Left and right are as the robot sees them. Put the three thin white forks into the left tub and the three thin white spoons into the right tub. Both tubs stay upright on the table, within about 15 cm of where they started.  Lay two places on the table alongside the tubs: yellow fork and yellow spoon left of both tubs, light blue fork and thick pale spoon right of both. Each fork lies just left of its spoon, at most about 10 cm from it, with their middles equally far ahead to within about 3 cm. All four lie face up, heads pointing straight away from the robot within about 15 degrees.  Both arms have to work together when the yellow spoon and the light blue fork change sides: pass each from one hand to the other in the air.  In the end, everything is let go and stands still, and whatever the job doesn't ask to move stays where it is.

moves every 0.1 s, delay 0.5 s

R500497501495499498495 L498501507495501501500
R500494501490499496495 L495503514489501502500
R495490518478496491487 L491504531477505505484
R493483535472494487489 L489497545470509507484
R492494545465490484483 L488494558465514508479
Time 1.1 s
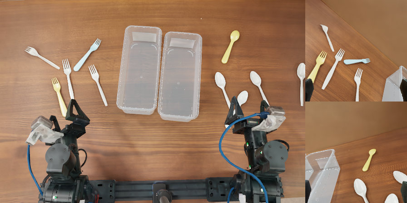C572 R570677312498513599597526499094 L436681306472521594577447535094

R494503547464489483487 L489494563463519508486
R496518534464486483482 L489502558463522506481
R497530524465483485487 L489509554465524505487
R499542512466481488483 L491521543467525503482
R499544510468479490488 L493533535469525501487
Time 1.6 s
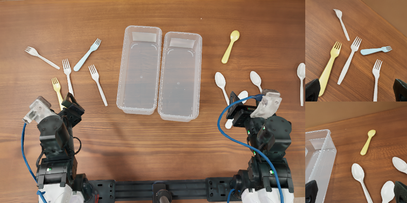C572 R568679319494545589598517497076 L430688315471551581579465550076

R499533509476482494491 L495529524477521499489
R500522509484485496495 L496520520485517499495
R499506510494490499500 L497504515495510499500
R499499511500494500500 L497496514501506500500
R498495509502497501500 L497493509502503500500
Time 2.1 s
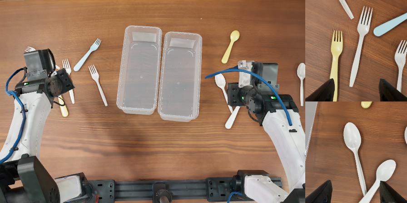C572 R567697326493590543599502512046 L426699333486591539592497540045

R498495509 L497494508
R498495509 L497494508
R499495509 L497494508
R499497506 L498496506
R499499503 L499499503
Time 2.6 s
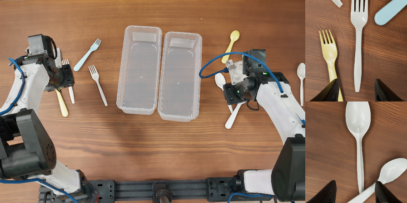C572 R566706326493597522597501526040 L426708336493597521597502524038

hold
hold
hold
hold
hold
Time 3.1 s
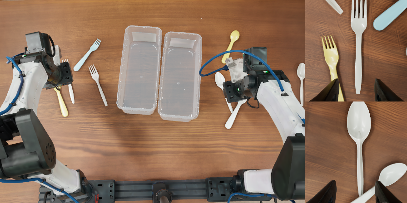C572 R566705328492597523596501527040 L425706338493597523597502523038

hold
R501507504 L500507502
R501514507500499499500 L501515505
R501528509500497499500 L501530507
R501539509499497499500 L502541506500501500500
R501538499497497500500 L504540497
R500535487494498500500 L506535489495501499500
R500525486495499500500 L505524490496501499500
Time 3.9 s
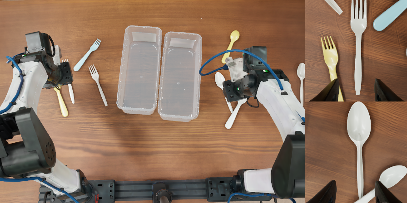C572 R566706329492597524596501527040 L425707339493597523597501523038

R499520488497499500500 L505519493
R499520487497500500500 L505519492
R499520486496500500500 L505519491
R499518486495500500500 L505518490
R499516487496499500500 L505516491
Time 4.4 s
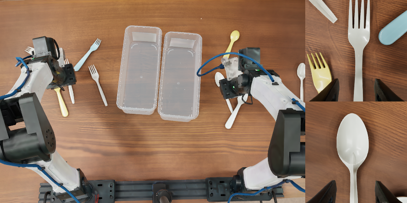C572 R566717335492596526595500530040 L424718343493597525597501523038

R499513487497499500500 L505513491
R499511487496500500500 L505511491
R499510486496500500500 L505510491
R499509487496500500500 L505509491
R499509487496500500500 L505509491
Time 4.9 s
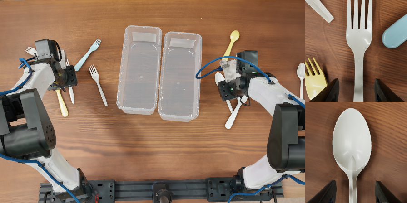C572 R566721335492596526595500530040 L424722343493597524597501523038

R499508488497500500500 L504507493
R499507490 L502504496
R499505493 L502504496
R499505493 L502504496
R500505493 L502504496
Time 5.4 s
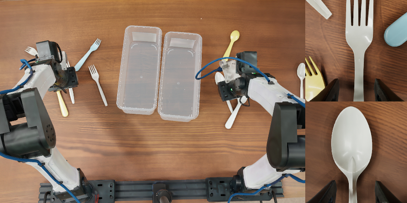C572 R566722335492596526595500530040 L424723342493597524597501523038

R499504494 L502504496
R499504494498500500460 L502504496499500500463
R499504494498500500460 L502504496499500500463
R502504494498500499486 L504504495499500499487
R502504495498500498493 L504504496499501499492
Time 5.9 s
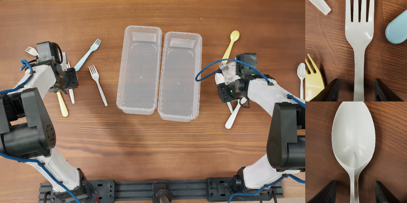C572 R566723334492596525595501530040 L424724342493597523597501523038

R501498497498500498493 L504497495499501499492
R501492500498500498493 L504491494499501499492
R500477509 L505475493
R498463518 L505459493
R498460527505501498493 L502454501503500500492
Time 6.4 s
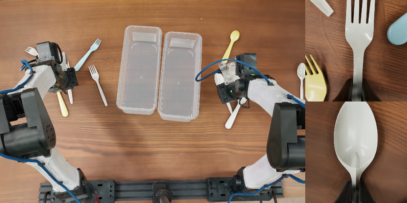C572 R565723333490596525595503530007 L424724342492597524597502523010

R497462529508501499493 L499453513508500501492
R498473519506501499493 L499464515508500501492
R498480515505501499493 L499475511507500501492
R498483513505501499493 L499480509506500501492
R498484512505501499493 L499481509505500501492
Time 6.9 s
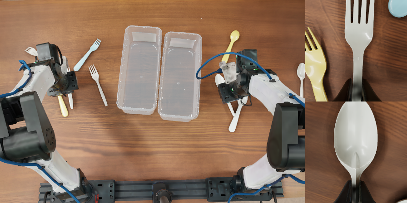C572 R565719332490598517595504530007 L425721336495599516597502523010

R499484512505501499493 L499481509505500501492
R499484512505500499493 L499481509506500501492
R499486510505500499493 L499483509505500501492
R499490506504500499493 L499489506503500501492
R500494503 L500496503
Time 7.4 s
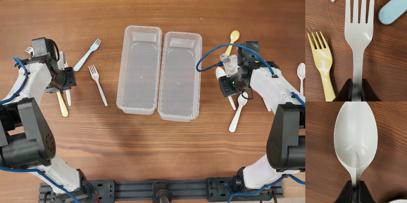C572 R565715335490598519595504530007 L425715337495598518597501523010

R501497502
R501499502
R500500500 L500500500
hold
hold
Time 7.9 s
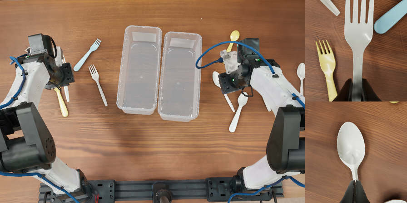C572 R564711338491597522595502530000 L425711340494597523597501523010

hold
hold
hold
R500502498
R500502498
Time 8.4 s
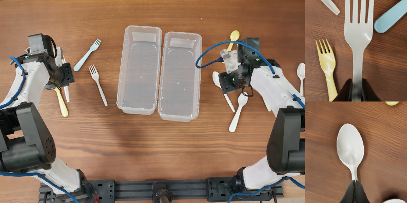C572 R565711338491597523595501530000 L425711339494597523597501523010

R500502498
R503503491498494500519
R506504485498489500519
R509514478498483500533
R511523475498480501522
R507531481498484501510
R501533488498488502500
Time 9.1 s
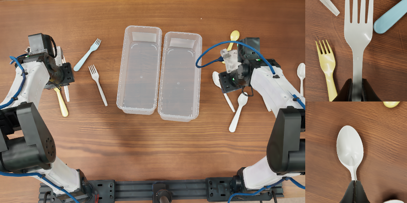C572 R565711338491597524595501530003 L425710340494597523597501523010

R498529492498493502500
R498529490495496502500
R499523489494497502500
R499517490495498503500
R499513491495498503500
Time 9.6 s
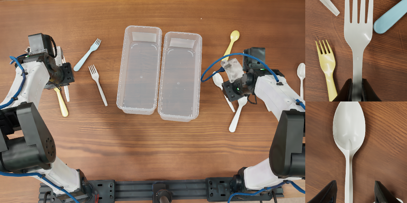C572 R568716333490596524589498545039 L425710340494597523597501523010

R499513491495499502500
R500512491495499502500
R500512491495499502500
R500510492496499502500
R499506494497499502500
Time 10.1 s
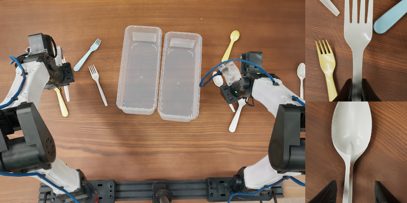C572 R568721333489596525588498548039 L425710340494597523597501523010

R499504496
R499504496
R499504497
R499503497
R499503497
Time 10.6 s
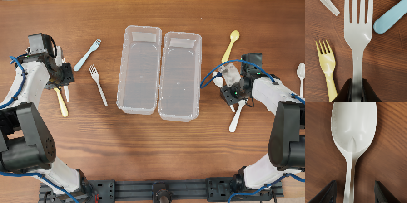C572 R568723332487597522587500549039 L425710340494597523597501523010

R499503498499500500460
R499503498499500500460
R503500498499500498486
R505500499500501496492
R504494502500501496492
R502488504500501497492
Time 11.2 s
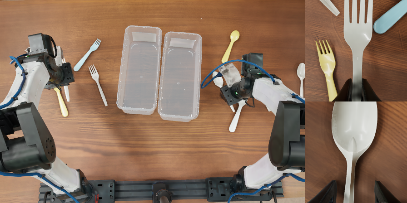C572 R567723332485597522587502549026 L425710340494597523597501523010

R500474513501501497492
R497460522502501497492
R496457530506501496492
R496459532509501497492
R499471523508502497492
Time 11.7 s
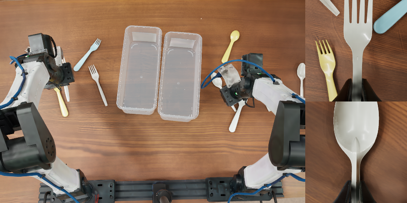C572 R566723331483597520587505550008 L425710340494597523597501523010

R501478518508502497492
R501481516507502497492
R501481516507502498492
R501480516507502498492
R500480516508502498492
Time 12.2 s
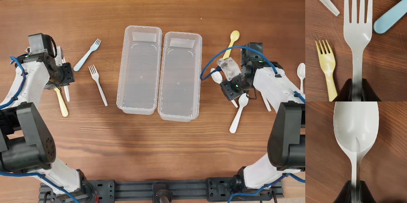C572 R565715332484598514586507550008 L425710340494597523597501523009

R500483513507502498492
R500488508505501499492
R501493506503501499492
R501497504
R500498502
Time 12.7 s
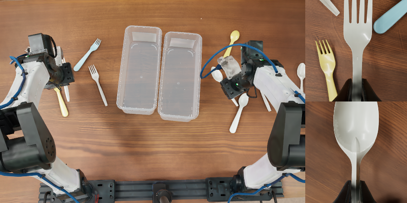C572 R565714334485598515587506550008 L425710340494597523597501523009

hold
hold
hold
hold
hold
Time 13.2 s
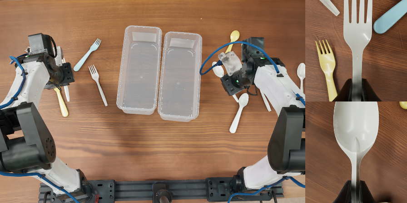C572 R565710336487597520587502548008 L425710340494597523597501523009

R499493501500501500492 L507494500500501500492
R498486501499503500492 L513487500499502500492
R494466501497507500492 L529468501498505500492
R492452502496511500492 L540452503499507501492
R487439507497516500492 L552443506501508501492
R485434508497519499492 L558440507502508501492
R473444511496521499492 L565449506502507501492
R464456514495523499492 L570462506501507501492
R452487517493524498492 L574481503499506500492
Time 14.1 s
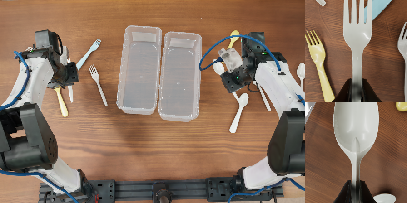C572 R564703336488598517589503546008 L432706338496599516598501518009

R445513519491525498492 L575496503497505500492
R444536517489526497492 L570506500495504500492
R448548515489526496492 L566508501496504500492
R461558511491524496492 L543516502498503500492
R472564509493520496492 L524524501498501500492
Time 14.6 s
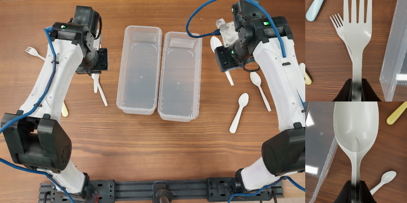C572 R551674341491598517596504528008 L461686340499599514600501500009

R488566504494515496492 L506540500
R500571495492510495492 L499555499
R507575490491506495492 L495566492495500502492
R509574488491503495492 L493567490495500502492
R509564487491502495492 L493556490495500502492
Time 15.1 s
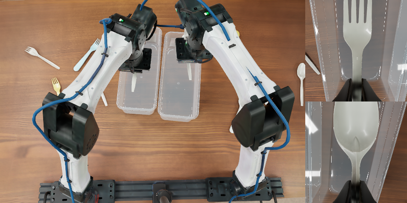C572 R526685349494599512600505504008 L490689340500600508599501489009

R510554486491501494492 L493544490496500502492
R510539487492501495492 L494526492497500501492
R509530487493501495492 L494515493497500501492
R509525488493501496492 L494509494
R509524488493501496492 L495508495
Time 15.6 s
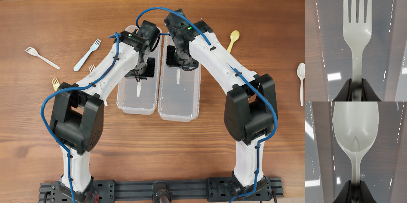C572 R522705352495599514600506494008 L492710342501599510599500489009

R509524488493500496492 L495508495
R509524488493500496492 L495508495
R507520490494500496492 L495508495
R505512494497500497492 L496505497
R504504498 L498503498
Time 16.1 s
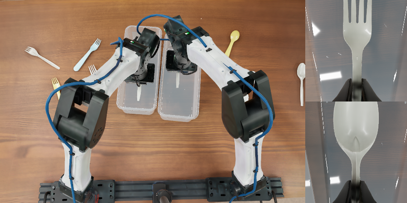C572 R522710352496599513600505494008 L491716341500600509599501489009

R502501499
hold
hold
hold
hold
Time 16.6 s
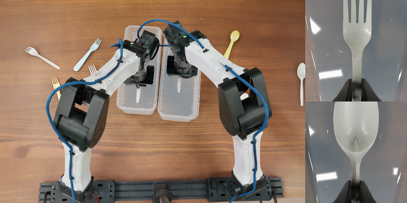C572 R524716349499600507600501493008 L491718340499600507599501489009

R500499501500500500520 L499499501500500500520
R500498501500500500520 L499499501500500500520
R500489501500500500514 L500495501500500500515
R500480501 L500492500
R498455504 L500482501
R495431509504500502500 L501473502
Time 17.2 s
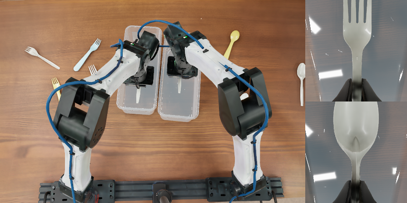C572 R525717348500600507600501493010 L490718340499600507599501489012

R494414514507500504500 L504457507503500498500
R494405514509501504500 L506445511505500497500
R502416512511501504500 L505436511507499497500
R511432510512501504500 L505430511508499496500
R536463501509502502500 L501428510509497496500
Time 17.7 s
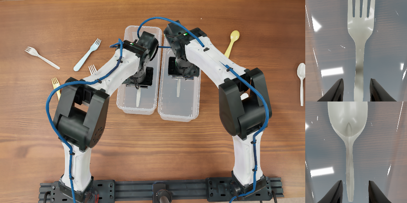C572 R526712346503600500600497493026 L489718338498600504599503489028

R559482499508502502500 L498429509510495497500
R576495493506501501505 L490435507510492497500
R580501490505499500505 L484439505510489498500
R577505489505497499500 L472450502511487499500
R575506489505496500500 L464458500512486500500
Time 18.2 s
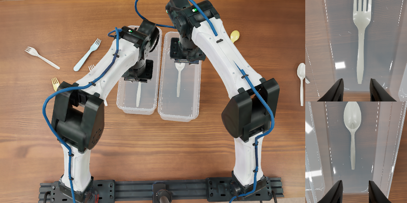C572 R527686348501600505600499493026 L489703338496600500599504489028

R574506488505495500500 L458473495510486501500
R573506489505495500500 L456487493508487501500
R571506489505494501500 L459505493507487501500
R570506490505494501500 L461515492507486502500
R570507491506494502506 L467523491507486502500
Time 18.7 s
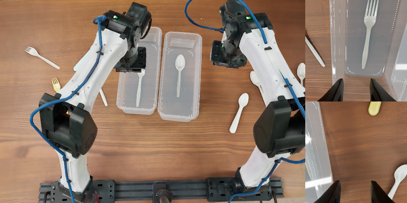C572 R559689347502599511599500484030 L483685339497600506600503499028

R569508492506494502506 L471526492507487502500
R569512492505494502500 L475527493507487502505
R568518492503493502500 L476527493506487501505
R566517496504493502500 L480522494506488501500
R567510502506494501500 L483516496505490501500
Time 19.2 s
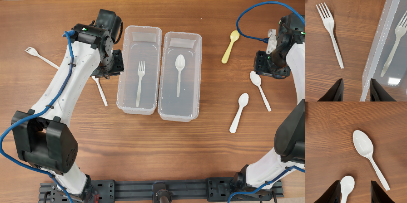C572 R594696343505599516598499480032 L467689337495599514599503516028

R552502506507494501500 L488507498505492501500
R537499508507494500500 L491500500505494501500
R518495510507494501500 L494494501505496501500
R507493512506495501500 L496491502504497501500
R503492511505496501500 L497489502504497501500
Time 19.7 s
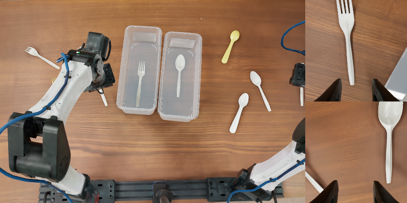C572 R626704337504598517598500479036 L458706334492598518595502530032

R503492510505497500500 L497488503505497501500
R502493509505498501500 L497488503505498501500
R502493509504498501500 L497488503504498501500
R502494508504499501500 L498490503503498501500
R502496504 L499494502
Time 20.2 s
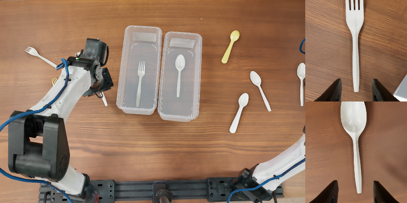C572 R637707337503598520598501481036 L455710333491598518594502534032

L499496501
L500497501
L501497501
L501498501
hold
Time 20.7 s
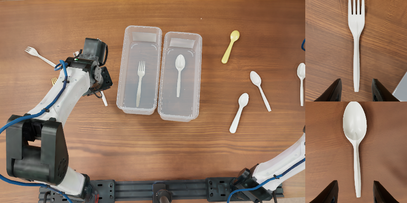C572 R638705339502597524599502483036 L455708334490597521593502536032

L501498502
L501498502
L501498502
L501499502
L501499502
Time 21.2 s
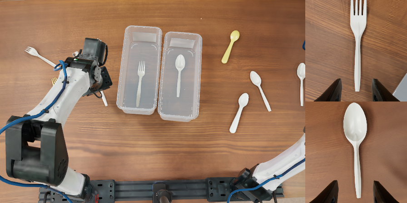C572 R638705339502597525599502484036 L454707333489597521593502537032

hold
hold
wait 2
R499508501499499499500 L499508501
R499515502499498499500 L497515503
R498532504499496500500 L494532506
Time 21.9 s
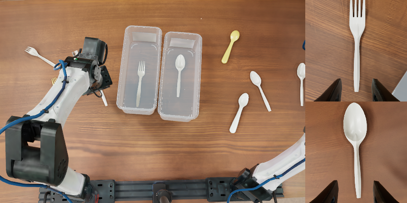C572 R638705339502597525599502484036 L455707334489597522593502537032

R495546502498495501500 L491550503497502500500
R490549497497496502500 L491557493493502501500
R488543493496497503500 L494552485491502501500
R489528493497498502500 L498538486493502500500
R491520495498498502500 L498530488494502500500
R491515495498498502500 L498524487494501500500
R491512495498499502500 L498521487495501499500
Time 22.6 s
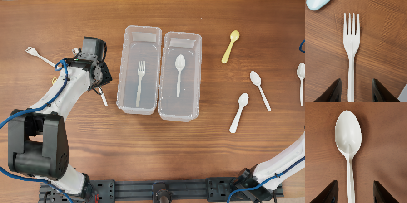C572 R641713342504596527599500486036 L453712340490595528593499537032

R491510495498499502500 L498519487495501499500
R491509495 L498518487495501499500
R491509495 L499517488495501499500
R491509495 L499517488495501499500
R492507496 L499514490495501500500
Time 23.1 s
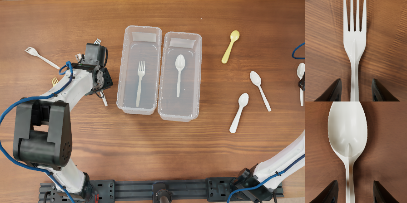C572 R640720341503597526599500487036 L453720340489596526593501536032

R495503499 L500508494497501500500
R497501501 L500503498
R498500501 L500503498
L500503498
L500503498
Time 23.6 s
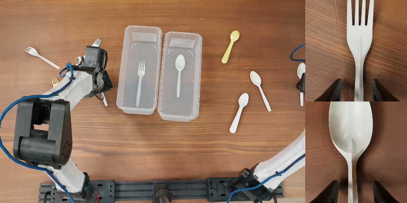C572 R639722340502597525599501487036 L452723337489597524593502536032

L500503498
R499501500 L500503498499500500468
R499502500 L500502498499500500468
R499503500 L500502497499500500490
R499504500 L501502498499500499494
R499504500 L498496498499500499494
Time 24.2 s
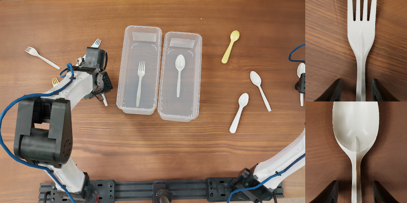C572 R638723340501597524599502487036 L452724337489597523593502535032

R499504499 L496490498499500499494
R499504499 L489476499
R499504499 L482462501
R499504499 L484458509504500500494
R499504499 L490457518508501500494
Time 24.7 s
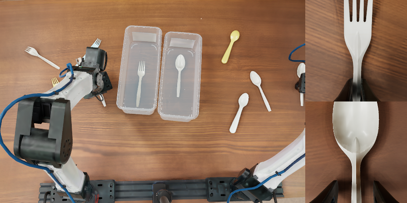C572 R638723340501597525599502488036 L452724337489597523593502535008

R499504499 L497466517508501500494
R499504499 L499476513506501500494
R499504499 L500481511506501500494
R499504499 L500481511506500500494
R499504499 L500481511506500500494
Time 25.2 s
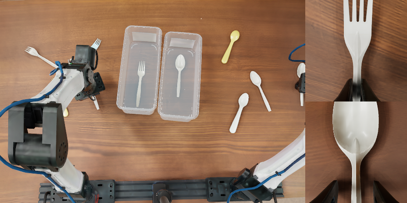C572 R638723340501597525599502488036 L446719333489598516593504536008

R499503499 L500481511506500500494
R499504499 L500483510505500500494
R499504498 L500489506503500500494
R499503499 L500496502
R499504499
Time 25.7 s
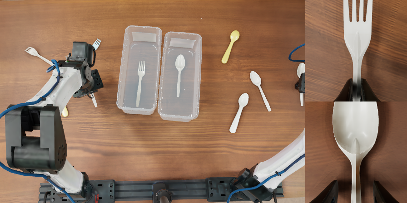C572 R638723340501597525599502488036 L446716334489598517593504535008

R499504499
R499504498
R499503499499500500463
R499503499499500500463
R501503496498500500488
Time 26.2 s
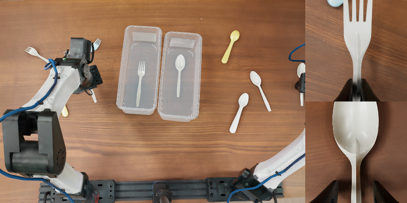C572 R638723340501597525599502488036 L446712337490597522593502535008

R502503495498501499492
R502496495498501499492
R502490494498501499492
R502474492
R503458492
R507453497501501497492
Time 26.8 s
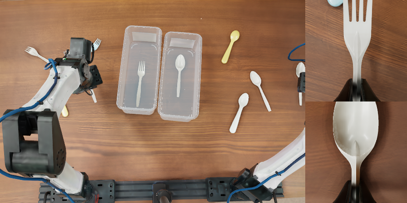C572 R637723341500596526599503489008 L446712337490597522593502535008

R515449505504501493492
R518455509506501492492
R516463508506501493492
R514470506505501493492
R513472505505501494492
R513472505505501494492
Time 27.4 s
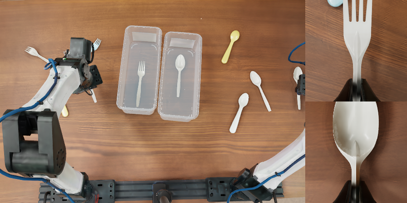C572 R633720336494598519599508489008 L446712337490597522593502535008

R513472505505501494492
R511475506504501494492
R508484503503501496492
R504494500
R502501498
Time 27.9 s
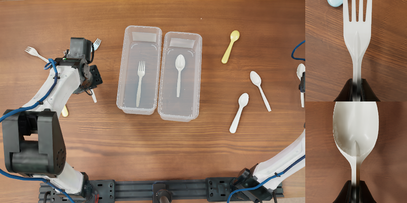C572 R634716337496598520599507489008 L446712337490597522593502535008

R501502498
R501502499
hold
hold
hold
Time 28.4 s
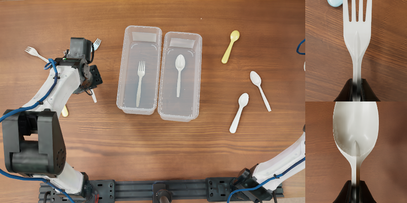C572 R637709339501597525599502489008 L446712337490597522593502535008

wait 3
R493496500 L502496501
R486490500499500501492 L503493501499501500494
R467475499498499501492 L509482504499504500494
R452460500498500500492 L513473506498506500494
R438449503499500499492 L520462510499509499494
R432450501498501499492 L526455513499511499494
R431458497497502500492 L529454514498512499494
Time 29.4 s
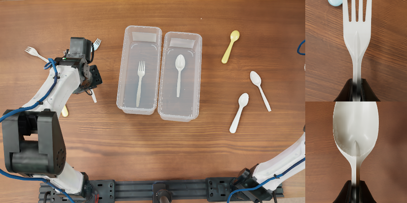C572 R637709339501597524599502489008 L446711337490597521593502535008

R432462497496503501492 L531456514497513499494
R430468498496504500492 L534465515496513499494
R428470501498505499492 L538471516495514499494
R425478502499505499492 L542484517495513499494
R424485501499506499492 L544495519495512499494
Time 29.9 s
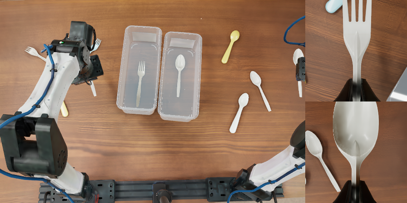C572 R616690339500598521600502493008 L451695339491598518596504528008

R424496500498506500492 L547514518494512499494
R423502499498507500492 L550526519494512499494
R424509498498507500492 L549537516493512499494
R424515497497507499492 L548543515493512499494
R425524498496508499492 L539547511494510499494
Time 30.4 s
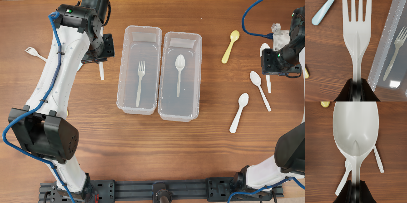C572 R584679337498599514600502497008 L464677345495599515599503512008

R425531500495508499492 L532551508495509500494
R430536501496507499492 L521551504496506500494
R433538501497507499492 L513556498495504501494
R455548500498507499492 L506560492493503502494
R473557500498506498492 L504561490493502502494
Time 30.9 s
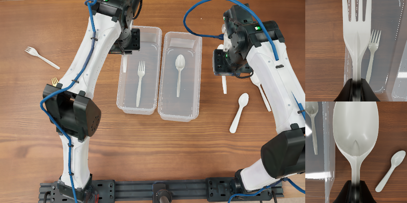C572 R550680336498599512600502499008 L482685353499599511600502497008

R493565495496505497492 L503559489493502502494
R502572490494504495492 L503557488493502502494
R504562487494502495492 L502549488493502502494
R505550486494502495492 L502541487493502502494
R504532488495501496492 L502531488494502502494
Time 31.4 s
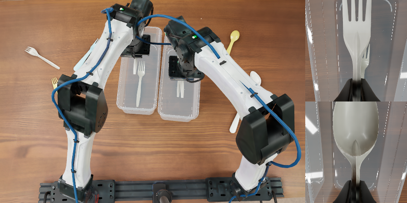C572 R522693337496599511600505497008 L488700358501599513600500492008

R503522489496501496492 L502525489495502502494
R503517489496501497492 L502522490495502502494
R503517490497501497492 L502522489495501502494
R503517489496501497492 L502521489495501502494
R503516489496501497492 L502521489495501502494
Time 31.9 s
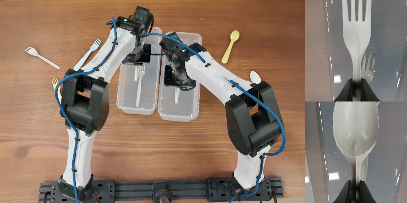C572 R521712338497599510600504494008 L488712358501599511600500491008

R502513491497500497492 L502518491495501501494
R501508494 L502511495497501501494
R500504498 L501504498
hold
hold
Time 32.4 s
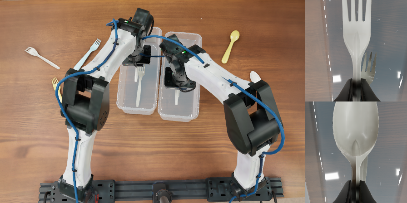C572 R522714337497600509600503493008 L488715357500600510600501491008

hold
hold
hold
R499500500500500500520 L500499500500500500522
R500499500500500500520 L500499500500500500522
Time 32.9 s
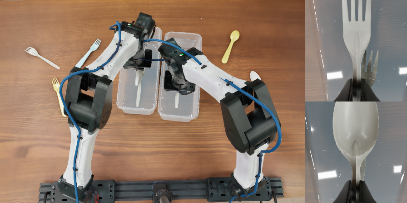C572 R522717335499600507600501493008 L489718355499600507599501490008

R500491500500500500514 L500490500500500500515
R500483500 L500481500
R499461502 L501455502
R496439507503500502500 L504430509504500498500
R497419514507499504500 L506419514507498497500
R502408515510499506500 L506419513508497497500
R520412513511496506500 L496442511507491498500
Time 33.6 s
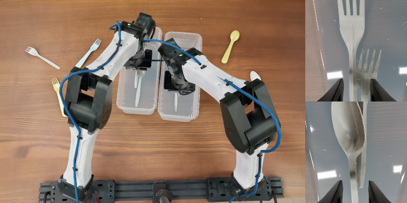C572 R522717335500600506600500493026 L488718354499600505599502490028

R536421510511493506500 L486466512506487500500
R557441506510491505505 L459493510503479502500
R566455504510488505505 L437504513503473503500
R571470497509486504500 L415509512504469504506
R572482491506484503500 L408501512507468505506
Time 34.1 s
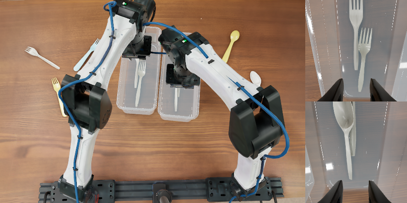C572 R524697332503600501600497494026 L488692354498600505600502491028

R570493491506483502500 L411494510509469505505
R569499492506482503500 L413495510509470505500
R565510491507481503505 L414499509508470505500
R561518492507480503505 L413501508508470505500
R554529491507480502500 L413502508508470505500
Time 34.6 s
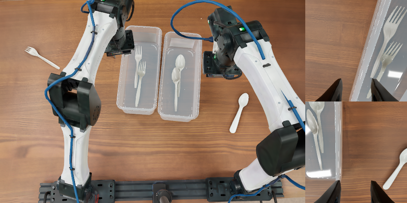C572 R550680334500599510600500498030 L471697357495600503598504517032

R549535493507480502500 L413504507508470505500
R544537492506481502500 L415509507507471505506
R541539494505482503500 L417516506505472505506
R528532495503485504500 L435514506504478504500
R517522496503487504500 L451505507505483504500
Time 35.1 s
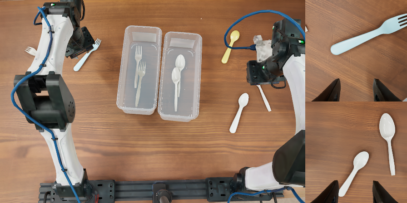C572 R582688332497599516600501510035 L437701361489599508584505553035

R506507500504490503500 L471494507505489504500
R501500501504493503500 L482490508505493504500
R498498501503496503500 L487491507504495503500
R498498501503497503500 L489492506503496503500
R499498501503498503500 L489492505503497503500
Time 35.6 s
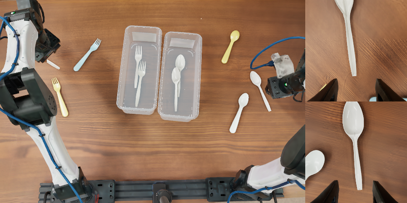C572 R601704329495598520597500524035 L407709362483598509562504579040

R499498501503498503500 L490493505502497503500
R499497501502499502500 L491495503502497503500
R498498501 L492496501501498502500
R499498501 L495499499
R500498500 L496499499
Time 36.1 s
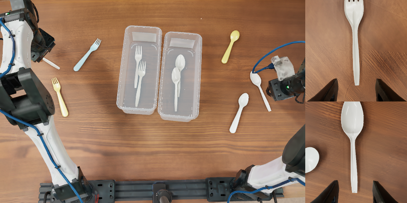C572 R602706329493598521595501530035 L404708364482598510558502582040

hold
hold
hold
hold
hold
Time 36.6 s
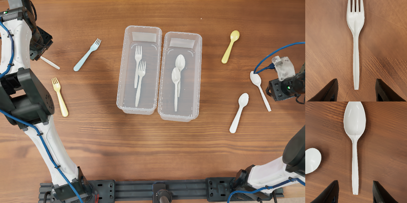C572 R602706329490597522595502531035 L402707365479597512556502583040

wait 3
R498505503 L498507501
R496512505 L494514501
R492529508 L489530501
R489544510 L486545498498500499500
R488547505496500502500 L492550492496500498500
R490542498494500502500 L499546488494501498500
R494528497496501501500 L505532490495502498500
R495521499497501501500 L506522493497502498500
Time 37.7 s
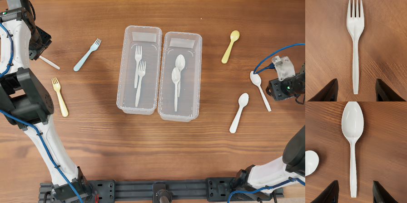C572 R603707331492596525595500531035 L399708366478596514555500583040

R495516499497501501500 L506516494498502498500
R496513499497500501500 L506514493497502498500
R495510499497500501500 L506512493497502498500
R496509499 L506511493497502498500
R496509499 L506511493497501498500
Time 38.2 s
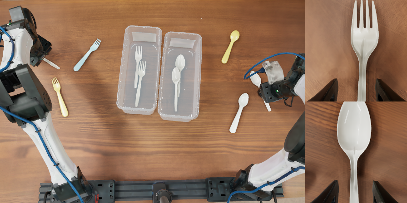C572 R601720333491596525595501531035 L395721367477596513554501584040

R496509499 L506511493497501498500
R496507500 L505508495498501498500
R498504500 L504505497
L503502499
L503502499
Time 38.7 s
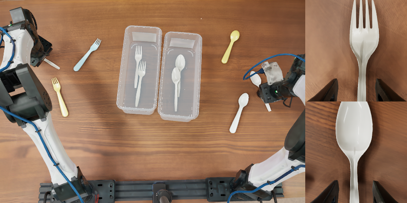C572 R601721333491596525595501531035 L395722366477596514554501584040

R499502500499500499464 L502502499499501500460
R500501500499500499464 L502502499499501500460
R502501499499501499489 L503502498499500499485
R503501499499501499492 L503502499499500499493
R503495498499501499492 L503495498499500499493
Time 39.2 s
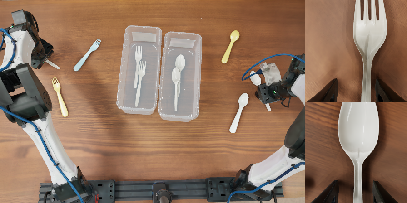C572 R600723333490597523595502531035 L396724365478597512554502584040

R503488497499500499492 L503488498499500500493
R503472496 L503472498
R505457497 L503457498
R507452504505500497492 L502452503503500501493
R510452514509500496492 L500449512508500502493
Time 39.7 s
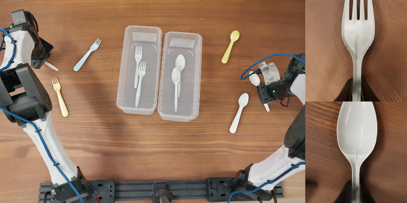C572 R599723333489597523595503531008 L396724365478597512555502584008

R508463513509499497492 L498453516510500503493
R506474510507499498492 L498457516510500503493
R505479509506499499492 L498461514509500503493
R505479509506499498492 L498463513509500503493
R505479510507499498492 L498464513509500503493
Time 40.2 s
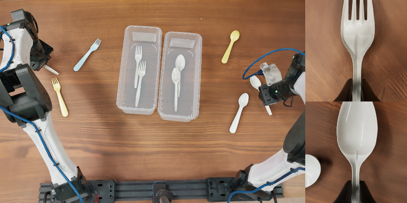C572 R598717329489598516595506531008 L398722360482598503555508583008

R505479509507499498492 L498464513509500503493
R504482508506499499492 L498468512508499503493
R503488505504499500492 L499479508505499502493
R500495502 L501494503
R498499501 L502504499
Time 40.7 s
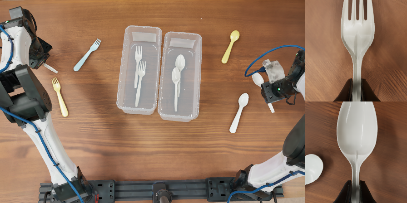C572 R598714329489598517595505531008 L398719361482598504555507583008

R498499501 L501505498
L500505498
L499505498
L499505498
L500505498
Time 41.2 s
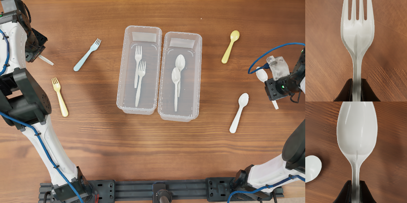C572 R600709331491597522595502532008 L397709364479597512555501584008

L500505498
L500505498
L500505498
L500505498
L500504499
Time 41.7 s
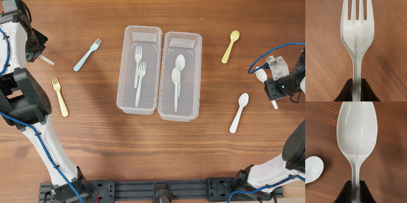C572 R599709331490597522595502532008 L397709364479597512554501584008

L500505498
L500504499
L500504499
L500504499
L500504499
R495495500499501500492 L507498498499503500493
R489490500499502500492 L513491498499505500493
R476477502499505499492 L530474496499512500493
R463466504498507499492 L543455497500518500493
R452458506497510498492 L553436498503522500493
R450456507497513498492 L557422502507524500493
R445463507496516498492 L560422504509525500493
R443470507495518498492 L564427505510526499493
R438482506495519497492 L570440503509527497493
R436491506495519497492 L575450501509527496493
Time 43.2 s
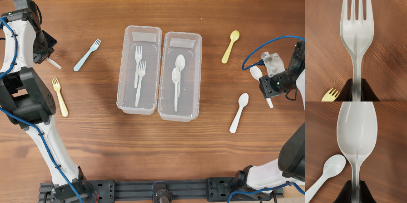C572 R590700331489597520595504531008 L408707361482598506563507577008

R435501505494519497492 L579462498508526495493
R435509505493520497492 L581469496508526495493
R435514505493520496492 L581476494507525494493
R435515505493520495492 L580482492506525494493
R448518505494518495492 L578494491502525495493
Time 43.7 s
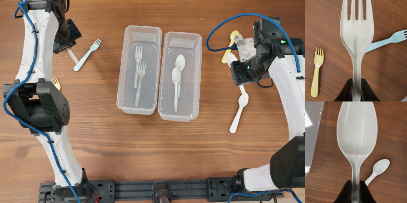C572 R563683333491598516597505522008 L435688360485598511585507552008

R460522505496517495492 L576504491498525496493
R481535504497514495492 L565524494493523498493
R493546502497511495492 L555542497489520499493
R501559499496507495492 L534553499490514499493
R505570493494505493492 L520552501495509497493
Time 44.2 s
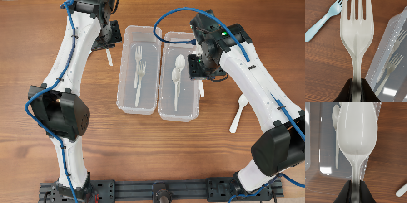C572 R535682334494599511599506509008 L465683359493598518597503523008

R506574491493503493492 L509548501499505497493
R507572489494502493492 L504550498499503498493
R508561488494501493492 L503540496499502498493
R508550487494501493492 L502531496498502498493
R507535489495501494492 L503517497499502498493
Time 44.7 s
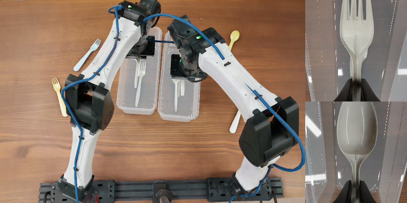C572 R524692338493599512600507495008 L491699356497600508600504494008

R507526490496501494492 L503508499499502497493
R507522490496501494492 L503502500499502497493
R507522490496501494492 L504501501500502497493
R507522490496501494492 L504500501500502497493
R507521490496501494492 L504501500500502497493
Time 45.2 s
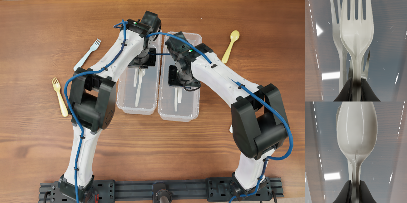C572 R524711337494599510600506494008 L492717355497600507600504492008

R505517491496501495492 L503501500
R503510495498500497492
R501504498
hold
hold
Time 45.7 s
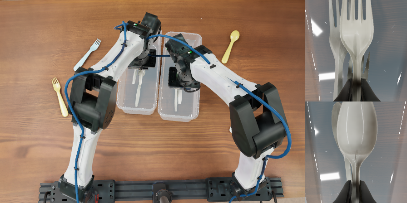C572 R524713337496599509600505493008 L492718355498600507600503491008

hold
hold
hold
hold
hold
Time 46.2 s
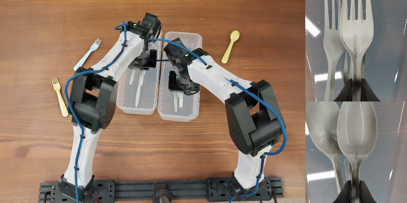C572 R526717335500600507600501493008 L493719355500600507599501490008

R500500500500500500520 L499498500500500500521
R500499500500500500520 L499498500500500500521
R500492500500500500514 L500489500501500500515
R500484500 L500479500
R499463501 L500454501504500498500
R496441506503500502500 L502428506509500496500
R492420514507501504500 L505405512515501494500
R491407516510502505500 L506392515518503492500
R494414514512504504500 L497409512519506491506
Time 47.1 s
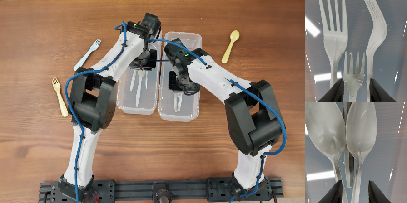C572 R526717334500600506600500493026 L493719354499600506599501489027

R498426510513505503500 L487434507518509491506
R515454500512507501507 L464471500517512491507
R529475492513509500507 L442499495516514493500
R547496480511511499506 L428517488514515494506
R560510475510512498500 L427521486515518495500
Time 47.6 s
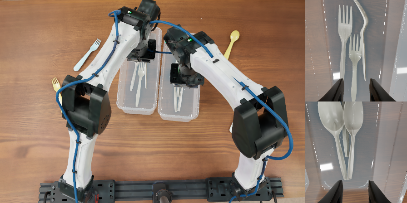C572 R526697333503600501600497492026 L493696354502599512599499488029

R566517472510512497505 L431521486517520495506
R566519471510511497500 L435520487518521495505
R564519470510510497506 L437520487519522495507
R564520471509508497500 L439520488521522495505
R560520472508507497505 L442517490522522496506
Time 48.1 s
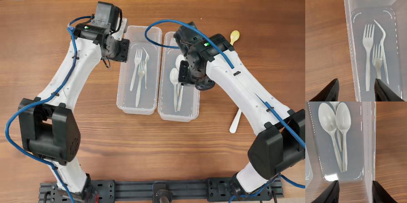C572 R534688329503599513599499484034 L472693356515592535597493477039

R557520473508506497500 L446517492522521496500
R542513480507503497500 L463517494517519496500
R529507486505500498500 L478515493513516496500
R514500495503497499500 L495503498510513497500
R506497498502497500500 L504496501508509498500
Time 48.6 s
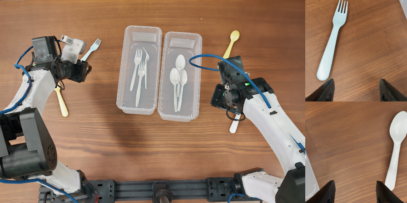C572 R561701318508597523594500465043 L439706351526581552592495461049

R501495501503497500500 L505495502505506498500
R500495502503498501500 L503496501503504498500
R500495502503499501500 L502497500502502498500
R500494502503499501500 L501498500
R500495502
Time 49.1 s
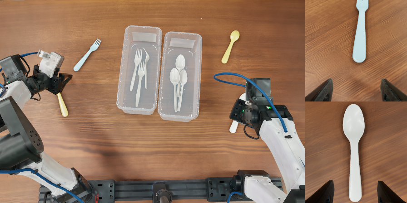C572 R576707311513595528591499459045 L423713348537571560585500448051

R500497501
hold
hold
hold
hold
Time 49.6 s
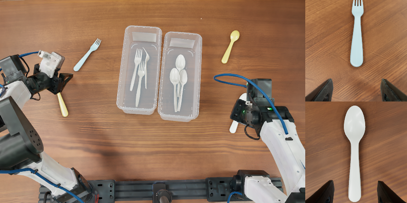C572 R576707311513595529592500461045 L424712349540568561583502444051

R502507503 L505503506
R503513507 L510506512500501500500
R505530509 L520514523
R507544509496501500500 L529520533499502500500
R505544501494500500500 L523523527
R502536495494500500500 L511522518
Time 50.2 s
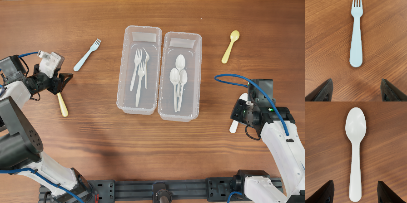C572 R576706311512594531592501461045 L424712349541568562583501444051

R500524495497499500500 L501516511499497502500
R499519496 L499512508499497502500
R499513495497500500500 L501506506
R499509495496500501500 L502506504
R499505497 L502505503
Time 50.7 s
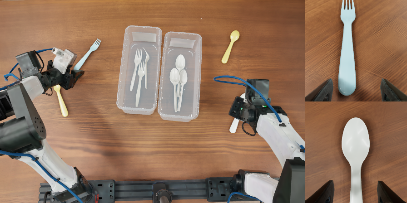C572 R578718317512594533592502460045 L432720356544567560581500441051

R500505497 L502505503
R500504498 L502505503
R500504498 L501505502
R500503499 L501505501
R500503499 L501505501
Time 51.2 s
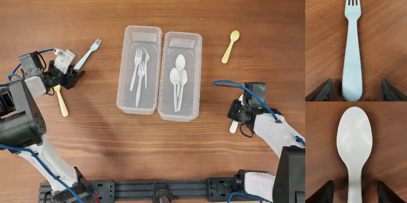C572 R578722316512594532592502461045 L431723357543566561581501442051

R500503498 L500505500
R499503498 L500505500
R499503498 L500505499
R500503499 L500505499
R500502499499500500462 L500505499499500500461
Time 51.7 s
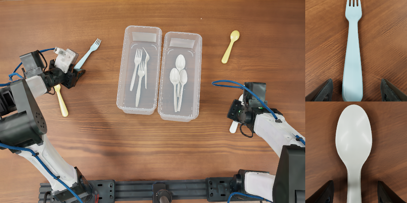C572 R578723316512594532592502460045 L432723358542567561582502443051

R500502498499500500462 L500504499499500500461
R501502497498500499484 L502504497498500500481
R502502497498501498495 L502504496498500500493
R501496496498501498495 L501498494498500499493
R501489496498500498495 L500492493498500499493
R501473496 L497476490
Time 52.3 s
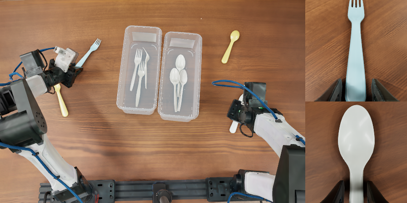C572 R578723316511594532592503461018 L431723359541567562582503443026

R500458500 L493461486
R501455510507501498490 L490456491503500502490
R501459517509501498490 L487453500508501504490
R501474512506501498490 L488459505510501504490
R501483510505501498490 L489466508510501503490
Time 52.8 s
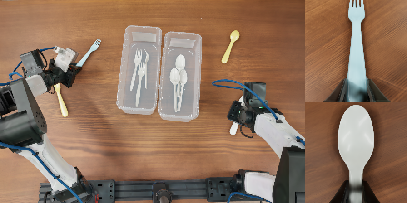C572 R578722313511596527592501461012 L432723358542568560582501443020

R501487510505501498490 L490469509510501503490
R500487510505501498490 L490470509510501503490
R500487510505501498490 L490470510510501503490
R501487510505501499490 L490470510510500503490
R501489509505501499490 L493473509509500502490
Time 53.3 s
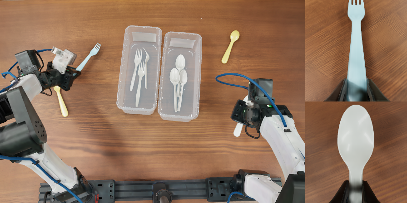C572 R578712311511596526592500461012 L433718352543572554582494443020

R501494505 L497482506506501501490
R500498502 L500491503504501500490
L501497501
hold
hold
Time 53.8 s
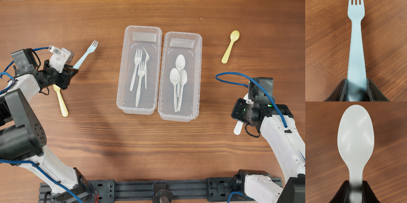C572 R578710313512595529592501460012 L430714353541571558582498443020

L501501498
L500502498
L500503498
L501503498
L501503498
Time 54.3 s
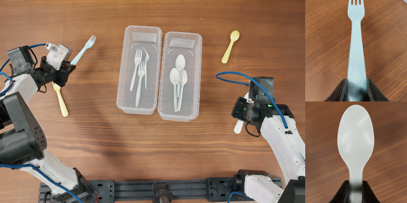C572 R578709313512595530592501460012 L430710355541568561582502443020

L501503497
L501503497
L501503498
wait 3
R500500504499497500490 L502492499499502501490
R500500508499495500490 L504484497499503502490
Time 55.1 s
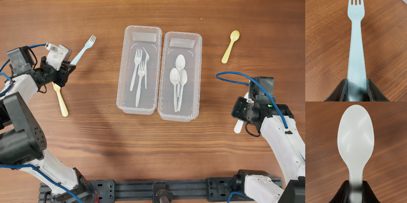C572 R578709313512595530592501460012 L430710355541568561582502443020

R499501519499487500490 L509461496501506505490
R497505526497480501490 L512438499504509508490
R495510535496472501490 L518424499506512511490
R495513541497467501490 L526420497508515513490
R495522535497468501490 L540438486507516514490
R495530527497471501490 L549454478506517514490
R496534512497480502490 L557476470503516513490
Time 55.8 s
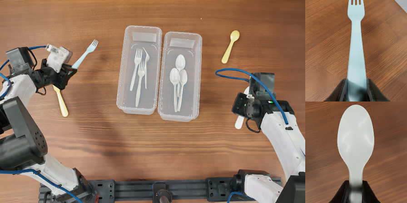C572 R578707318512594533594500466012 L432706349544571555580497441020

R497533503497487502490 L560492464501514512490
R498527496496493502490 L562508459498512510490
R497526489494496502490 L561515458497511510490
R498522486494497503490 L556517462498509509490
R498519485494498503490 L553518464498507509490
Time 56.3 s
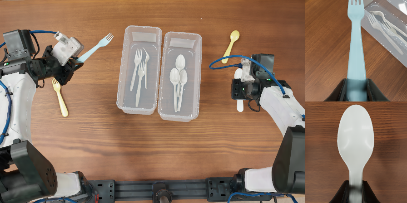C572 R576713334501594535600499499012 L448679343545573551566511426020

R498518483494498503490 L537516474497503507490
R499518483494499503490 L524514483497500506490
R499517483494499503490 L509510494498497505490
R499517484494499503490 L502507498499497504490
R498514488495499502490 L499504501499497503490
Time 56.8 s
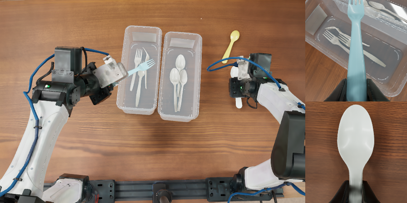C572 R576717338499593537600499506012 L477679325548577542543520412020

R498508492497499501490 L499503501499497502490
R499503496 L500503501
L501503500
L501503500
L500502500
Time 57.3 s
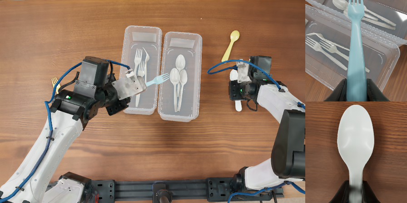C572 R576720335497594534600500507012 L485682319546580539539521410020

L500502501
hold
hold
hold
hold
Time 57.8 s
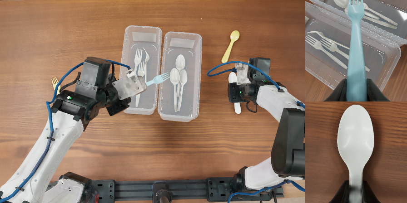C572 R575722334496594533600501508012 L485683319545580539540521411020

R501500500500500500522
R501499500500500500522
R500499500500500500516
hold
R500490499
R500482498
R500457499
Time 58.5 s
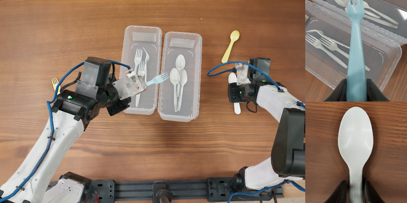C572 R575722334496594533600501508025 L485683319544581539541521411020

R501433504505500499500
R489420513507506502500
R477421518507511505500
R455435515503520511500
R439445512499528515500
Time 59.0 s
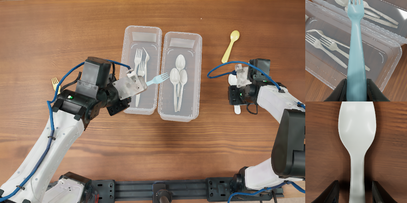C572 R575721329496596526600502508034 L485683319544581539541521411020

R428455510496535518500
R424462509494541520500
R421471507490544520500
R420475504487545520500
R419474504485546519500
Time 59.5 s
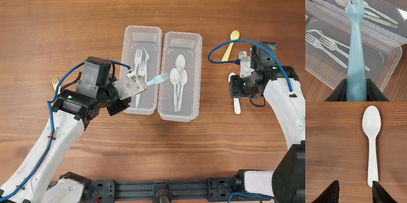C572 R566697328493597522600508499034 L485683319544581539541521411020

R418473503484546519500
R420473502483544517500
R423473500482542516500
R441477501485534513505
R456481501488527510505
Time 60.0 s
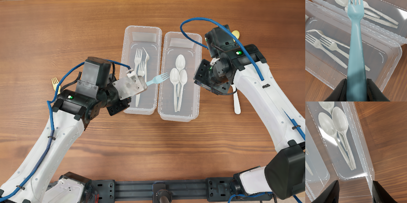C572 R536684329481597514587523457034 L485683319544581539541521411020

R475487501493518506500
R485491501497511503500
R491493501499506502500
R493494502500503502500
R493494502
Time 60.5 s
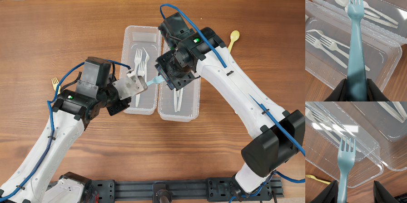C572 R508676330469595506555523419037 L485683319544581539541521411020

R493494502
R494496501
R496498500
hold
hold
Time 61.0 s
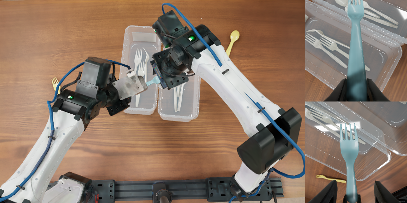C572 R505675329467594504544520412038 L485683319544581539541521411020

hold
hold
R498505501
R496511502
R492524503500498499500
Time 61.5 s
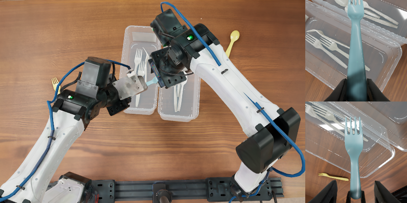C572 R504674330466594505543521412038 L485683319544581539541521411020

R490536502
R494539498497498497500
R497534496497499497500
R501521496498500498500
R503513496
R504511496498501498492
R504510497498501498492
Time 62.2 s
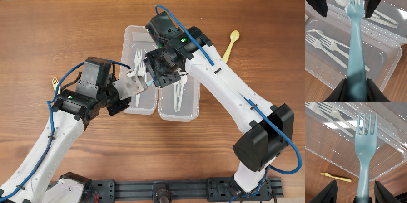C572 R500679332464593507544523413038 L485683319544581539541521411020

R504510497499500498490
R504510497499500498494
R503508497499500498479
R502504499500500499481
R501502500500500500493
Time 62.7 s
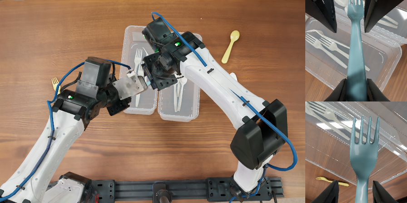C572 R499683332465593506545522413033 L485683319544581539541521411020

R501501500500500500494
R501501500500500500494
R501500500500500500494
L500499499500501500528
L500499499500501499528
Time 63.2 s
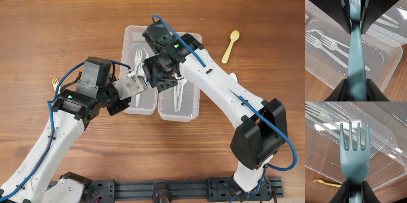C572 R499686331466594504545520413013 L485684319544581539541521411020

L500499499500500500518
hold
L498501500
L498501500
L498501500
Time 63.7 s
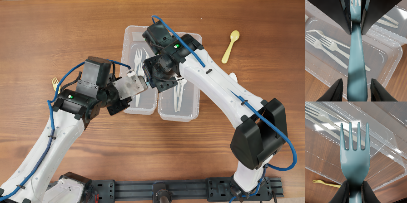C572 R499686331466594504545520413013 L486683320544581539540521411038

L498501500
L495495497
L492490494
R508497504 L484475491
R516496508 L479464489
R538494511502493498487 L468470495499491499500
R558492513504487495490 L462482501495485498500
R572490511506476493490 L451498506489475498500
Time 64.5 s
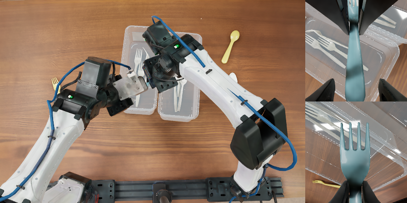C572 R499687330466594504545520413013 L485683318544581537540519410047

R576489507509467493490 L445506509485469498500
R578490505509461492490 L441511512484464497500
R580493504509458491490 L439515513484461498500
R581499504509454490490 L440521511486459499500
R581502506508452490490 L441525510487458500500
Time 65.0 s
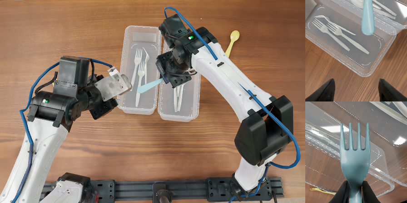C572 R513687334470595501549517414013 L473674314539584539550516415047

R567521503506450489490 L444533508489456500500
R552540502504449488490 L446540507489455500500
R530563497500453489490 L450552501489454500500
R516576495496458490490 L453561497489452499500
R509574492494470492490 L457562493491454499500
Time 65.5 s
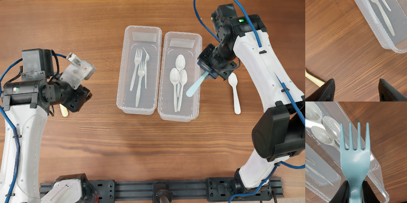C572 R545686337480598496580514442013 L450678318522590537584501445047

R506566491494479494490 L459559491492455500500
R503544492496487496490 L468547489493464500500
R501530493497492497490 L476537488494472500500
R500516495498496498490 L485525488495481500500
R499510496498497499490 L490518488496488500500
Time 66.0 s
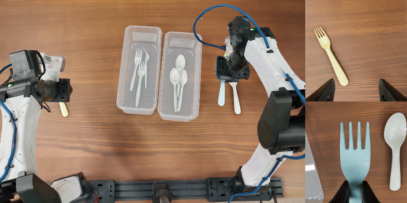C572 R560706338494600496599506492013 L430692324501593538600500497047

R499507495498498499490 L493515488496492500500
R499507496498498499490 L494514489496494500500
R499506495 L495513490496495500500
R499506496 L495514490496496500500
R499505497 L496512491496497500500
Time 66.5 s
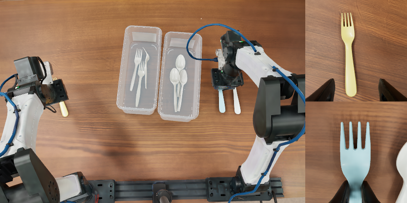C572 R561720337498600493600503505013 L422704325489593534595500531047

R499504498 L498507495498498500500
L499503498
hold
hold
hold
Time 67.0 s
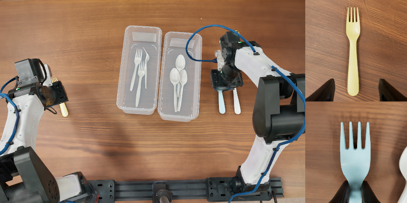C572 R561721336498600492600502506013 L421705323488594532594501535047

hold
R500500500500500500521 L499502502
R500499500500500500521 L498505503
R500499500500500500515 L496514507499501500500
L495521510
R500491500 L495528510498503499500
R500484500 L496531509499503499500
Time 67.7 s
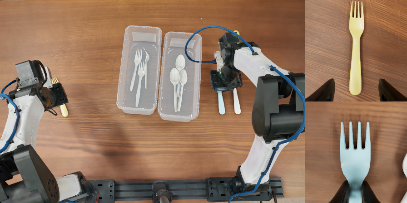C572 R561722336499600491600502506015 L420707322487594530593501536047

R500463503 L499528504499503499500
R500444510503500500500 L502524500498503499500
R501439525510503500500 L502517499499503499500
R503443535515505499500 L502513500
R510461548518512497505 L503510500
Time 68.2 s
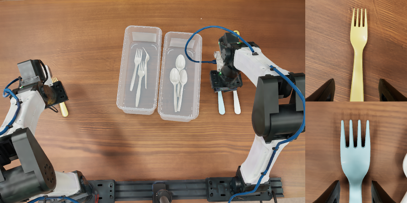C572 R561722335499599490600502506032 L417715326486594531593501537047

R518476559520519495505 L503508500
R523486570522525494506 L503505500
R529495573522529494500 L503504500
R531498570521529496506 L504504499
R530496567521529497500 L504504499
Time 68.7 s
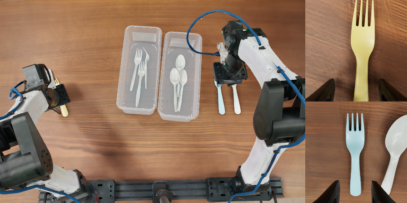C572 R561708338500599490600501505033 L416723327486594530593502537047

R525493552517524499500 L504504499
R520492537513519500500 L504504499
R515490521508513500500 L503503499
R511489514506509500500 L503503499
R509489510505506500500 L503503499
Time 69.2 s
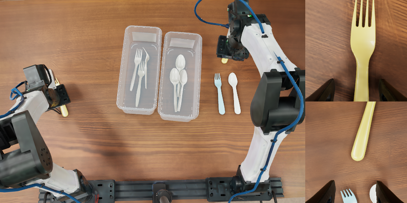C572 R567707366507598518598497479043 L416724327486594530593502537047

R509490509504505500500 L503503499
R509490509504505500500 L503503499
R508490509504504500500 L503503499
R507492506503504500500 L503503499
R505496503 L503503499
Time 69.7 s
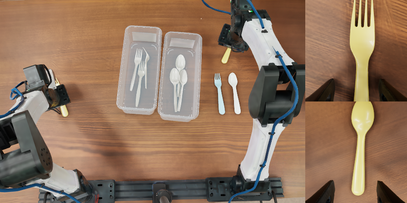C572 R571707376511596527593499464043 L416724327486594530593502536047

R502498502 L503503499
R500498501 L503503499
L503503499
L503503499
L503503499
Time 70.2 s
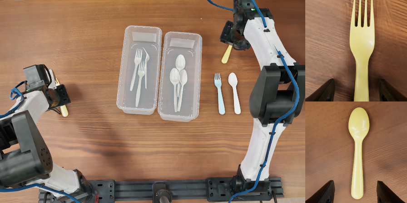C572 R573705378512595529592500461043 L416724327486594530594502535047

R502504502 L503503499499501498461
R504508504 L503503499499501498461
R510520509 L504503498499501498483
R515530512 L506503499
R513536509 L507496498
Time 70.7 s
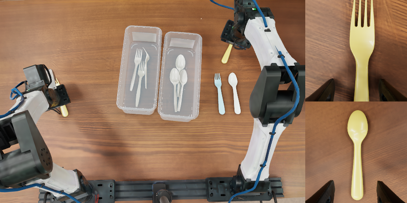C572 R573705379512595530592501460043 L416724327486594530594502535047

R509537505498499500500 L507490497
R502528502 L507474496500501498504
R498524497498498500500 L506458496
R498519495498497500500 L502453505504500501500
R498519492496497500500 L497451517509500503500
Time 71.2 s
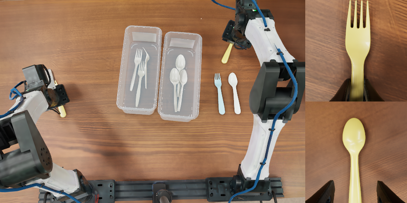C572 R577711382513594531591501458043 L415724327485594531593503536013

R498518489495497501500 L495462518509500503500
R498516490495498501500 L496473514507500502500
R498513490496498501500 L497478512506500502500
R498512491496498501500 L497479513506500502500
R498512491496498501500 L497478513507500503500
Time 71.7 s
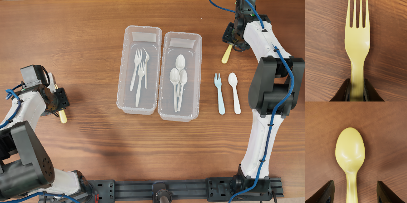C572 R579718386514593533590502457043 L418718321490597523594502535013

R498512491496498500500 L497478513507500503500
R498511491497498501500 L497482511506500502500
R498507494 L498489507503500501500
R498502498 L500496502
hold
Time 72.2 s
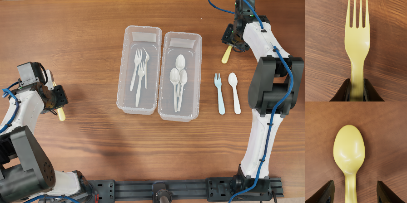C572 R579720386514594532590502457043 L418715322490596524594501535013

hold
hold
R499500500500500500463 L506500504500502500490
R499500500500500500463 L512500508500505500490
R500499499500500500485 L527501519500512500490
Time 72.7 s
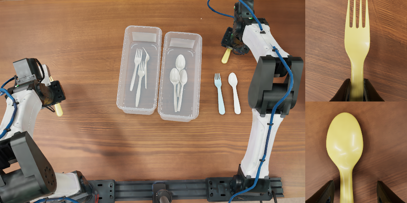C572 R579722383513595529591500458043 L417710325488595529594501535013

L539504527499518500490
R499493498 L545516531498522500490
R499486497 L546529529497523500490
R498471496500500500504 L532538519497517500490
R497455496 L519541510497511500490
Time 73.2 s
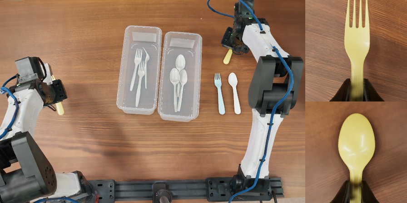C572 R578722384512595530591501459011 L420709327488594531595501531013

R497449502504500499500 L508535501497506500490
R497446510508500499500 L505532494496503500490
R498450515510500499500 L504527489495503499490
R499457515510500499500 L504524487494502499490
R499464514509500499500 L504521487494502499490
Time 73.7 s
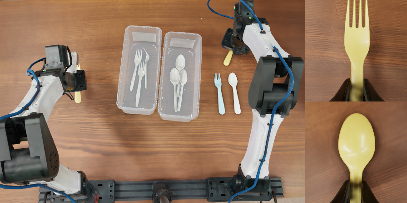C572 R578722380512596525591499459011 L435715340496594535600501507013

R499467513508500499500 L503520487494502500490
R499467513508500499500 L503520487494502500490
R499467513509500499500 L503519487494502500490
R500472511508500499500 L503516489495502500490
R500480507505500499500 L502508495
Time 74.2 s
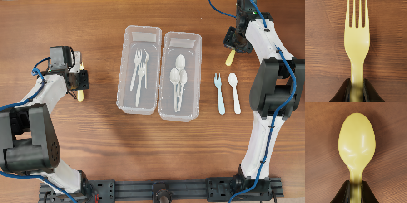C572 R578717378512597522591498459011 L436719342497593537600502505013

R500491505 L501503498
hold
R499504499
R499504498
R499504498
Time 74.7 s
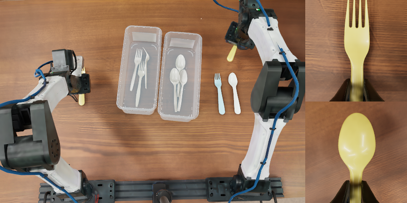C572 R578709381512595528591500459011 L437723339497595532600501504013

R499504498
R499504498
R499504498
R499504498
R500504498
R500504499
R500504498
R500503499
R500503499
R500503499
R500503500
R500503500
R497499499500500503500 L500500500500500500523
R493495498500499505500 L500499500500500500523
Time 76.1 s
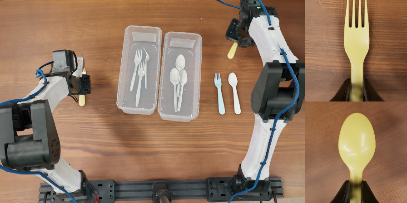C572 R578707382513595530591500459011 L437723339498595532600502503013

R482484495501497513490 L500499501501500500517
R473471494502496519490
R462455494505494527490 L500490499
R455439497509493532490 L500482497
R447432499512493536490 L500458496
R442434498512493538490 L500434499503499500500
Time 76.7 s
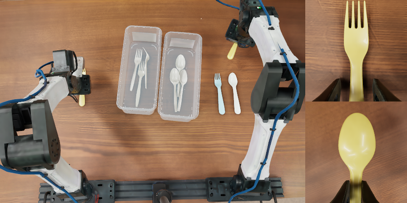C572 R578708381512595528591501459011 L437723339498595532600502503034

R437443493511492539490 L499414510510498488500
R434453487509492540490 L499406518514497477500
R430464481507491540490 L508417515514497465500
R426471478505490540490 L519428514514498458500
R425473475504490539490 L540442511512499453506
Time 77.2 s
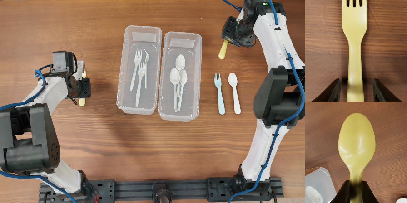C572 R564696376480594528589529466011 L438720333499597524600501503035

R427473473503490539490 L553447511512499450506
R429472470502490539490 L564453509510499448506
R432473468500490538490 L569458506507499447500
R434476466497490537490 L574465498502501445500
R436479465495490536490 L578466493498503444500
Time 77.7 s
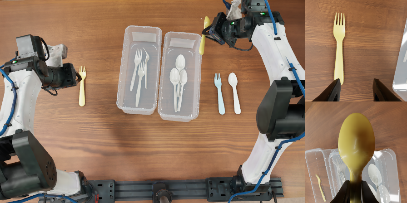C572 R541684374440571537570569480011 L440694335529590533594467507036

R444484466492490532490 L575467487493505445500
R452493469488491528490 L570470482485507446500
R467508478484493520490 L552482479476508456505
R479518485482495512490 L537495485471507465505
R491516492485497506490 L520508490467505476500
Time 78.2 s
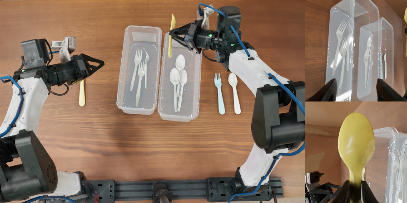C572 R516677369414534538537593501011 L461684342569556546564424496043

R497509496491498503490 L506509497473502487500
R500507497495499501490 L500502500484500493500
R500508497497499501490 L500499500493500497500
R500508497 L500500500496500498500
R500509497
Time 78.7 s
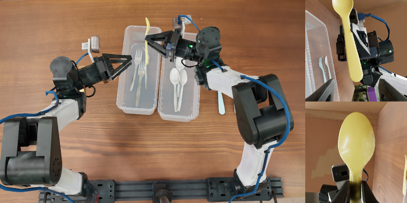C572 R497670359404500529502600505011 L487672340591502541510402481047

R500509497
R500504498
hold
hold
hold
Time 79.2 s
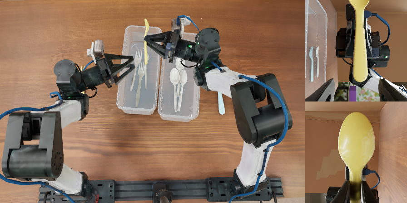C572 R497670359404499529499600501011 L488673340591501540502400498047

hold
hold
L505500502
L510501504499500500500
L522501510
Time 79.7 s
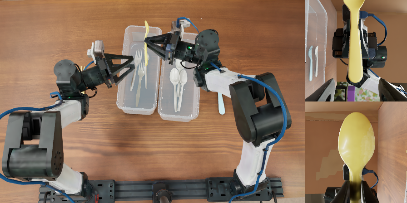C572 R497671359404500529499600499011 L488673340591501540501400499047

L529500517499498501500
L526496520500497501500
L518492521502495501500
L507491518503495500500
L502492515503495500500
L499493513503496500493
L500491511503497500493
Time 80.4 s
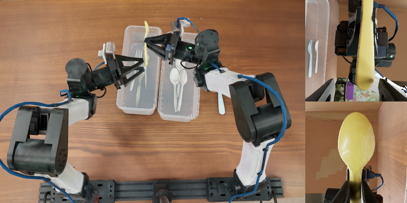C572 R497672359404500528499600499011 L496676340593503536502400504047

L500491510503498500489
L500491510504498500493
L500493508503498500475
L500497505501498500478
L501499502501499500490
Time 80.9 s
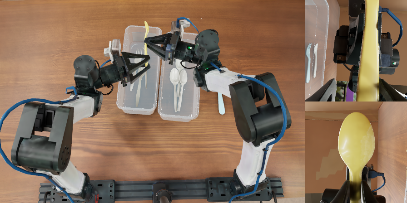C572 R497672359404500528499600499011 L500676342593504538502400504043

L501499502500499500493
L500499502500499500493
L500499502500499500493
hold
hold
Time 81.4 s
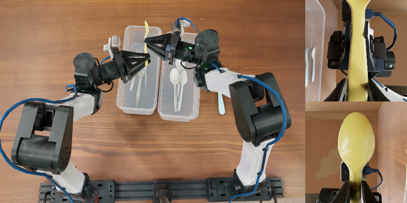C572 R497672359404500528499600499011 L500674344592502539502400501020

R499499499500500500530
R499499499500500500530
R499499499500500500519
L500501497
L501501497
L501501497
L500501497
L500501497
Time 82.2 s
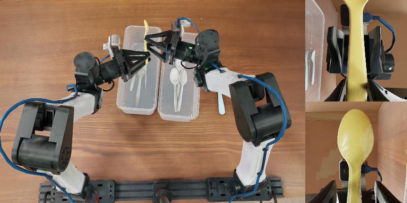C572 R497672359404500528499600499039 L500674346591502541502400501020

R507499498 L500501497
R514499497 L500501497
R532497491501500499500 L491501497499501500489
R547492487503501498500 L482501497
R559489480509505488508 L465506494500499510490
R560490473514507477508 L451511490500498519490
R557485468524507469511 L448504484511499531490
R556482471533506465508 L451494485523504540490
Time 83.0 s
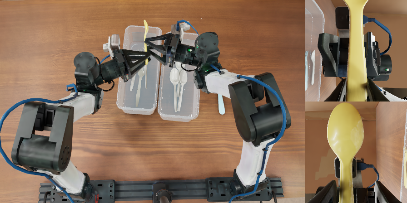C572 R498674357404501528500600496039 L500674345591502541502400501020

R557488476535507461512 L454496491530508548490
R559496479533508458509 L453508499530509552490
R561500481531509456511 L452522501525509555490
R562502481528509455508 L451531500518508556490
R564505480525509455511 L450536499512507557490
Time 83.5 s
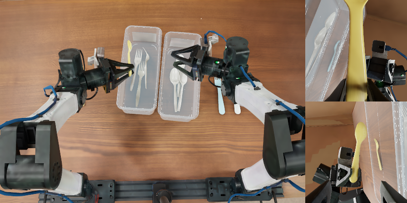C572 R520676345409525534523597489052 L485685338588531537520407530020

R565507479522510454508 L450538498508506557490
R566510477520511454512 L452545496504506556490
R567512475518511454509 L451553492501505556490
R565513476515511457510 L457560489498502545490
R561513476512511459507 L464563488496501535490
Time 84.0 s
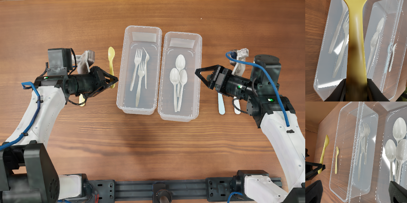C572 R541675331433551554566574511071 L470694332561571535573432512020

R547510482508508467506 L473548489496499522490
R536508487505506475500 L482532491497500514490
R523503494503504484500 L488516494499500509490
R514504497500502491500 L492509495499500506490
R509500499500502495500 L494506494499500505490
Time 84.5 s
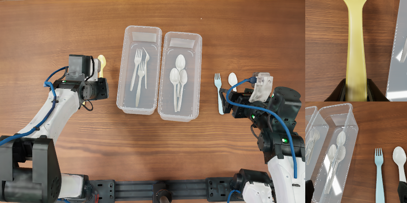C572 R563680319472559576595528513089 L457713331513593535599486503020

R507499499500502497500 L495505494499501504490
R506500499500502497500 L496505494499501503490
R506499499 L496505494499501503490
R505500499 L497504496
R503500500 L498502499
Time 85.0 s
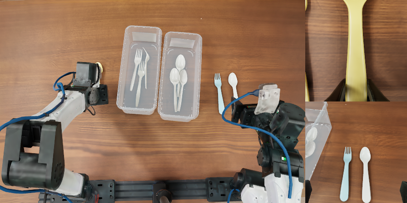C572 R572682315490558581599503510093 L453722330501594533600498504020

hold
hold
hold
hold
L500500499500500500523
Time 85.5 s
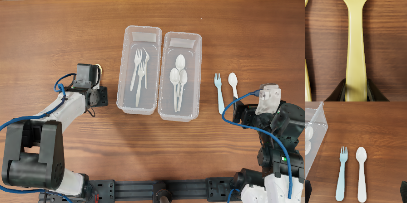C572 R573682315493558581600501509093 L452723328499595532600500503020

L500500499500500500523
L500499500500500500515
hold
L500488500
L500478498
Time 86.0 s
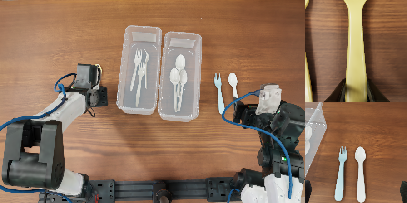C572 R573682315493558581600500508093 L452724328498595532600501503023

L500452497
L500426502506499499500
L489412503524499499523
L477413496539500500523
L462429475543500502534
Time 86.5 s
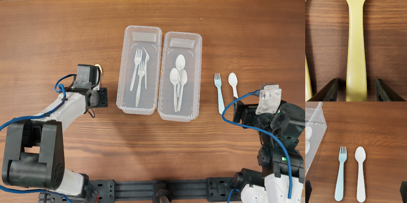C572 R573682315493558581600500508093 L452724326498595530600502503041

L453446461542500503523
L464466467531503503519
L480477477523506502509
L498488491512509500505
L506496496506509499500
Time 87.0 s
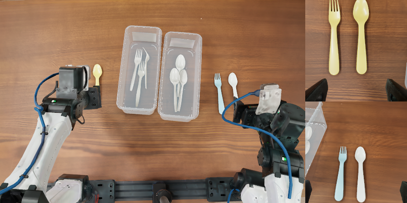C572 R573682315493558581600500508093 L447697322496585552600502504069

L508497500503507499500
L505497500502504499500
L503496500502502499500
L502496500
L501497500
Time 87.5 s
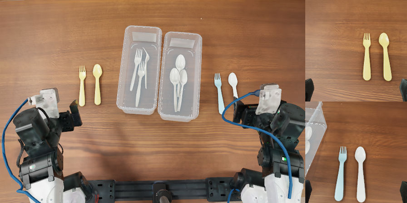C572 R573682315493558581600500508093 L433684311490560580600504509094

hold
hold
hold
hold
hold
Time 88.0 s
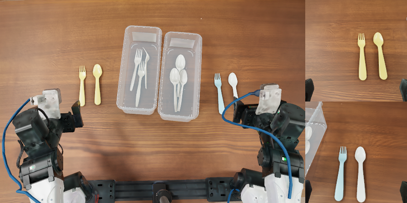C572 R573682315493558581600500508093 L434684311494559580600503505094

hold
hold
hold
hold
hold
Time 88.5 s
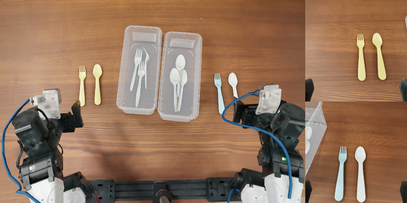C572 R573682315493558581600500508093 L435684311495559581600503504094

hold
hold
hold
hold
hold
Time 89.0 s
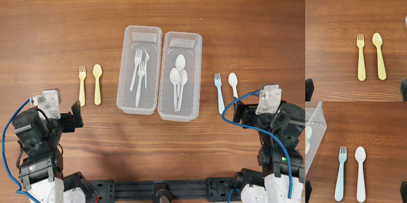C572 R573682315493558581600500508093 L435684311495559581600503504094

done
